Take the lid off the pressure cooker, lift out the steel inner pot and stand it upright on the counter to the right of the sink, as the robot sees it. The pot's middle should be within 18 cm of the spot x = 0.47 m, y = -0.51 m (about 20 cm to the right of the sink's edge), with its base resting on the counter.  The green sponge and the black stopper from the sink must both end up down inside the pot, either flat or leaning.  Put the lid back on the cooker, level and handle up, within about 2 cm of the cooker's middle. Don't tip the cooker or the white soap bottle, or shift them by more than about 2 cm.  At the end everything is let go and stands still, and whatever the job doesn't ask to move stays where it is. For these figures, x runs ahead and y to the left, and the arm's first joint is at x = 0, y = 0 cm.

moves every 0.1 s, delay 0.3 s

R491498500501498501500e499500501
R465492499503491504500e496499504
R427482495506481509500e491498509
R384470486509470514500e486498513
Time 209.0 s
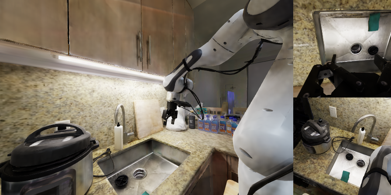C499 R539550419483598503426489433085e593449311

R350460471512461518500e479497517
R386470477509470514500e481497515
R375466460510466516500e477498516
R363461440511461519500e473498515
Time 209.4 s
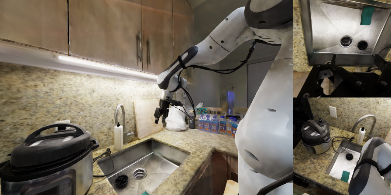C499 R523546417475597504438487423085e592449312

R394468451509470516500e478499511
R382463427509467518500e475499510
R381460408509464520500e473500507
R410468429507472516500e478500506
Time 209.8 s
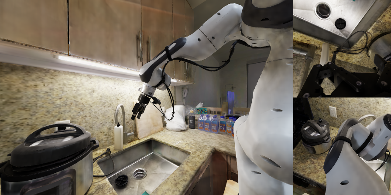C499 R477534400455590501477489403085e586448315

R413467415507472517500e477500504
R423468412506473517500e478501502
R430469412505475517500e479501500
R448476431504482513500e483501500
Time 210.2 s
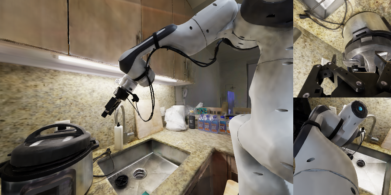C499 R444523373442581490511496401085e580448317

R469485463503490508500e488501501
R484492490502495505500
R492495504501498503500
R495496507501499503500
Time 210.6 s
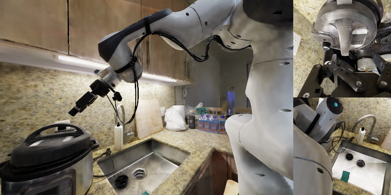C499 R426516347435573479534503406085e576448317

R495496505
R495496504
R496497503
R497499502
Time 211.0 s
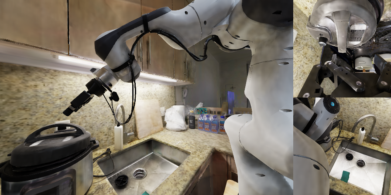C499 R424515345434572478536505407085e575448317

R498500501
hold
hold
hold
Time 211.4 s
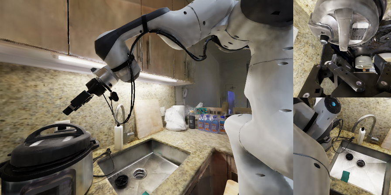C499 R423514346433571478537506407085e574448317

hold
R488508500500499498487
R476516501501499496487
R470520502501498495490
R465529502501498494491
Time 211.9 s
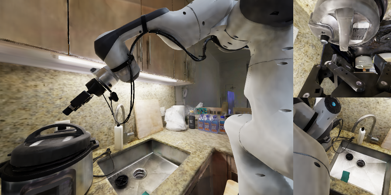C499 R423514346433570478537506407085e574448317

R463534503501498492492
R471527502501498493492
R478528501499499493500
R486529500496500493500
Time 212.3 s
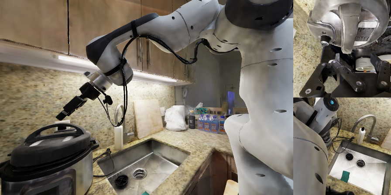C499 R417518346434572477538505408072e567449319

R493521499497500494460
R497512498497500496460
R500503498497500497460
R502498497498500498460
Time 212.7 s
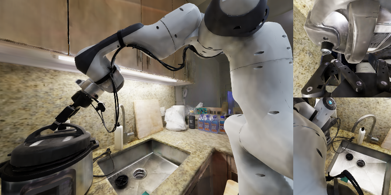C499 R409529348439575476540503408062e556452322

R503497497498501498460
R503498498498501498467
R502498501498502498473
R502497501498502498473
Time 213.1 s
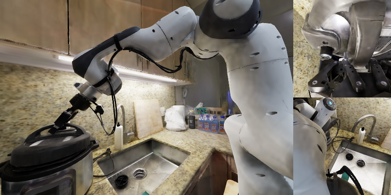C499 R408532347440576475541502409031e553453323

R502497501498502498473
R502498501
R502498501
R502497501
R502497501
R505483500500502500490
R508469498502502502490
R518458500503502503490
R528448503504502505490
R542446507503502504490
R555447511502501504490
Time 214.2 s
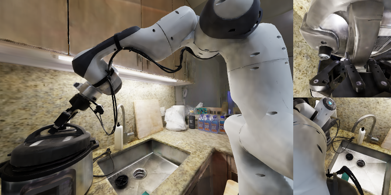C499 R408531347440576475541502409028e554452323

R564456512
R568469512
R567477511500500499490
R564479510
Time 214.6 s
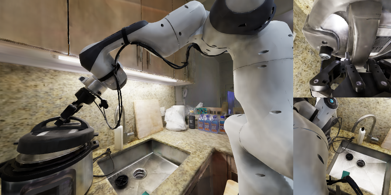C499 R414523350438575477539505408027e561450321

R562479509
R562477509500499500490
R561477509
R562477509500499500490
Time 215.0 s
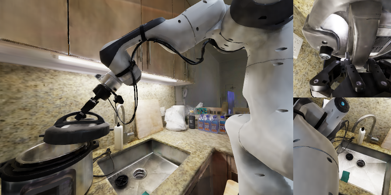C499 R429520355438575477539504408027e573448319

R562477509
R560477509
R560477509500499500490
R560478508
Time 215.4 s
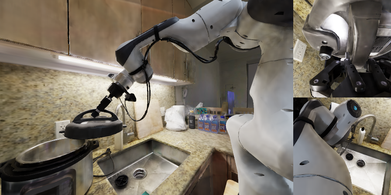C499 R443518360439576476539503408027e584448316

R559479508
R559478508500500500490
R558477508
R555476507
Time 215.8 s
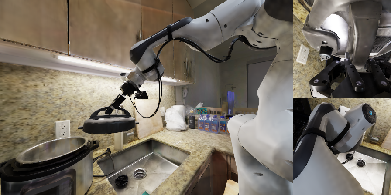C499 R456516364440576476539501408027e592449313

R543478503
R537478501501499500490
R532478499
R529478499
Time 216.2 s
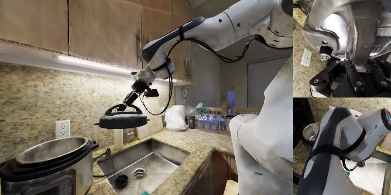C499 R470514369441576475539500408027e601450310

R526478500
R524478500
R521479500500500500490
R520480500
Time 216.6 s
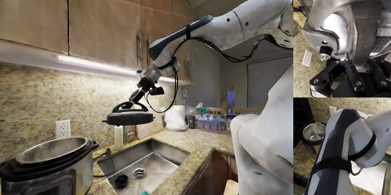C499 R478511371441577474540500408027e606452307

R519480500
R518479501
R517479501
R515480500
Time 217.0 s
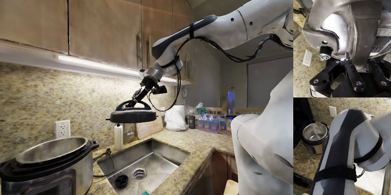C499 R482510371441576474540499408027e608453306

R513481499
R511483498
R510483498
R510484498
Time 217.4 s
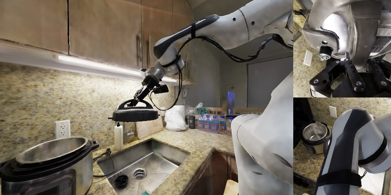C499 R484508372441576474540499408027e608453306

R510484498
R508485499
R506489499
R503494499
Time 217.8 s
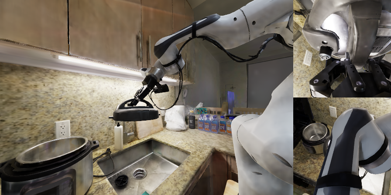C499 R484508372441577474540499409027e609454305

hold
R498502500
R497503500
R497503500
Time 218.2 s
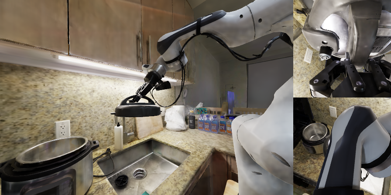C499 R487503372441576474540501409027e611455304

R497503500
R497504504500501500490e496498501
R498505516500504501490e491497500
R499506534501509502490e483494498
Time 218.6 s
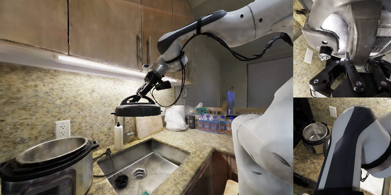C499 R487503371441576474540500408027e611455303

R503509558501515503490e473491497
R508512581501521504490e462488498
R516517601502526505490e453486503
R528522619503529505490e446485511
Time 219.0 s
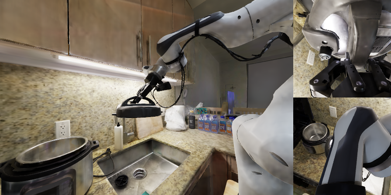C499 R487505374441577476538499407027e610454304

R545529632504532505490e442485521
R535522598504523503490e456490520
R551527602504525503490e458492527
R571532608504530503490e461494535
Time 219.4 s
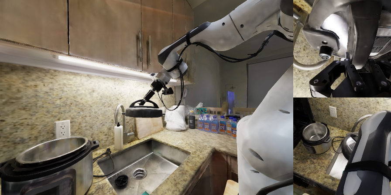C499 R493510399434575492513500401027e600451303

R557524584504523502490e471496528
R585534592504527501490e474498538
R610542595504532501490e479501547
R587532573504525501490e485501537
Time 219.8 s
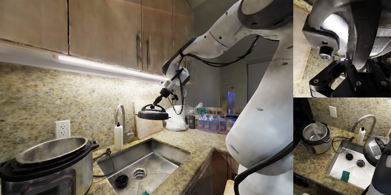C499 R513520434434573516479502402027e587448311

R612542572504529499490e491504545
R632549565503533499490e499507550
R602537548503525499490e501506538
R622545538502527498490e507508542
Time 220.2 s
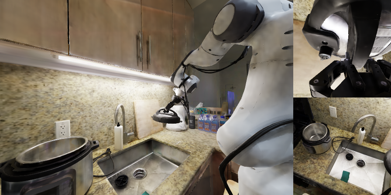C499 R543531458442573536450503413027e581448322

R636550528501530497490e515511543
R604537519502523497490e513509532
R616543508501524497490e520511533
R617545498500525497490e525512531
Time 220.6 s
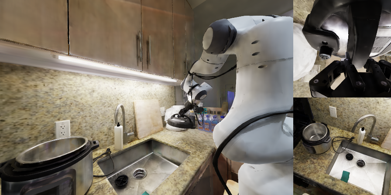C499 R579545471456574551426503432027e582450334

R621547490500526497490e529514529
R613546482499524497490e530514525
R591539481499519497490e526512520
R560526486500513497490e519509513
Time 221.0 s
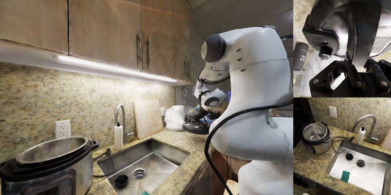C499 R610557473471575559412504452027e586452342

R530512495501506497490e510505506
R510502500502502498490
R502497502502500498490
R502496500502500497490
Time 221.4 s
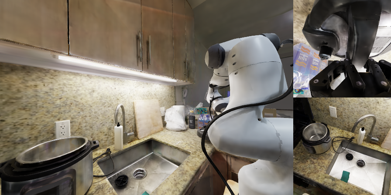C499 R642571466486577562404503474027e595456349

R504497498502501497490
R506498496501501497490
R505499495
R503499495
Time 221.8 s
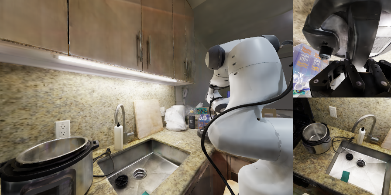C499 R642571468486577562403504474027e596457350

R501500495
R498500496
R497500497
R497499497
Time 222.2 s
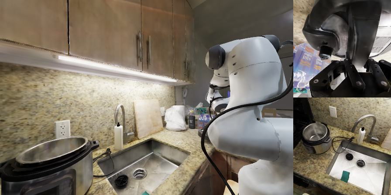C499 R644571468488577563403506475027e596457350

R498498498
R499498498
R499497498
R499498499
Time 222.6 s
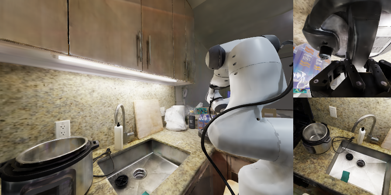C499 R644572467488577563403506475027e596457350

R499498499
hold
hold
hold
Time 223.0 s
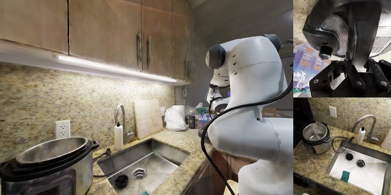C499 R644571467488577563403506475027e596457349

hold
R500511501
R500521501
R501526501
R502529502
R503528504
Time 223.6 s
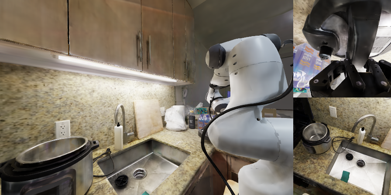C499 R643571466488577563403506475027e596457349

R504526505
R505518506501500500529
R505512508501500500529
R506507508501500500528
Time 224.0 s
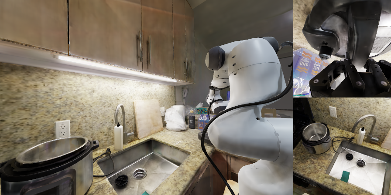C499 R642577465488577563403506475027e597458351

R505510505500500500520
R502515501499500500512
R501518499
R501518499
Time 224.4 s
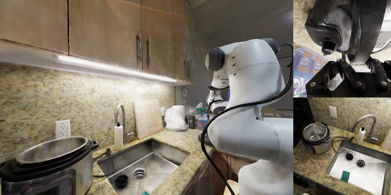C499 R643577467489576565403507475048e597458352

R502517499
R502512500
R502505502
R502500504
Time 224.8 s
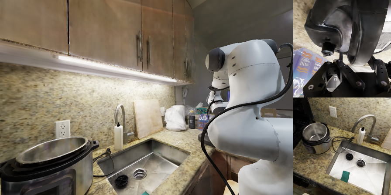C499 R643579466488576564403506475056e598459353

R501497503
R501497502
R501477495
R502456488
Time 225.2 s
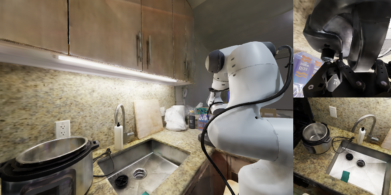C499 R644582466488576563403506475056e599460355

R490442478
R475435468
R456439457
R457459460498499503500
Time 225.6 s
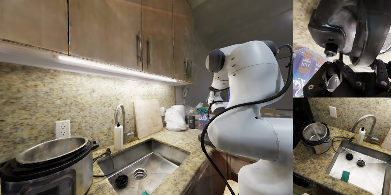C499 R645577467490576564403508475056e598459352

R448466456497499504500
R444469454497499503500
R439467452497499503500
R435462449497500502500
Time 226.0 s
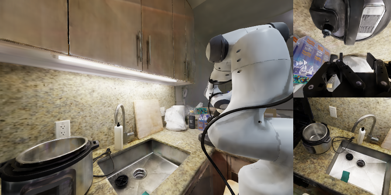C499 R639560462491575566403509476056e590452339

R451471457498500502500
R452470456
R451470454
R445467451497501502500
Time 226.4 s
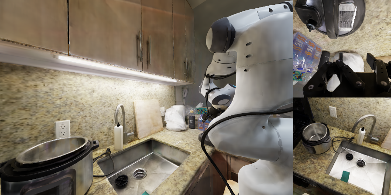C499 R624551454489575565404508474056e582448325

R439464448497501502500
R438462446498501502500
R457474454
R477488463497501501500
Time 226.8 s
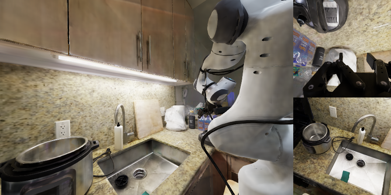C499 R613542448489575565404508475056e574448311

R493500472496502501500
R500507480496502501500
R501509485496502501500
R499508487496501501500
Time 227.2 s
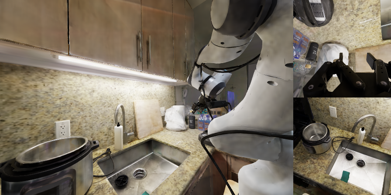C499 R598531439488574566404508474056e563453293

R498505489497501501500
R498501492
R498498495
R499498498
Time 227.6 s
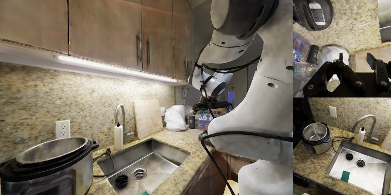C499 R598533436489576564403507475056e562454291

hold
hold
hold
R500501502
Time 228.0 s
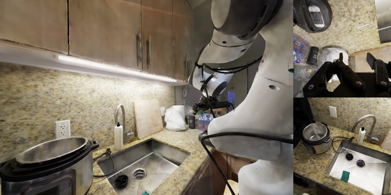C499 R598532434489576564403506475056e561455289

R500501502
R500501502
R500501502
R500501502
R500501502
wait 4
R500499502
R500498502
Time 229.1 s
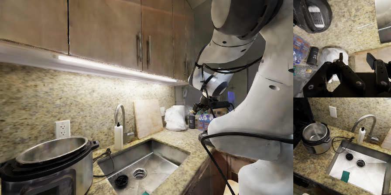C499 R598533434489577563403506475056e561455289

R500498502
R497498503500499500500e502499501
R488498505499497501500e505498501
R473498508498495502500e510497502
R455498511496492503500e516495503
R437497513494490504500e522494504
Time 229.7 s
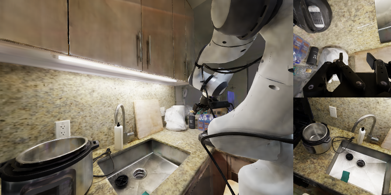C499 R597533434489577563403506475056e561454289

R421497513493489505500e527493507
R408496511491487505500e531492511
R398497506490486505500e533491516
R390497500488485504500e533490521
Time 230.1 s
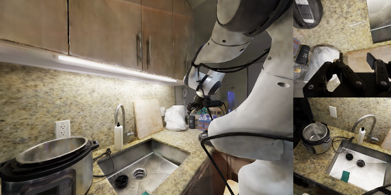C499 R585532437483578560406504467056e565453290

R383498492488485503500e531490527
R378500483487485501500e527491532
R375501474487485499500e523491536
R375502464488485497500e517492539
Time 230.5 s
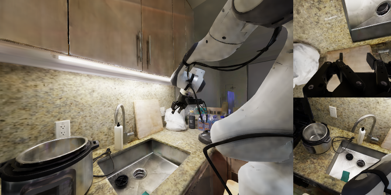C499 R553531439472583549412498453056e573451293

R377502455489486495500e510493541
R381503446491487494500e503495541
R386504439493488493500e496496539
R393505433495489492500e490497537
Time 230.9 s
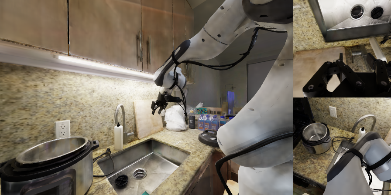C499 R513531430467588534421494439056e580449301

R400505428497490492500e484499533
R409504425499491492500e480500528
R417504424501492493500e476501523
R427503426503493494500e475502518
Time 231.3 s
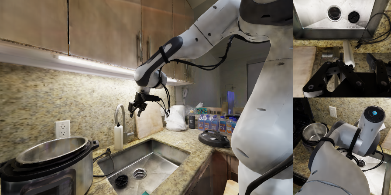C499 R481531413469591525429495429056e580448310

R437502430504495495500e475503514
R447502435504496496500e476503510
R456501442504497497500e478503506
R466501452504498497500e481503503
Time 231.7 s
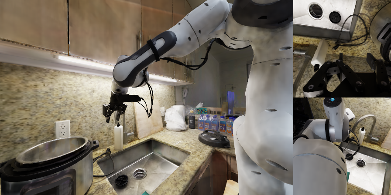C499 R453533388472593524438501422056e574448317

R475500464503499498500e485502502
R485500478e489502502
R493499491e494501502
hold
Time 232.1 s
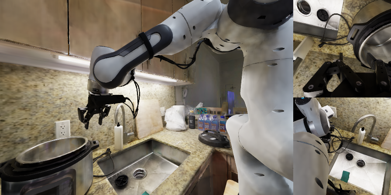C499 R436533365473592527443507418056e568449318

R502499502
R503499501
R503500499
R502500498
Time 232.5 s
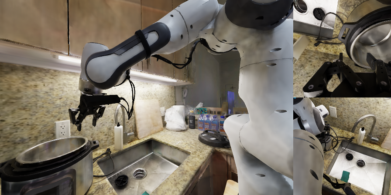C499 R433533362472592527443507418056e566449319

hold
hold
hold
hold
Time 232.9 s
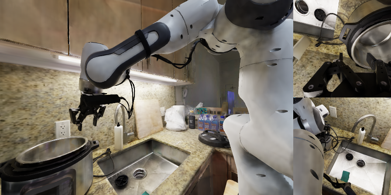C499 R433533362474592528443508418056e565449319

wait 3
R495501503508498496500
R490501506515498492500
R485502506520497489500
R480504504521497488500
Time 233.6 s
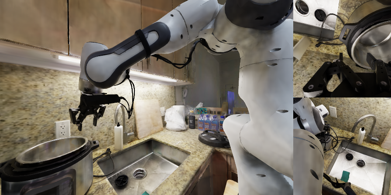C499 R434533362474592529443509419056e565449319

R478506505522497487500
R479507506522498487500
R482515506516498490500
R485522505510499494500
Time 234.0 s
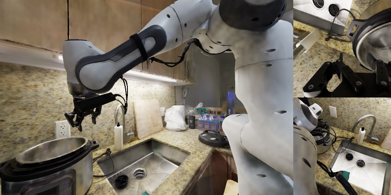C499 R432533364483587547447532421056e559451319

R490530504504499496494
R495533504502500498494
R497524502
R499522502499499500493
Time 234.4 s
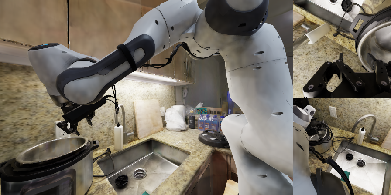C499 R427537366491579561452550428055e550454319

R499521502499498501492
R500521502499498501494
R501518501
R502518500498498501500
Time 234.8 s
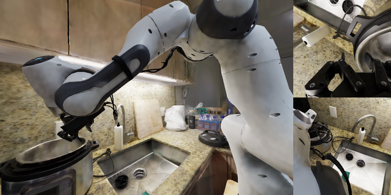C499 R427544367494578563453553430045e546455320

R503516500498498501500
R503516501498498502500
R504516502498498501500
R505517503498498501500
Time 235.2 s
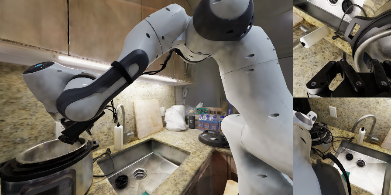C499 R427548368494577563453553430042e544456320

R505518503
R505517503
R506515503
R506512503
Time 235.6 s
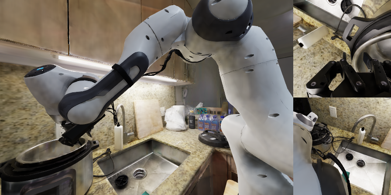C499 R427550368493577563453553430042e544456320

R506511503
R506510503
R506510503
R506508503
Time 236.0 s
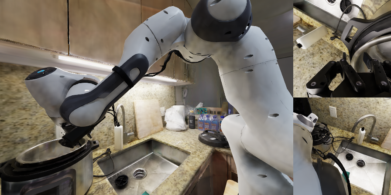C499 R427551368492577563453553429042e543457320

R505505502
R505503501
R504502501
R504501501
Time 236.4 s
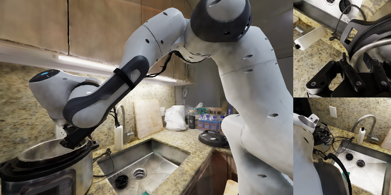C499 R427553369492578562453552428042e543457321

R504500501
R504500501
R504499501500500500460
R504499501500500500460
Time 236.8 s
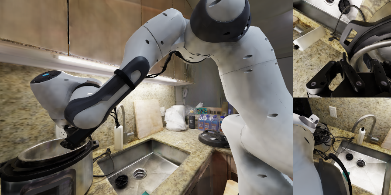C499 R427554369491578562453551428042e544457321

R505499502500500499462
R506498504500501499468
R506498504500501499469
R506498504500501499469
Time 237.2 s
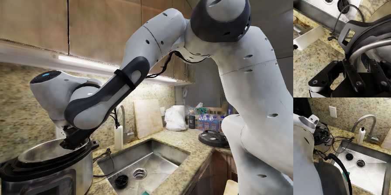C499 R427554368490578561454551427032e544457321

R506498504
R506498504
R506498504
R506498504
R506490504
R506481504
R506472504
R506463504
R505458504496501502490
R505453503492501504490
R504450503487500508490
R503450503484499511471
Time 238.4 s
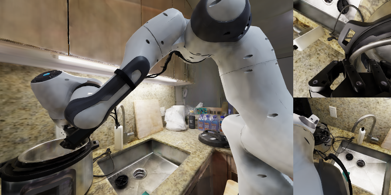C499 R427554368490579561453550427032e544456321

R504453504482498513475
R506458505481498513480
R507460506480498514483
R506459506480498514486
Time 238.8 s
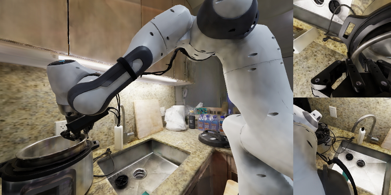C499 R426547366484586548448534422019e549454321

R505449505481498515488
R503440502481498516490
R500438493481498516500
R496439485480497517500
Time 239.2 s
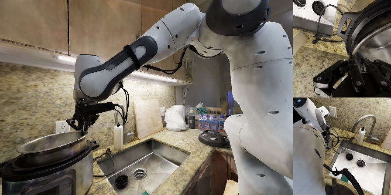C499 R426539367472592528444508417008e557451321

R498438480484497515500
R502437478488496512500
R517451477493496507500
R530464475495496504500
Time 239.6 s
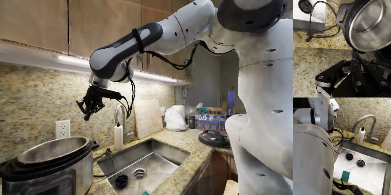C499 R427525370459590514443486419001e565449321

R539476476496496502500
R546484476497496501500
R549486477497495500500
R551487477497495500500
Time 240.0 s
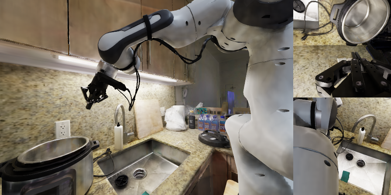C499 R432511367451587507444475421001e575448318

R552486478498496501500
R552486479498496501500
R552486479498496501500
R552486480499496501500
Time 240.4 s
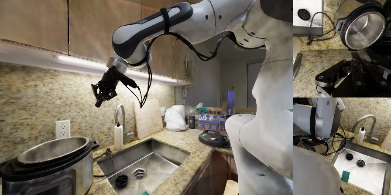C499 R445508364452587505444474421001e588448314

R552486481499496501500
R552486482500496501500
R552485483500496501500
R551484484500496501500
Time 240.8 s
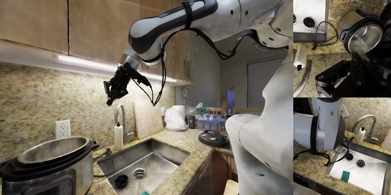C499 R460507360452588504444473421001e602451309

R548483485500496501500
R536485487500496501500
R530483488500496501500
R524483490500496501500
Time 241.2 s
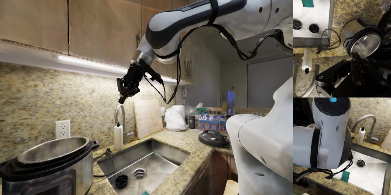C499 R475505357452588503444473422001e615456305

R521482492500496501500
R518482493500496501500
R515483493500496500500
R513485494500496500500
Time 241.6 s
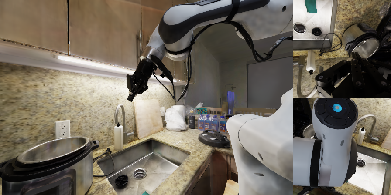C499 R484502354452588503445472421001e623461301

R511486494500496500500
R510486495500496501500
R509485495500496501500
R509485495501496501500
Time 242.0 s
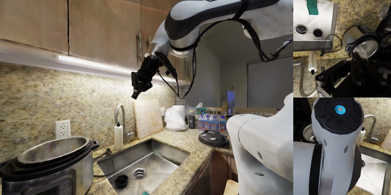C499 R488500353453588503445472421001e627464300

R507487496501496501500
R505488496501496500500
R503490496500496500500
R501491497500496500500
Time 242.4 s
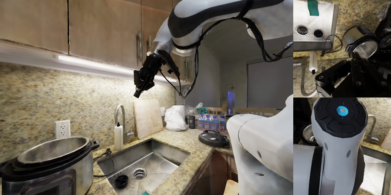C499 R490499353452588502445472421001e628465299

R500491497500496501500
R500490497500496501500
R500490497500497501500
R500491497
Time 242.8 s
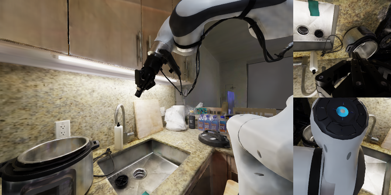C499 R492498353453588503445473421001e629466299

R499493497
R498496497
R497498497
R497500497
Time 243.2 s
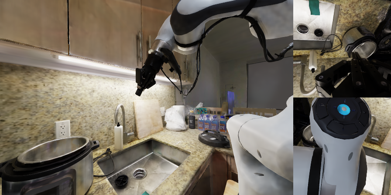C499 R492497353452588503447473419001e629466299

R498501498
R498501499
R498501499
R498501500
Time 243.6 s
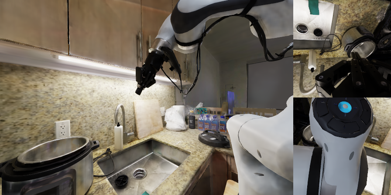C499 R492496352452588502448473419001e629466299

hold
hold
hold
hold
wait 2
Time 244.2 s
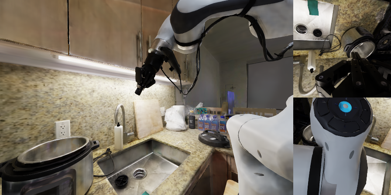C499 R492496352452588501448472419001e629466299

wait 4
R487508498500507497514
R475516497499513495510
R473517497500514495507
R466521498500517493509
R464523501500520492509
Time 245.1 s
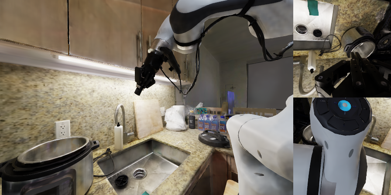C499 R492496352452588501447472420003e629466299

R470518504501518493510
R468519504501520493513
R466520504501521493510
R472516505502518494507
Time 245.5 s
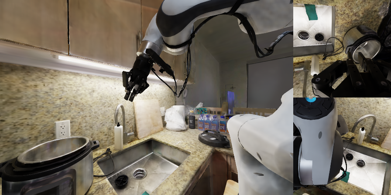C499 R482503348459591506434475429019e619460299

R469519505502519493508
R466522506502521492508
R471518507503518494507
R468520506503519493500
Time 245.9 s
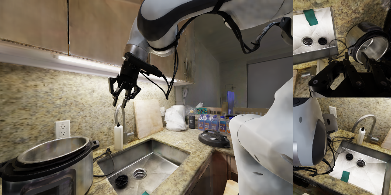C499 R473509347466594510422479441031e608455298

R466522505502521493500
R472518505502518494500
R470521504502519493500
R469523504502521492500
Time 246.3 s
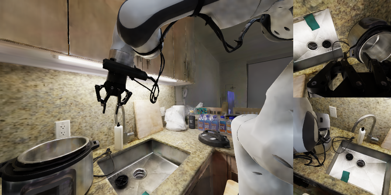C499 R465515346474595514413484453039e597451299

R475518504502518492500
R473520503501518492500
R474519503501518492500
R475518503501517493500
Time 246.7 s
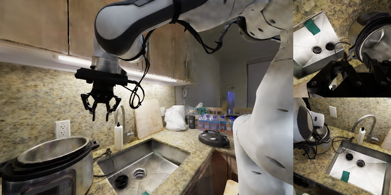C499 R455522345484597519405490471039e583449304

R482512504502513495500
R484509504502511495500
R488507504502511496500
R489505503502510496500
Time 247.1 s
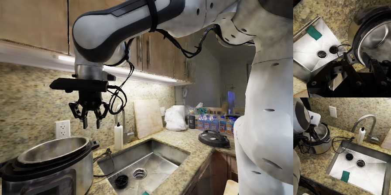C499 R448529344493598519401496485039e571448310

R490505503502509496500
R492504503502508496500
R493504503502508497500
R494503503503507497500
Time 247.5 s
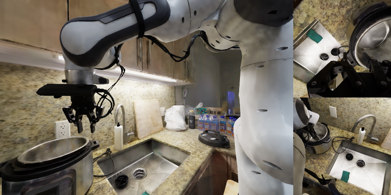C499 R444532344497598519400499492039e564449315

R494503503503507497500
R495502502503506498500
R497500502503505498500
R500499502503504499500
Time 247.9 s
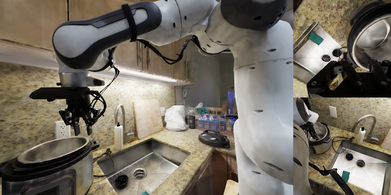C499 R441534344501598518400501498039e559450318

R502497502503503499500
R503496502503503499500
R504496502503503499500
R504496502503503499500
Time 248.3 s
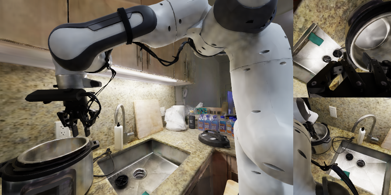C499 R439536344503598518400502501039e556451320

R503497501503502499500
R502498501
hold
hold
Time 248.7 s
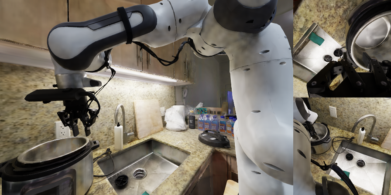C499 R439535344504598520400503503039e556451320

hold
hold
hold
hold
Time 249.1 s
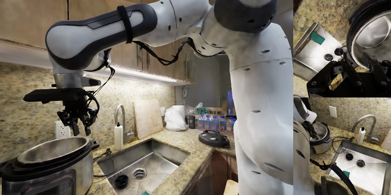C499 R440535344504598521400503504039e556451319

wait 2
R500510500497500496500
R499519500495500492500
R498527500493500488495
R494530499493500487494
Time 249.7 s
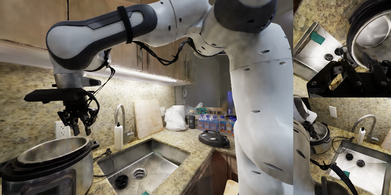C499 R440535345505598521400504504039e555452320

R492524499494499490500
R492520498495499492500
R494517497495499494500
R496510496497499496500
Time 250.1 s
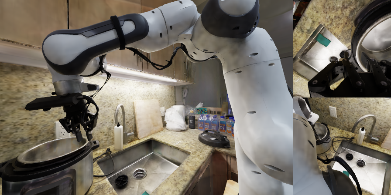C499 R441541345515597516401515505033e550454324

R497509496497499496495
R499509496497499496495
R499509496497499496500
R501511496497499495500
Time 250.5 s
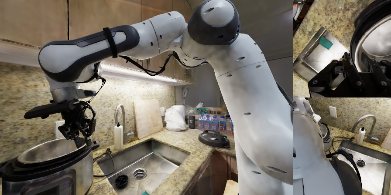C499 R440546346521597512402521505032e544457328

R502513496497499495500
R502514496497499495500
R503512496497499496500
R503509496498499497500
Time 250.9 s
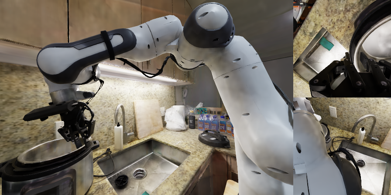C499 R440548345524597510403523505028e542459329

R503506497498499497500
R502504497
R503504497
R503504497
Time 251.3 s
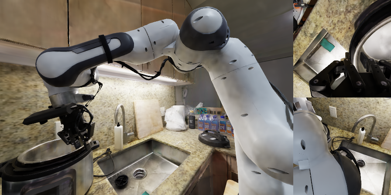C499 R440550345526596508403526505028e540460331

R503504497
R502503497
R502502497
R501501498
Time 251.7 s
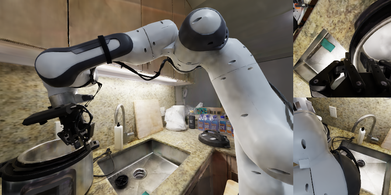C499 R440551345527596508404527505028e540460331

R501500498
hold
hold
hold
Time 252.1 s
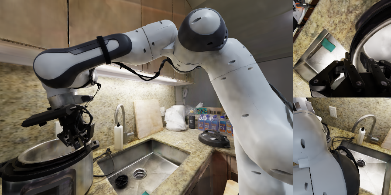C499 R441551345528596508404528504028e539460330

hold
R501500499500500500473
R501500499500500500473
R502500499500500500476
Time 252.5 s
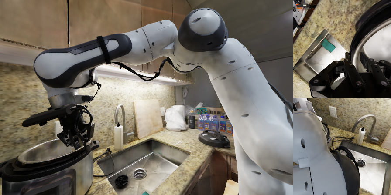C499 R440551345528596507404528504028e539461331

R506500500501500499484
R506500500501500499484
R506500500501500499484
R506500500
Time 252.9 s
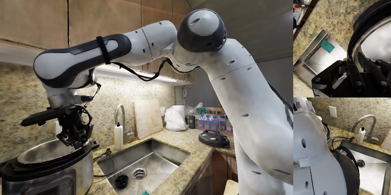C499 R439551345527596507404527504017e539460330

R506500500
R506500500
R506500500
R506500500
R506500500
R506500500
R506500500
R506500500
R506500500
R506500500
R506500500
R505496500501500504490
R504492500501500510490
R503488500502500515490
R502483500502499518490
R502478501503499519490
R503474502503499520487
R502469503504499520487
R502465503505499521488
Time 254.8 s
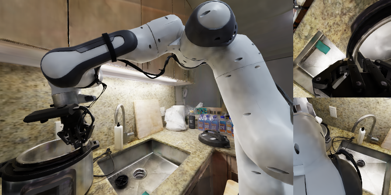C499 R439551344519598507402518504014e543458329

R502468504505499516489
R502468504505498512490
R502469504504497508490
R502469504504497507490
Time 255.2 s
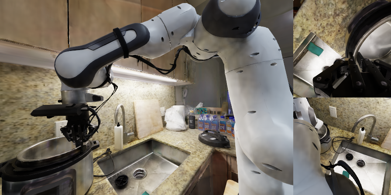C499 R439549344502600507400502506011e553453323

R502469504504497506490
R502469504504498506490
R502469504504498505490
R502469504504498505490
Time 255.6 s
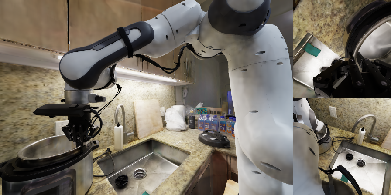C499 R439549344498600507400498506011e555452321

R501469504504498506490
R499469504504498506490
R498469504504498506490
R497469504504498507490
R496469505504498507490
R495469505504498507490
R495469505504498507490
R495469505504498507490
R495469505504498507490
R495469505504498507490
R495469505504498507490
R495469505504498507490
R495469505504498507490
R495469505504498507490
R495468505504498503490
R495466505504498499490
R496465505504498495490
R496464505504497492490
R494463505504497491490
R492462505504498490490
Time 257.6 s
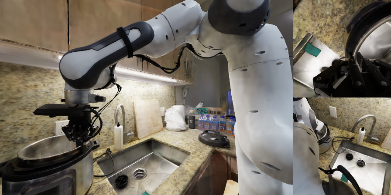C499 R439549344500600507400499506011e555452322

R493464505504498489490
R496474505503499487490
R498484505503500490490
R499489505503501493490
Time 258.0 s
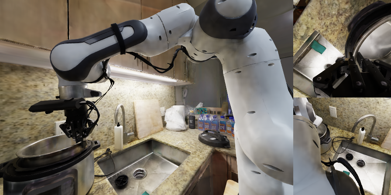C499 R439544344509599507400509503011e550454325

R501491504503501495490
R503490504503501497490
R503490504503501497490
R504490504503501498490
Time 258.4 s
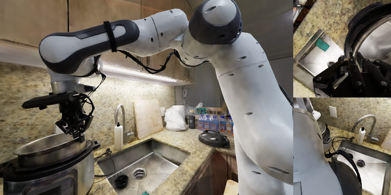C499 R437541344517598507401516502011e545457327

R504490504503501498490
R504490504503501498490
R504490504503501498490
R505488503504501503490
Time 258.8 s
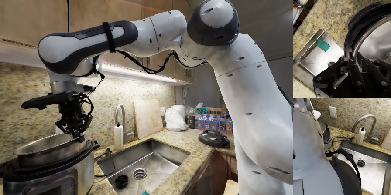C499 R437541344517598507402517502011e544457328

R506486503504501508490
R507484502504501513490
R508481502504502517490
R508476502503501520490
R506472503503500521490
R503464504504500522490
R499458505504500522490
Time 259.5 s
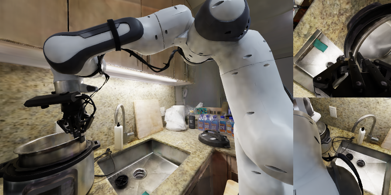C499 R438541343510599508401510503011e550454325

R496449504504499522490
R494443504504499522490
R493436505504499520490
R492432506504500518490
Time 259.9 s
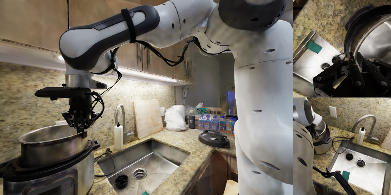C499 R440536343497600508400497505011e559450318

R499431509504500515490
R505433511504499513490
R518446516504499510491
R526457519503499509490
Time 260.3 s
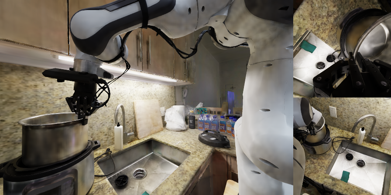C499 R440522343483598508402483505010e570448311

R533467521503500508491
R525476517503500507491
R527478516504500507491
R528478516504499507491
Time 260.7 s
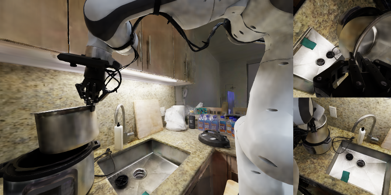C499 R448511346479597509402479504010e578448307

R533477518504499507491
R525476515504499508491
R527476515504500508491
R529476516504500508491
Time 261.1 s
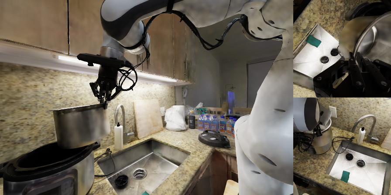C499 R459510350479597509402479505010e586449302

R533476518504499507491
R524476515504499507491
R525475516504499507491
R527474516504500507491
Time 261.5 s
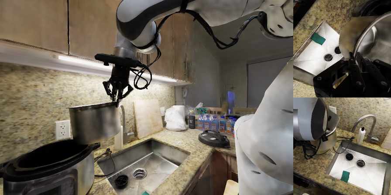C499 R470508354479597509402478505010e594451298

R529473518504500507491
R523474516504500507491
R519472516505500507491
R515471515505500507491
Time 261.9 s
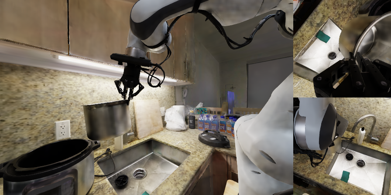C499 R481506357479597508402478505010e600453295

R512471515505500506491
R509472515506500506491
R506473515506500506491
R504475515506500505491
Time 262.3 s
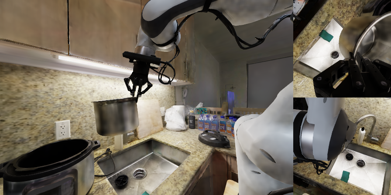C499 R489504359478597507403477505010e606455292

R503476516506500505491
R503476516506501505491
R503476517507501505491
R503475517507501505491
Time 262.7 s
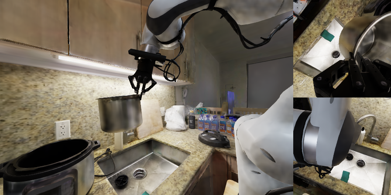C499 R493501360477597506403477504010e608457291

R501476516507501505491
R499478516507501504491
R497479516507501504491
R496480516507501504491
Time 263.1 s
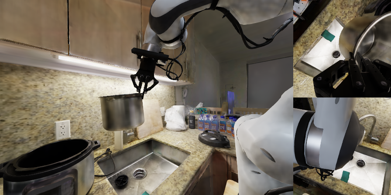C499 R495500360476597505403476504010e609457291

R495480516507501504491
R495480516507501504491
R494481515507501504491
R494485511505501504491
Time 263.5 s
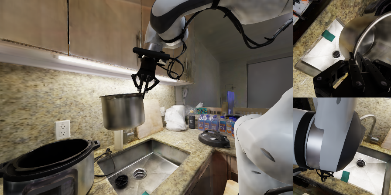C499 R496500361476597505403476504010e610458290

R495491507503501502491
R497497503
R498500501
R498502500
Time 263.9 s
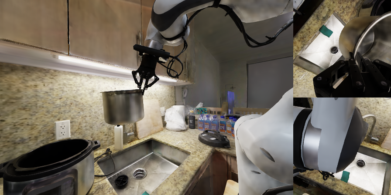C499 R495495364473596511404473504010e610458290

R498502500
R498504504e496498500
R498508517e489495501
R500515537499502500491e478491502
R504524560497503500491e465486506
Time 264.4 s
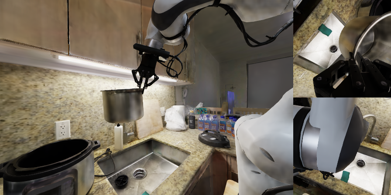C499 R495494364473596512404472503010e610458290

R511534582496504500491e453482512
R521543600494505501491e445479521
R535551614494507502491e441479533
R553558623494508504491e442481545
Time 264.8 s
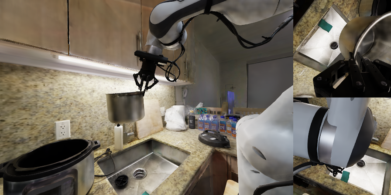C499 R496498376474596514404473505010e604456290

R540542586495506504491e460487537
R554545586496507504491e466490545
R570549586497508505491e472493552
R597558592498510506491e477495561
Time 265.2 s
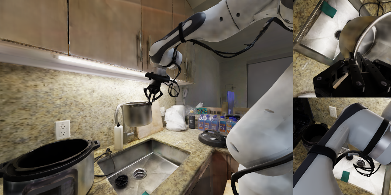C499 R510513410475596513405473514010e589450297

R577546567498508505491e485497549
R590552562498509504491e492500554
R596554552499510504491e499503555
R609559546500511505491e506506556
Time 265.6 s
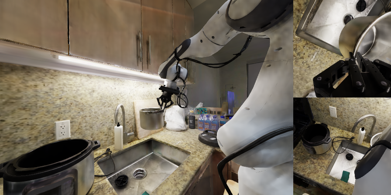C499 R531526434474595515407471521010e580448309

R617561536500511504491e513508554
R607556524500510504491e517509548
R581545514500508503491e516509538
R546529508500505503491e511507525
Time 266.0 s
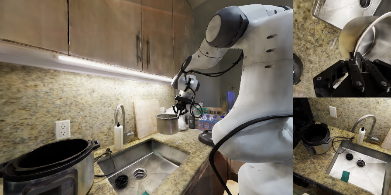C499 R570546453475595519411470533010e580448326

R514513504500502503491e505504512
R493502503500501504491
R484496501500500504491
R484495500500500504491
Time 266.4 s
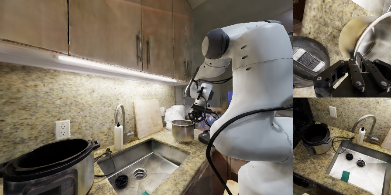C499 R600561457477595521414470541010e584451338

R487496498500500504491
R489498497499501503491
R491498496
R493498496
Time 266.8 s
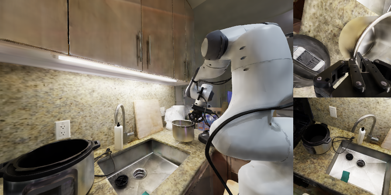C499 R600561459476595522414469540010e585451339

R495499495
R497498495
R498498496
R499498497
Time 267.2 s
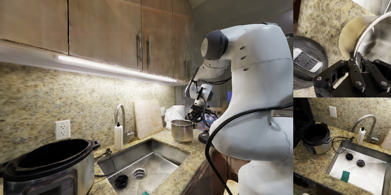C499 R598561459475594522414468540010e585451339

R499498498
R500499498
hold
hold
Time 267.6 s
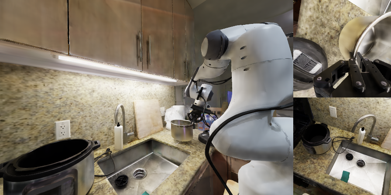C499 R598561458474594521415467541010e585451339

R500501498
R500501498
hold
hold
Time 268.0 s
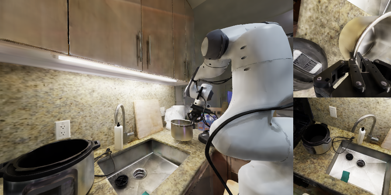C499 R597560458474594521415467541010e584451339

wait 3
R501511502500499500491
R500522504
R500528505
R501531508500499501491
R501530510
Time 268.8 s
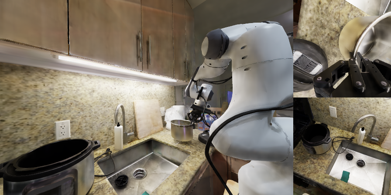C499 R597561457474594521415467541010e584451339

R501527511
R502519511502498500540
R501513510502498500540
R501510509502498500540
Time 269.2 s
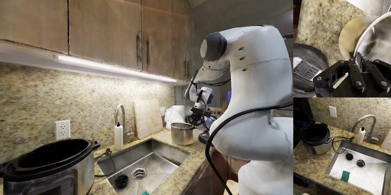C499 R597568456473594519416468543010e585452341

R501510507502497500531
R501511507502497500523
R501511507501497499514
R501511506500498499506
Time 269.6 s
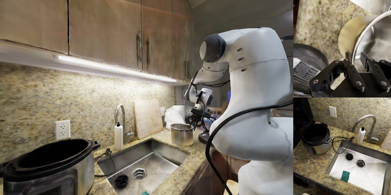C499 R597569457473594520416467543033e585452343

R501510505
R501507504
R501503504
R500500502
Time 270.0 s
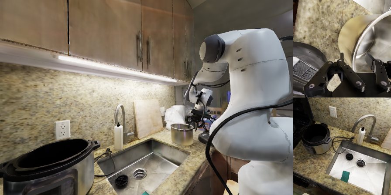C499 R597570458473594520415467541052e585453343

R500498501
R500498499
R500498498
R504479495
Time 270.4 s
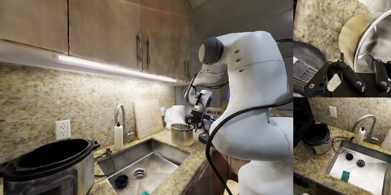C499 R597572459473594520414467540052e586454346

R507459492
R499449483
R490445472
R478458462
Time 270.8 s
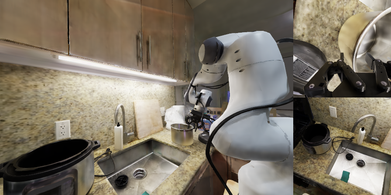C499 R597570460473594520414467540052e585453345

R470474455
R467488452497502499500
R465493451497502499500
R468493452498502498500
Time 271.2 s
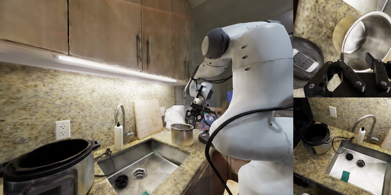C499 R594556458472593522414465538052e584450336

R471492456498502498500
R481493465499502497500
R486492469499502497534
R490491473499503497534
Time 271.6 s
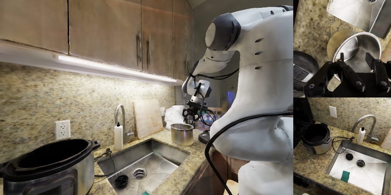C499 R583553448470593520415465538052e581448326

R491491475499503498531
R491492477499502498522
R492493478499502498514
R493495479498502498506
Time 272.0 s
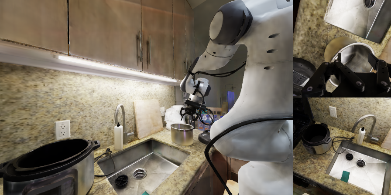C499 R578551442471593521415465538067e579448318

R494495480498502498500
R495496480498502498500
R495496480498502498500
R496496481497502498500
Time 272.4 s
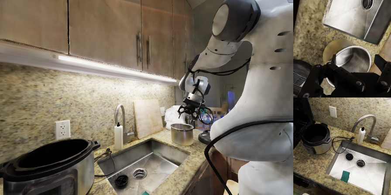C499 R575548440471593522415465538085e578448314

R498498482497502498500
R500499484497502498500
R501500485497502498500
R502501486497501498500
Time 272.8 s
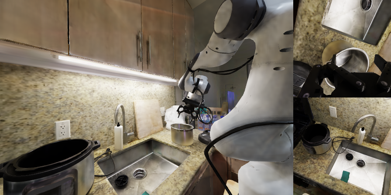C499 R573547438471593522415465538085e578448311

R502501486498501498500
R501500489
R500499492
R500499495
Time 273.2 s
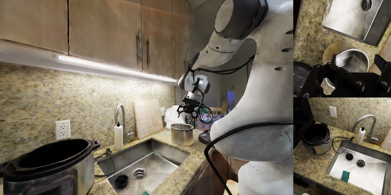C499 R573547437472594521415465539085e578448311

hold
hold
hold
R501501502
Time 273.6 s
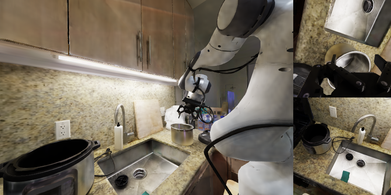C499 R573547434473594520415467540085e577448308

R501501502
R501501502
R500501502
R500501502
R500501502
R500501502
R500501502
R500501502
R500500502
R500500502
R500499503
R500499503
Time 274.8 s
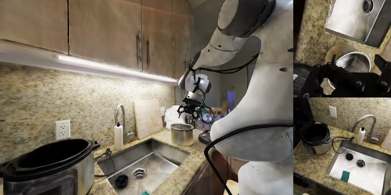C499 R573547434473594520415467540085e577448307

R500499503
R500499502
hold
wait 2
R496503500499499500500e501500503
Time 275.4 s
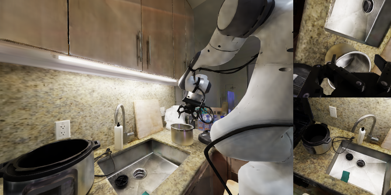C499 R573547434473594520415467540085e577448308

R484513499498494499500e502499510
R465529496495487496500e503499521
R445546491493480494500e503499534
R427563485492473491500e499500546
R413577476491466489500e492502556
R406587463490461488500e482506563
R404594449490457487500e470511564
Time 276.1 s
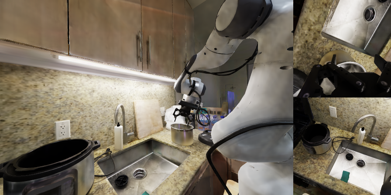C499 R562555432474596512409472530085e578448313

R435567463494469491500e475510546
R439567455494468491500e468513542
R443568444495464490500e460517537
R439576428494458488500e448522533
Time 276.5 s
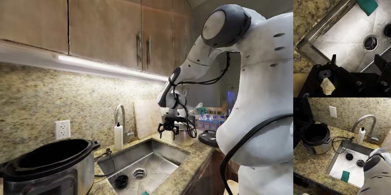C499 R533579420486599493401485494085e573449329

R439581415495456488500e438526528
R450578415495458489500e436528520
R467567427496464491500e443527512
R483550447497472493500e455523506
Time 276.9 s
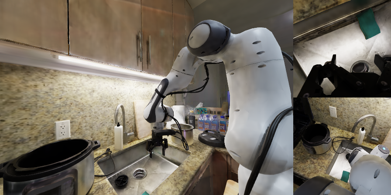C499 R514600401501599484409494459085e562454340

R493532470498481496500e471516503
R498515490499489498500e486508502
R501504502500495500500
R502498506
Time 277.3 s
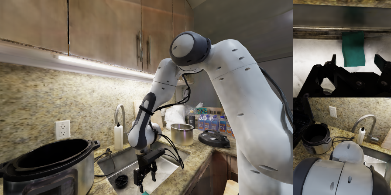C499 R502619378516597482428499430085e546461344

R502497505
R502497502
R502497501
R502497500
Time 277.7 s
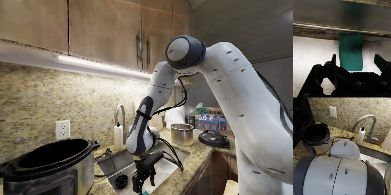C499 R501623375520596482435500424085e542463344

R502497500
R502497500
R502497500
R502497499
R501498498
R501498498
R501499497
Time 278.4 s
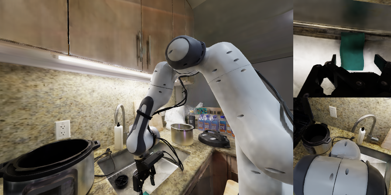C499 R502623376520597483435500424085e542463345

R501499498
hold
hold
hold
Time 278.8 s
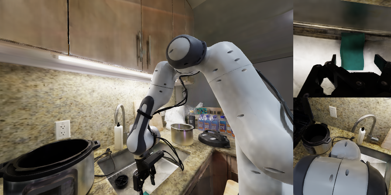C499 R502623375519597483435500424085e542463344

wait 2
R499512500500501500500
R499521499
R499527499500503499500
R499531499500503499500
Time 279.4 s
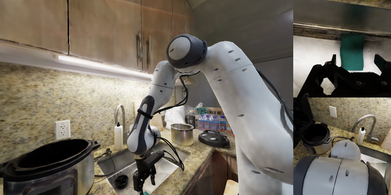C499 R502622375519597483435499424085e542463344

R498530499500503499500
R497523500500503499500
R496520500499503499500
R496517501499503499500
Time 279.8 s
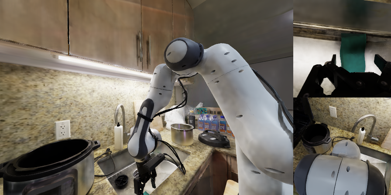C499 R503626375519597483435500424085e541465346

R495517501500503499500
R495517501500503499500
R496518501500503499500
R496519500499503499500
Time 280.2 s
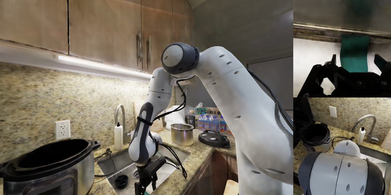C499 R504630374519597483435500424085e538467348

R496516501499503499500
R495514501499503499500
R494511502500503499500
R494510502500503500500
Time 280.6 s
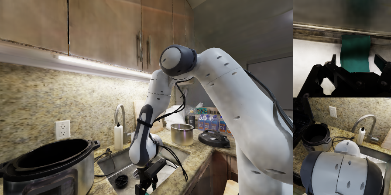C499 R504633374519597483435500424085e537468349

R494509502500503500500
R495509501500503499500
R495508501499503499500
R496507500
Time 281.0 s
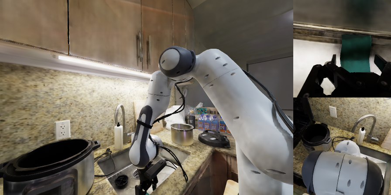C499 R504634374519597483435500424085e536469349

R497504499
hold
hold
R501497499
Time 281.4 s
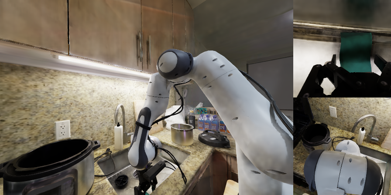C499 R503636374519597483433500426085e535471350

R501497499
R501497499
R502497499
R501497499
R501497499
R501497499
R501497500
R500497500
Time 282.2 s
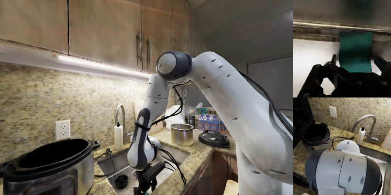C499 R503637374519597482433500426085e534472351

R500497500
R501498500
hold
hold
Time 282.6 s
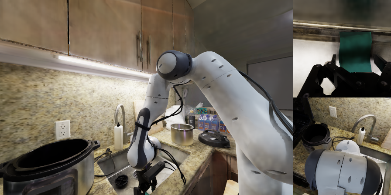C499 R503637374519596482433500426085e534472351

hold
hold
R502500499501500500460
R501500499501500500460
R501500500501500500460
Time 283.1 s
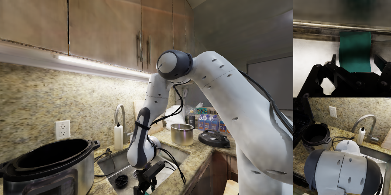C499 R502636374519596482433499426085e535471351

R500500501501500500460
R500500502501500501460
R500501501500500500460
R500501501500500501460
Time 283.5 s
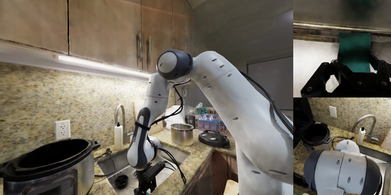C499 R503636374520596482433500426064e535471350

R500501501500500501460
hold
hold
hold
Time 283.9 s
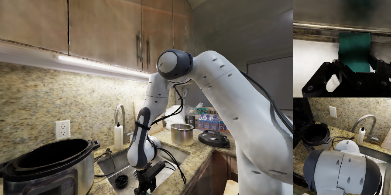C499 R503636374520596482433500426060e535471350

hold
R504479507
R509457512501500501490
R519442523502500502490
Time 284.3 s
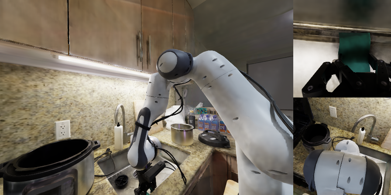C499 R503636374519597482433500426060e535471350

R529433531502499503490
R538432536502498503490
R542435538502497503490
R543438537503497502490
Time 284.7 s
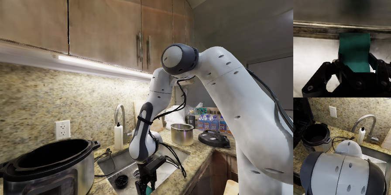C499 R504630378517597484432500427060e539467348

R542440536503497502490
R540441536503497502490
R539441537503496502490
R539441538503496502490
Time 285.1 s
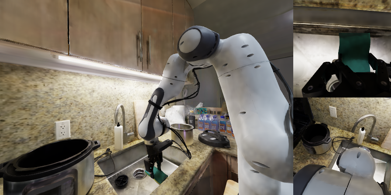C499 R515610392512599487431499428060e556456341

R539441538503496502490
R538441539503497502490
R537441541503497502490
R537441543503497501490
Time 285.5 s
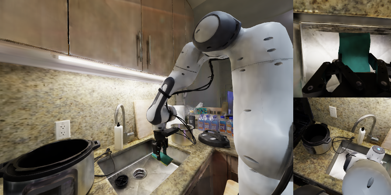C499 R526593404508599491431499428060e568451333

R537441544503497501490
R537441545503497501490
R538442546503496501490
R536451543502496500490
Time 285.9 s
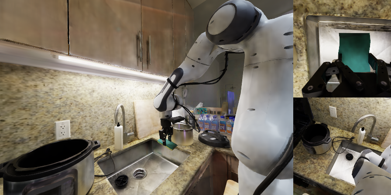C499 R537577416503600495431499428060e577448326

R533461540501497499490
R530469538501497499490
R521480528500497498490
R522488531499497498490
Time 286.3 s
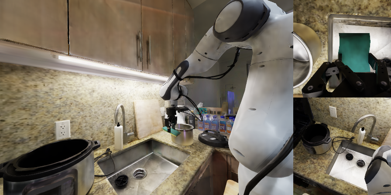C499 R547561428498600500431499427060e582448323

R524494535498498497490
R528496542497498497490
R522499536497498497490
R523500538497498497490
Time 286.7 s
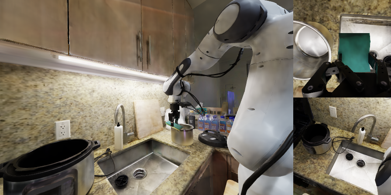C499 R555554435497600502432500427060e582448324

R524501540497498498490
R526500542497498498490
R522500537497498498490
R519497534497498498490
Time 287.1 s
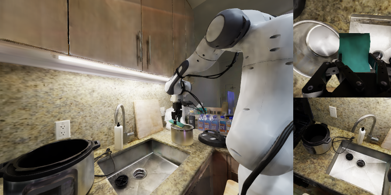C499 R562553444498600502432500427060e580449330

R514494529497498498490
R512491526497498498490
R511491523498498498490
R509493521498498498490
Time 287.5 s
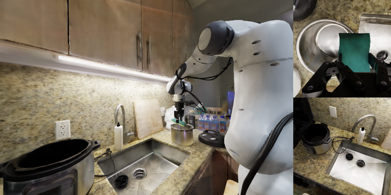C499 R569552452498600502431500427060e578450336

R508495518498498498490
R507496516497498498490
R506497515497498498490
R506497515497498498490
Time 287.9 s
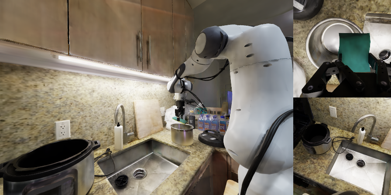C499 R572550457498600502431500427060e577451339

R506497515498498499490
R504498513498498499490
R503499511498498499490
R501500509497498498490
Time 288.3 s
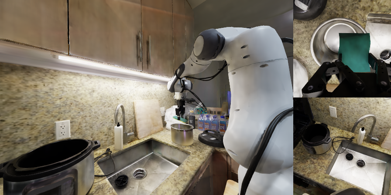C499 R574548459499600502431500427060e576452341

R500501508497498498490
R500501508498498498490
R500501508498498499490
R500501507498498499490
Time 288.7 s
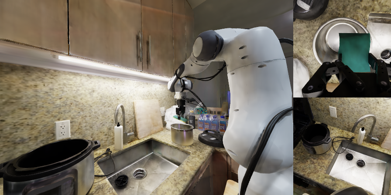C499 R575547460498600502431500427060e576452342

R500501505
R501501504
hold
hold
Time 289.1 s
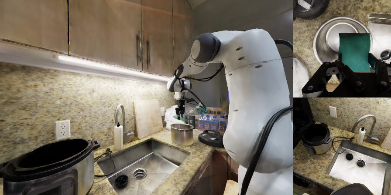C499 R575548461499600500432500426060e575453344

R501499498
R500498498
R499499498
R499499498
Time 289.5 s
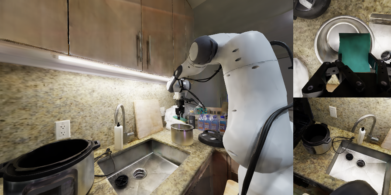C499 R575548462500600499433500426060e574454346

R499499498
R499499498
R499499498
R499499498
R499499498
R499499498
R499499497
R499500497
R499501498
R499501498
R499502498
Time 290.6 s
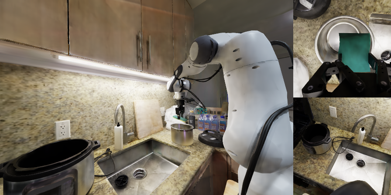C499 R575548462500600500433500426060e574454345

hold
hold
hold
hold
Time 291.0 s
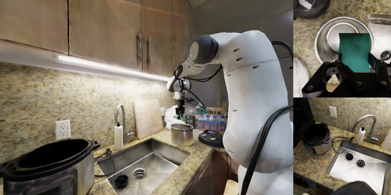C499 R575548462500600499433499426059e575453345

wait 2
R506511511
R511522520
R513527525
R513539523
R511547519
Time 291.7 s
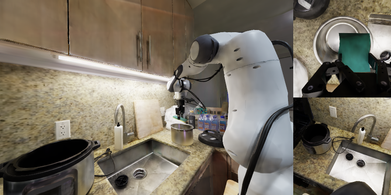C499 R575548462499600499433499426059e574454346

R507546516
R505548512
R504550510
R504546509
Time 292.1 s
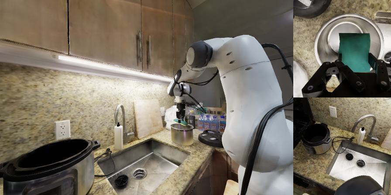C499 R577556465499600500433499426059e573456350

R504548508
R504549508
R504546507
R504548507
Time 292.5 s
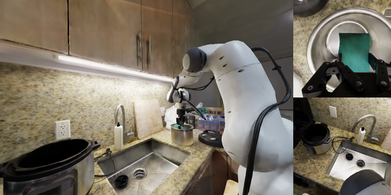C499 R577571466500600499433499426059e570459356

R504550507
R504547508
R504534508501499500519
R504521508501499500519
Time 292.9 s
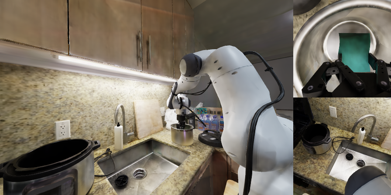C499 R577584466500600499432499426059e569462361

R504510507501500500519
R503505507501500500513
R503504507
R503504506
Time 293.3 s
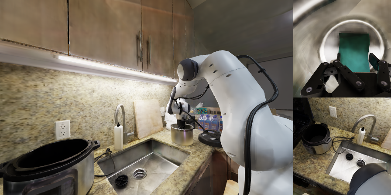C499 R578593466500600499433499426070e567466365

R502504505
R501504504
R500503504
R500502503
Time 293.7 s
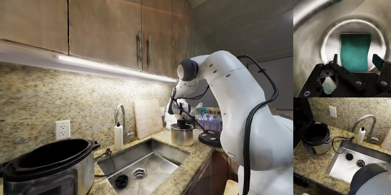C499 R578593467500600500433500426079e567466365

hold
hold
R500475499
R500451497
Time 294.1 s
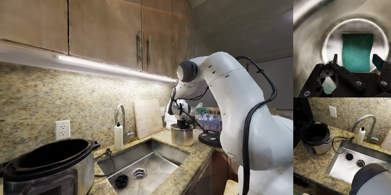C499 R578594467500600500433500426079e567467366

R501430494
R502415489
R500411483
R498413478
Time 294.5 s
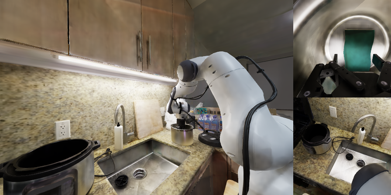C499 R578589470499600501433501426079e568466365

R488438467498502498500
R480462458497502498500
R474482450497502498500
R480495455497502497500
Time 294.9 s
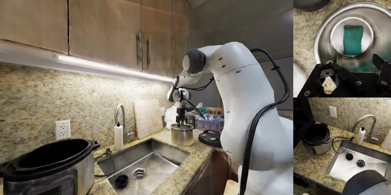C499 R577565470498600502434500425079e571459355

R480496453497502498500
R480494452498502498500
R478491450499503498500
R482491455500502498500
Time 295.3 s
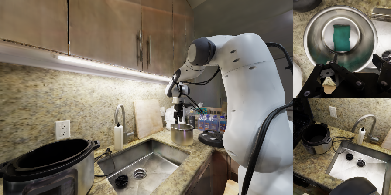C499 R570557462498600501434499424079e573454347

R484488459500502498460
R488487463500502499460
R491488467500502498463
R493489469500502498472
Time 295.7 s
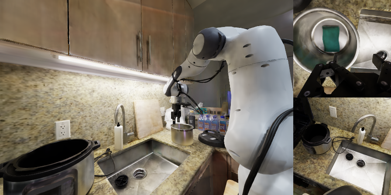C499 R563556453499600500434499425077e575452340

R495491471499502498481
R497493473499502498490
R498494475499503498500
R499494476499503497500
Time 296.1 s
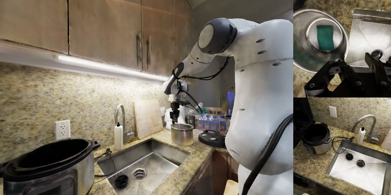C499 R558553448498600501434499424045e577450334

R499494476499502497500
R499494477498502497500
R500495479498502498500
R502497481499502498500
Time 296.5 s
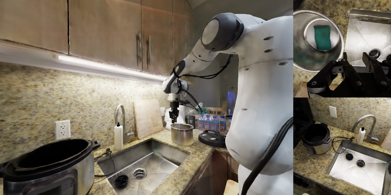C499 R556551445498600501434499425038e578449331

R504499483499502498500
R504499483499502497500
R504500485499502497500
R504499485499502497500
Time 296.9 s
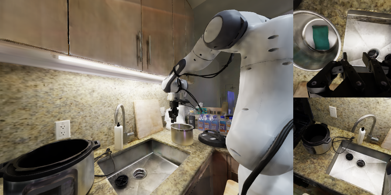C499 R555550443498600501434499425038e579449330

R503499487
R502498490
R502499495
R502500498
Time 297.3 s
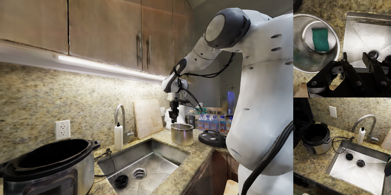C499 R556550441499600500433500425038e580449328

hold
R501501502
R500501503
R499501503
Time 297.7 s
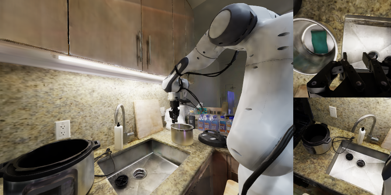C499 R556549439500600500433500426038e581448326

R499501503
R499501503
R500501503
R500501503
R500501503
R500500503
R500500503
R500500503
R500499502
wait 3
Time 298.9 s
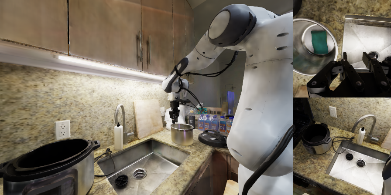C499 R556550439500600500433500426038e581448327

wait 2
R496502500500498501500e499500502
R485507502500494501500e494501507
R467516505500488503500e488502514
R445527507500480504500e479505522
R425539508500474506500e470508531
R410550506500468507500e463512537
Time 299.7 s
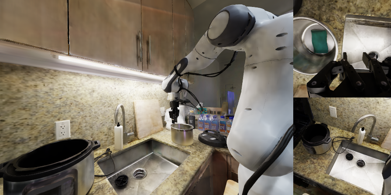C499 R555550439500600500435500424038e580449328

R401560502500464508500e457516542
R396568496501462509500e452521543
R393573488501461510500e448525541
R393577479501460510500e446529539
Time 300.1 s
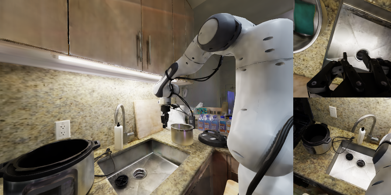C499 R533560439496600499457497410038e572451335

R397579471501461510500e445533535
R405580465501463511500e447536531
R415578460501466510500e450537526
R427573459501469510500e454537522
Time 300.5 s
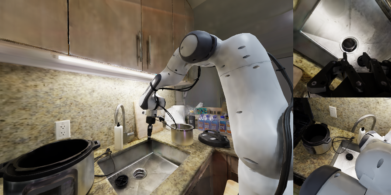C499 R501582433488599495497495400038e558457346

R439565460502474509500e460534517
R451554465502478508500e468530512
R464541472502483507500e476524509
R476526483501489506500e485516506
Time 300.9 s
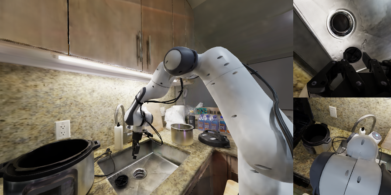C499 R475606419482598489533495406038e543467353

R487512494501494504500e493508504
R494503502501498503500
R496498504501500503500
R497497503501500503500
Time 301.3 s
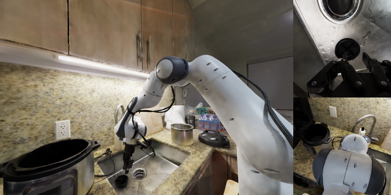C499 R464619408480597486549497413038e535475355

R499498502
R499499502
hold
hold
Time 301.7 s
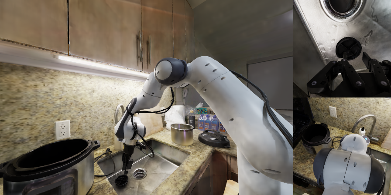C499 R463620409480597486550498414038e534476356

hold
R501500498
R502500498
R502500498
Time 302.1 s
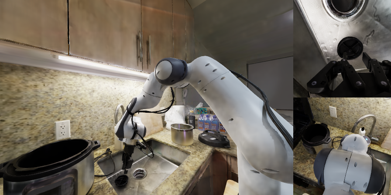C499 R463619410478597486550499413038e534476356

R502500498
hold
hold
hold
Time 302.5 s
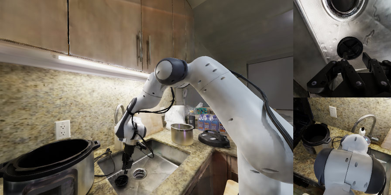C499 R463619409477596486550500413038e534476356

R500498500
R500498500
R500498500
R500498500
R500498500
R500498500
R500498500
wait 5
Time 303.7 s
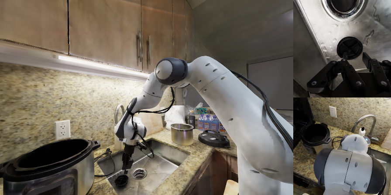C499 R463619409477597487550500413038e534475356

R490509498
R482516498
R475522498
R478526500
R482529503
R487527506
R489524507
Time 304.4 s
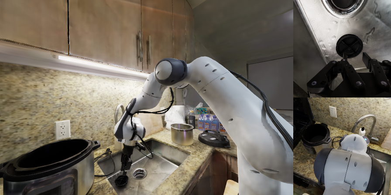C499 R461621408477596486551499414038e533476356

R490521507
R489519506
R490519505
R490519505
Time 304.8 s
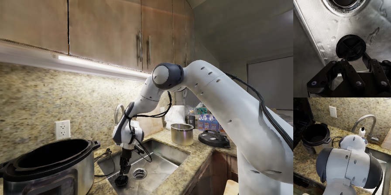C499 R459626407478597486551499414038e531480358

R493518505
R496517505
R498516505
R497514505
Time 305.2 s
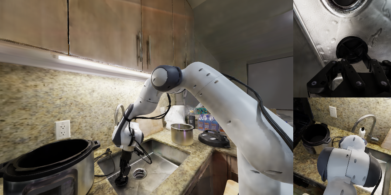C499 R459629407478597486551499414038e530482359

R496511504
R495510504
R494509504
R494509504
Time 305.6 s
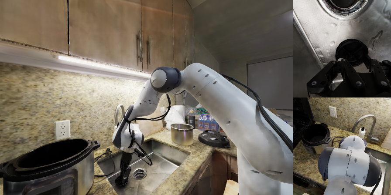C499 R460631407478597486550499413038e529483359

R494509504
R495508504
R495506504
R497504503
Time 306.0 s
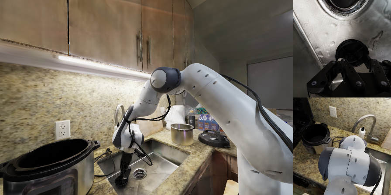C499 R460631407478597486550499413038e529484360

R498501502
hold
hold
R500498499
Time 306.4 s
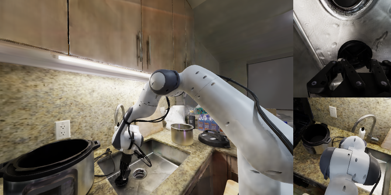C499 R459633408478597486550499413038e528485361

R501499499
R501499499
R501499499
R501499499
R501499499
R501499499
R501499499
R501499499
R501499499
R501499499
R501499499
R501499499
R501499499500500500462
R501499499500500500462
R501499499500500500465
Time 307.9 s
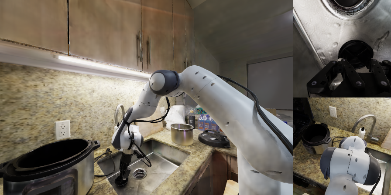C499 R458633409477596487550500413038e528486361

R501499499500500500474
R501499499500500500475
R501499499500500500475
R501499499
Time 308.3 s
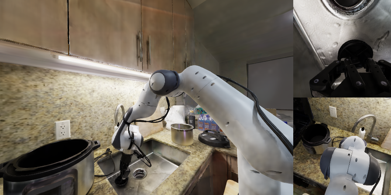C499 R458633409477596487550500413026e528485361

R501499499
R501499499
hold
R507478503500502499490
R514457507500505499490
R530445514500511497490
R544440518499516495490
R554442520499519493490
R558446519499520493490
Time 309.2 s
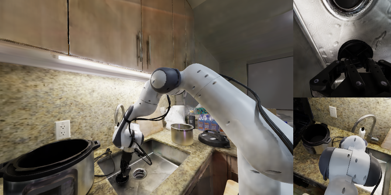C499 R460628410477597488548501412026e530482359

R558449518499521492490
R557451517499521492490
R555451518499521492490
R554451518499521492490
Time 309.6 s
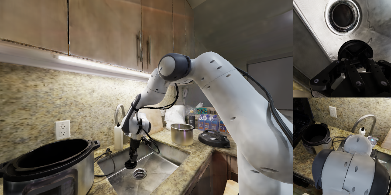C499 R474612418478597492532499405026e539470354

R554451519499521492490
R554450520499521492490
R553450521499521493490
R553450522500521493490
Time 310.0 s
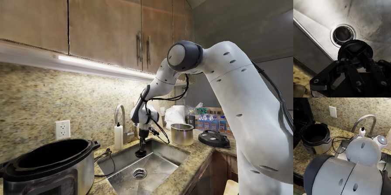C499 R491598425483598495512497401026e549461348

R553450523500521492490
R554450524500521492490
R554450525500522492490
R554449528500522492490
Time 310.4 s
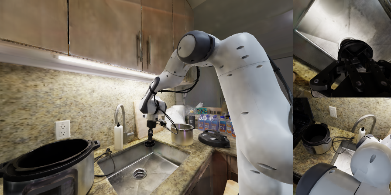C499 R507583432487599497492496400026e558456343

R555448531500522492490
R555448533500522492490
R551456532501519492490
R548465530501516492490
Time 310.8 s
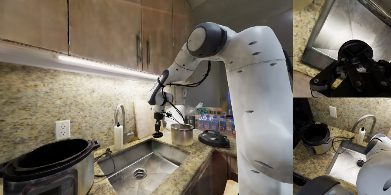C499 R523570438491600498472496404026e567452339

R545472529501514492490
R532481523500510493490
R533486524500507494490
R537490526500504494490
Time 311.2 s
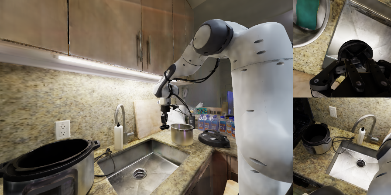C499 R538558445494600499456497410026e572451337

R545492531500503494490
R537494528500502494490
R538496529500501494490
R539497531500500495490
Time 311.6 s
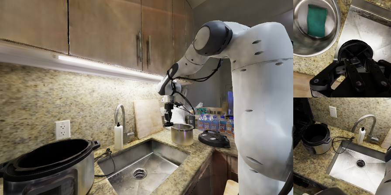C499 R547555448495600499451497413026e573451337

R540497532500500495490
R534497529500501496490
R529493527500501496490
R523490525499501496490
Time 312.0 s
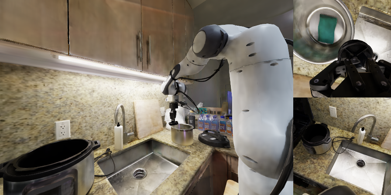C499 R558554453496600500451498413026e574451339

R520488523499500496490
R518488522499500497490
R517490521500501497490
R515491519500501497490
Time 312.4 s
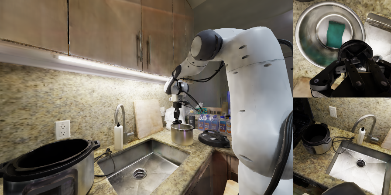C499 R565553457497600500450499413026e573452341

R514492518499501496490
R512493517499501496490
R512493517499501496490
R512493517499501497490
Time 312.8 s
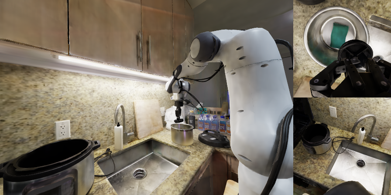C499 R570550459497600501450499413026e573453343

R510495516499500497490
R508496515500500497490
R507497514500501497490
R505497513500501496490
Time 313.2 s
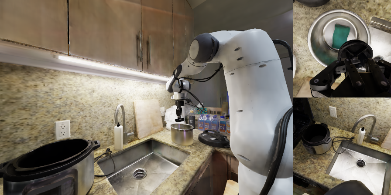C499 R572549460497600500450499413026e573453344

R505497513500501496490
R505497513500501496490
R505497512499501497490
R504498509
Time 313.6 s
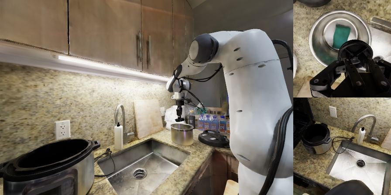C499 R572548461497600500451499413026e573453344

R503498506
R501499503
hold
R500499498
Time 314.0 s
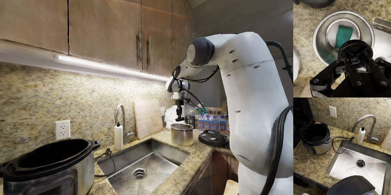C499 R574548464499600500450499413026e572454347

R500499498
R499499498
R499499498
R498499498
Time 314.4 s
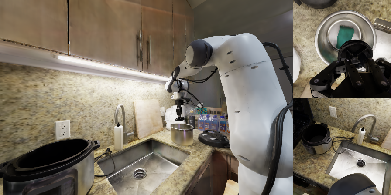C499 R574548464500600499450499413026e571455348

R498499498
R498499498
R498499498
R499499498
R499499498
R499499498
R499500498
R499500498
R499501498
R499501498
R499501498
hold
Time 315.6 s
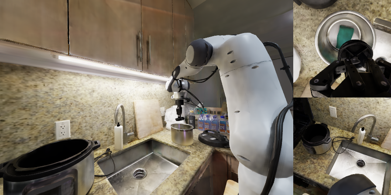C499 R574548464500600499450499413026e571455347

hold
hold
hold
hold
R508512507
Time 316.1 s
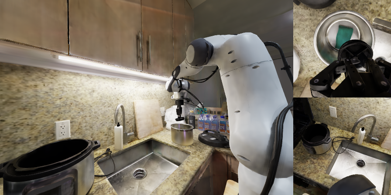C499 R574548464499600499450499414026e571455347

R516524513
R521532518
R518543518
R512550516
R506553513501497498490
R503554511501497499490
R503554510501497499490
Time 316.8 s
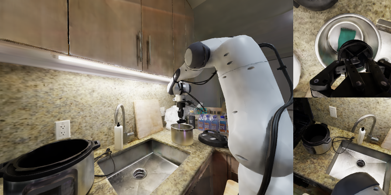C499 R578555465499600499448498415026e570456350

R504552509501497499490
R505552509501497499490
R505552509501497500490
R505551509502497500490
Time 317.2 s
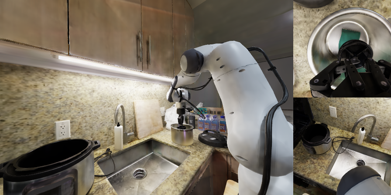C499 R577570466499600498448498415026e567459356

R506537509502497499514
R507523509501498499514
R505511509501498500514
R505505509502497500507
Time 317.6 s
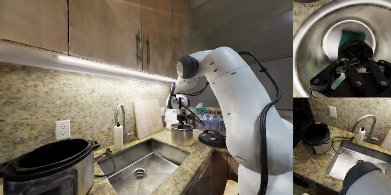C499 R577584466499600499448498415026e565463361

R505503509502497500500
R504503509501497500500
R504504507
R503504506
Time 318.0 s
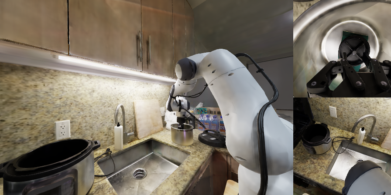C499 R578587466500600498448499415040e564465362

R502504505
R500503504
R499501502
R499479500
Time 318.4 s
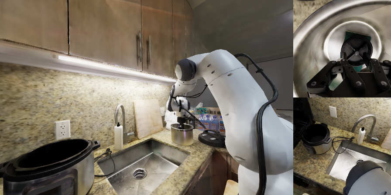C499 R579587467499600499450499414040e564465363

R500456498
R500436495
R501423489
R508422484
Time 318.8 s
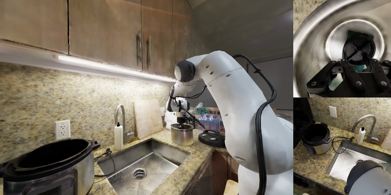C499 R579587469500600500450500413040e564465364

R516428480
R529448479498503499500
R540467478498503498500
R544481479497502498500
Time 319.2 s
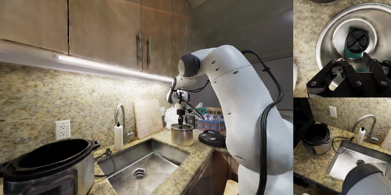C499 R579568471499600502452501412040e567461358

R550480478497501498513
R555474478497500499513
R558465478497500499522
R559458479498500500513
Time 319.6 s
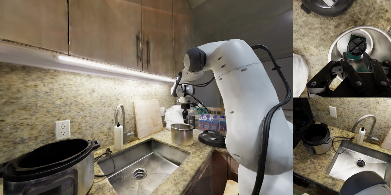C499 R590557469499600502450501413041e572457353

R541467482498500500511
R522479484
R506490486497499499500
R499496488497499498500
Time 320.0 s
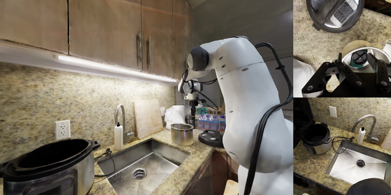C499 R605550466499600502450501414060e576456352

R499498489497499498500
R499497489497500498500
R499497490
R500496492
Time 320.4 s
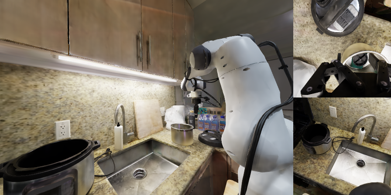C499 R611546465499600502450501413064e578456351

R500497494
R500498496
R500500497
R499502498
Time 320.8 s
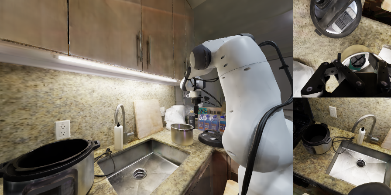C499 R611545463500600500451500413064e578455350

R499503499
R499502500
hold
hold
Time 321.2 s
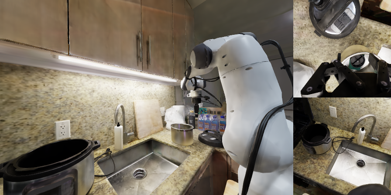C499 R611545462500600500450500414064e578455349

R501500502
R501500502
R501500502
hold
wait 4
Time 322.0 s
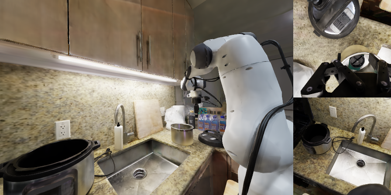C499 R611545462500600499450500414064e578455349

hold
R500502501500500502500e501500501
R499507502502501505500e504500501
R498514505505503510500e507500500
R497521508509506516500e512500500
R500524510513508521500e516499499
R505525511516512523500e520499497
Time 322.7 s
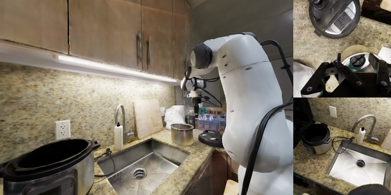C499 R611546463499600501449500414064e578455349

R513523511518515524500e522498494
R521520509520519523500e523497491
R529517505521522520500e523496488
R538515498520525517500e521496486
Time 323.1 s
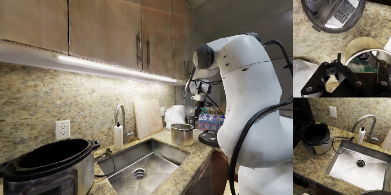C499 R612553466482597514439500421064e582455349

R543515491518527514500e519495484
R546515484516527511500e516495484
R545515479513526508500e513496484
R540514476510523506500e510496486
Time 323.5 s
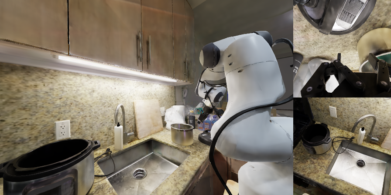C499 R623560469471587540421501439064e589455348

R531511478507518504500e507497488
R520506484505512503500e504497491
R509501491503506502500e502498494
R502498497503502501500
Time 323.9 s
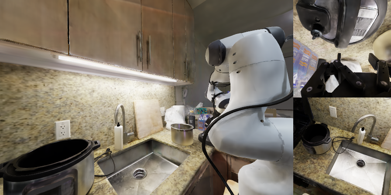C499 R637565463478579557407500463064e593454344

R499497501
R498497502
R499498501
R500498501
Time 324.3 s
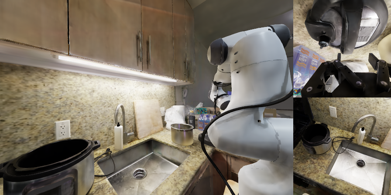C499 R641567459481578560404500471064e594454343

hold
hold
hold
hold
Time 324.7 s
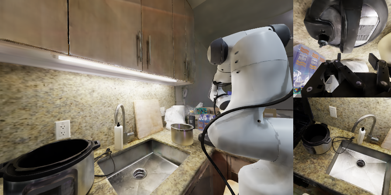C499 R641567460481577561404500471064e594453343

hold
hold
hold
hold
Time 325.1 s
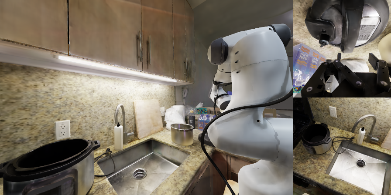C499 R641566460481577562404500471064e594454343

hold
R503513506
R508526512
R509526512
R509534512
R510537513
R509529513499501499460
R509521512499501499460
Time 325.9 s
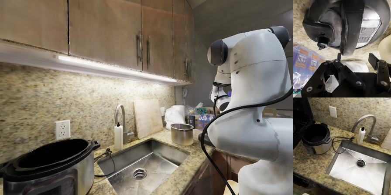C499 R641570460480576562405499470064e595454345

R509512512500501498460
R509507511500501498460
R508506510500501498460
R505507509500501498466
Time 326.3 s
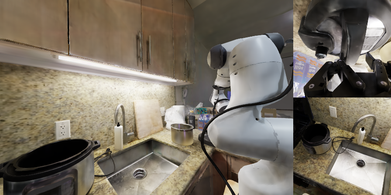C499 R641577460479576561405498470048e598457349

R504507508499500499472
R504507506499500499472
R504507504499500499472
R500500500500500500490
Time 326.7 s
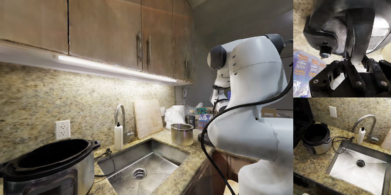C499 R642577462480576562404499470028e598457349

R500500500
hold
hold
R500485499
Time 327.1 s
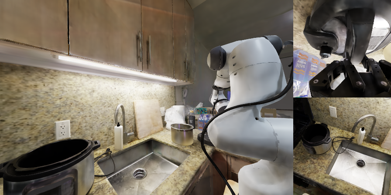C499 R643577463480576562405500470028e598458350

R500471499
R500457499
R500442499
R498430498
R496421495502500501490
R492420489
R489422483
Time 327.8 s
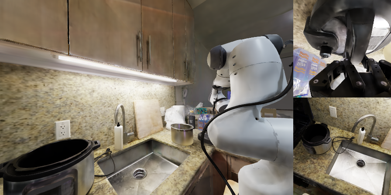C499 R643573464481577560405500470028e597457349

R482422471
R475422459
R477438461
R471441451
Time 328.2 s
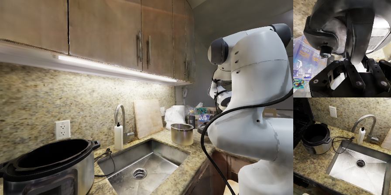C499 R643557464481577561405501469028e593453341

R467443442
R473454450
R480463461
R488472473
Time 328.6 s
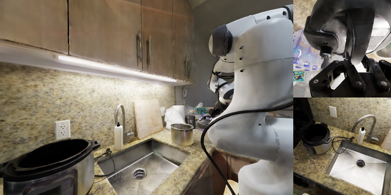C499 R638543457481577561405501468028e587449329

R493479481
R497482488
R500482494
R500484499
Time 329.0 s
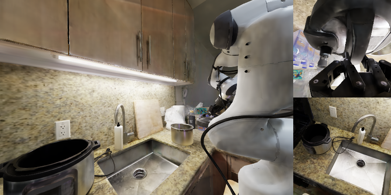C499 R632537448480577561405500469028e581448318

R500489501
R500495502
R500500502
R501503503
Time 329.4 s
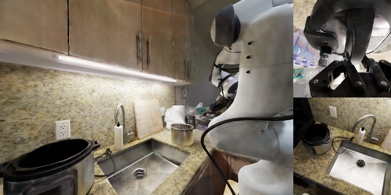C499 R632533446480576562405500470028e579448314

R501503503
R501502503
R501502503
R501502503
R497501504499499499490e502500504
R484500508499496499490e501500502
R464497513500492500490e500500499
R439493517500487500490e498500495
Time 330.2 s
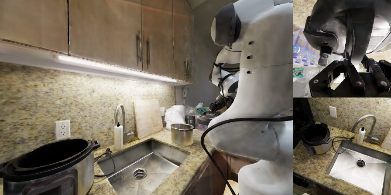C499 R631533445480576562405500470028e579448313

R414490519500482500490e498500491
R393487516501478500490e497501486
R375483508501475500490e498501480
R362481497502472500490e500502475
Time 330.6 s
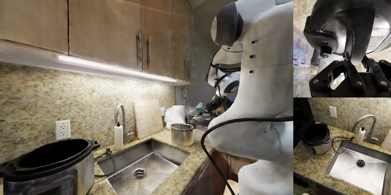C499 R621533448475577559408500461028e579448313

R352481482502469500490e503502471
R396485479501478500490e503502475
R395487467501477500490e506503474
R389488453501474500490e511503473
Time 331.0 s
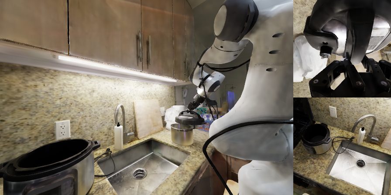C499 R583530453460577550422500438028e579448311

R370487436501468500490e517504472
R402489447501476501490e515504477
R401488435501475501490e519504477
R405488423502473501490e523505478
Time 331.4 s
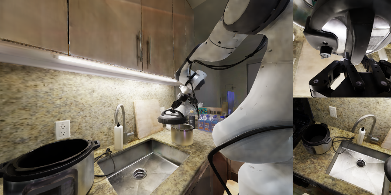C499 R546527445448577537442500418028e580448306

R397487404502468501490e529506480
R425489424502476501490e524505484
R431489416502476501490e527506486
R439490410502475501490e529506489
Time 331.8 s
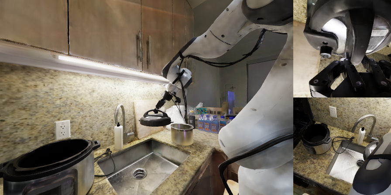C499 R512525426439577520469500405028e584449302

R439490398501473501490e533507493
R443489391501472501490e535507496
R454489395501474501490e534507499
R468490406501477501490e532507500
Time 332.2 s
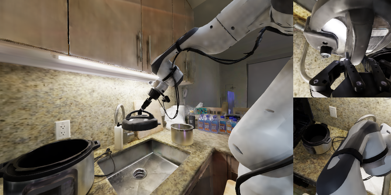C499 R487523400436577503497501400028e591450299

R479491423501482502490e527507501
R489493442501486502490e522506501
R495494462500491502490e517505500
R500495480500496501490e512503499
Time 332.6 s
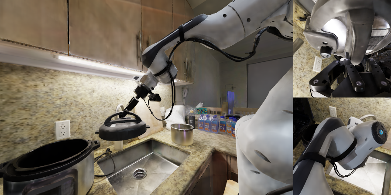C499 R471521368438577485525501403028e598451300

R502496492
R503496498
R502496499
R502495499
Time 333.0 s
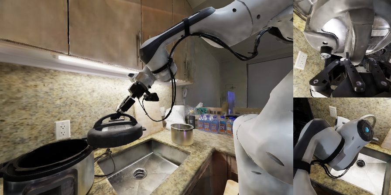C499 R468520356440577479534501406028e602452300

R502495499
R502496498
R502497498
R501498497
hold
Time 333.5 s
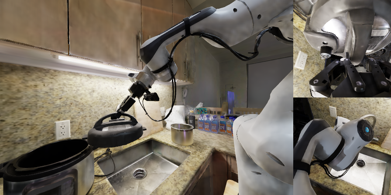C499 R468520357440577479534501406028e603452300

hold
hold
hold
R499501502
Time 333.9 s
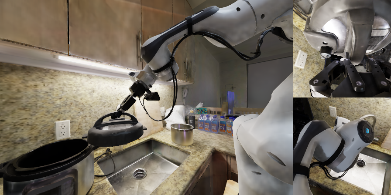C499 R469519356439577479534501406028e604453300

R484500499
R469500497
R457500496
R446500496500499500490
R439500497
R438501498
R436501499
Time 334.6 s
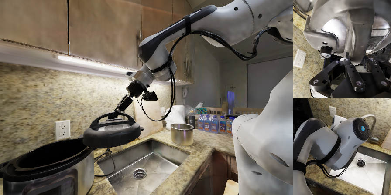C499 R466519354440577479534501406028e603452301

R436500499
R437500498
R437500498
R436500497
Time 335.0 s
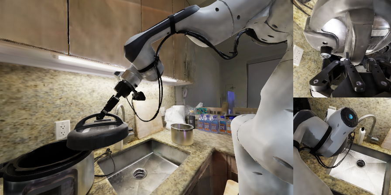C499 R453519352441578479536502407028e593449306

R438501497498500502490
R437501497
R438502498
R441503498499499501490
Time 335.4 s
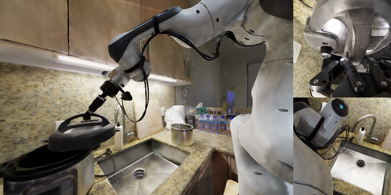C499 R437519350440577479536502407028e581448312

R452504500
R462511502
R470517503
R476520504
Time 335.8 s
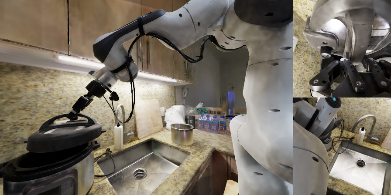C499 R423518347440577477537501407028e570448317

R481520503
R485518502
R488515502
R489512502
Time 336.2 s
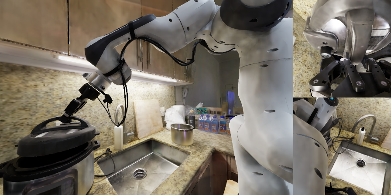C499 R417521348440577477537500407028e564449319

R490512502
R491515501
R492517500
R493516500
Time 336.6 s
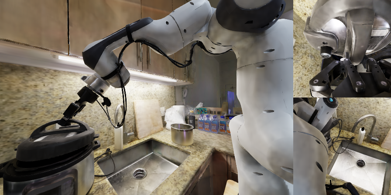C499 R416524348441577477536500407028e562450320

R494515501
R495514501
R495514501
R495514501
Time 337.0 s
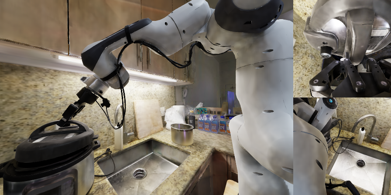C499 R415525348440577478536501407028e561450320

R495514501
R496513501
R499510501
R501507501
R502506500
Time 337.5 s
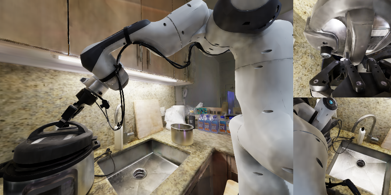C499 R414526348439576477536501407028e561450321

R502506500
R502506500
R502506500
R502506500
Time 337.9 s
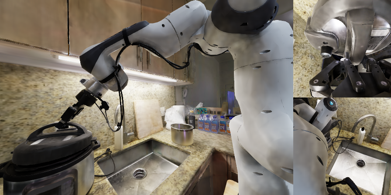C499 R414527348439576477536501407028e560450321

R502506500
R502506500500499498532
R502506500500499498532
R502506500500499498532
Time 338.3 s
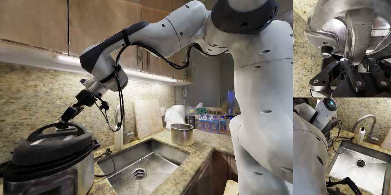C499 R414527348439576477536501407028e560450321

R502502499499501499523
R501496498500502500515
R501492498500502500506
R501492498
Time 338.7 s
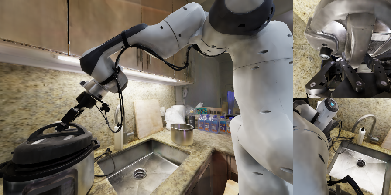C499 R414530349440577476538501407049e559451322

R501492499
R501494499
R501496500
hold
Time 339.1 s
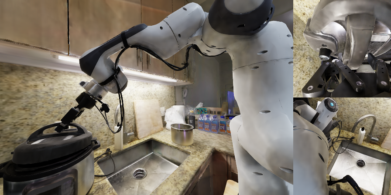C499 R414530348440577477538501407060e559451322

hold
R500502500
R509487502501500501500
R518472505502500502500
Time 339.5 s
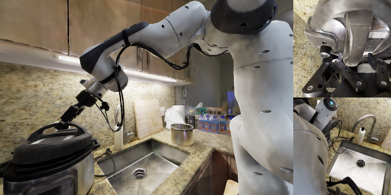C499 R414528348440577477536501407060e560450321

R526458508503500503500
R534450509503499503500
R529464506
R522480503
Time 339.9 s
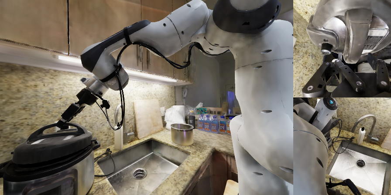C499 R415524349439576478536503407060e562450320

R513496501
R507505501
R504506502
R502504502
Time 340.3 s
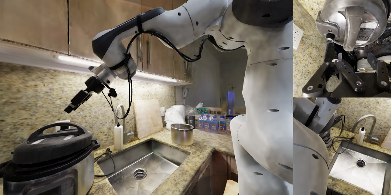C499 R421512351436574480536506407060e570448317

R501502502
R500500502
hold
hold
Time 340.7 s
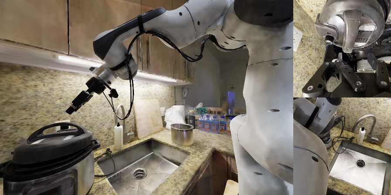C499 R423513350437575480536506407060e571448316

hold
hold
hold
hold
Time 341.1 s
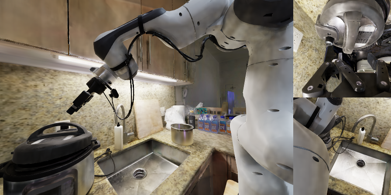C499 R423514351437575480536505407060e571448316

hold
hold
hold
hold
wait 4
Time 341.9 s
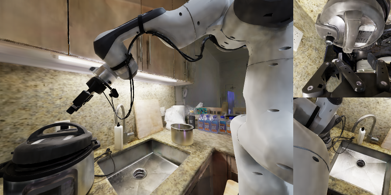C499 R423513351437575480537506407060e571448316

hold
hold
hold
hold
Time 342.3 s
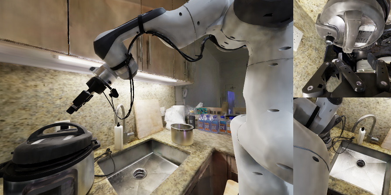C499 R423513351437575480537506407060e571448316

hold
hold
hold
hold
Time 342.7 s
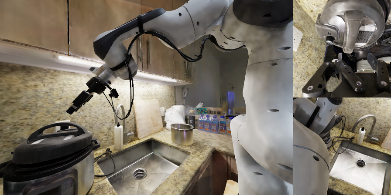C499 R423513351437575480537506407060e571448316

hold
hold
hold
hold
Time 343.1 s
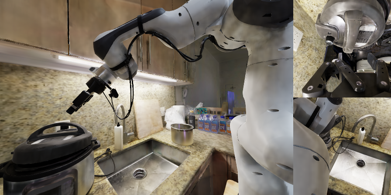C499 R423513351437575480537506407060e571448316

done
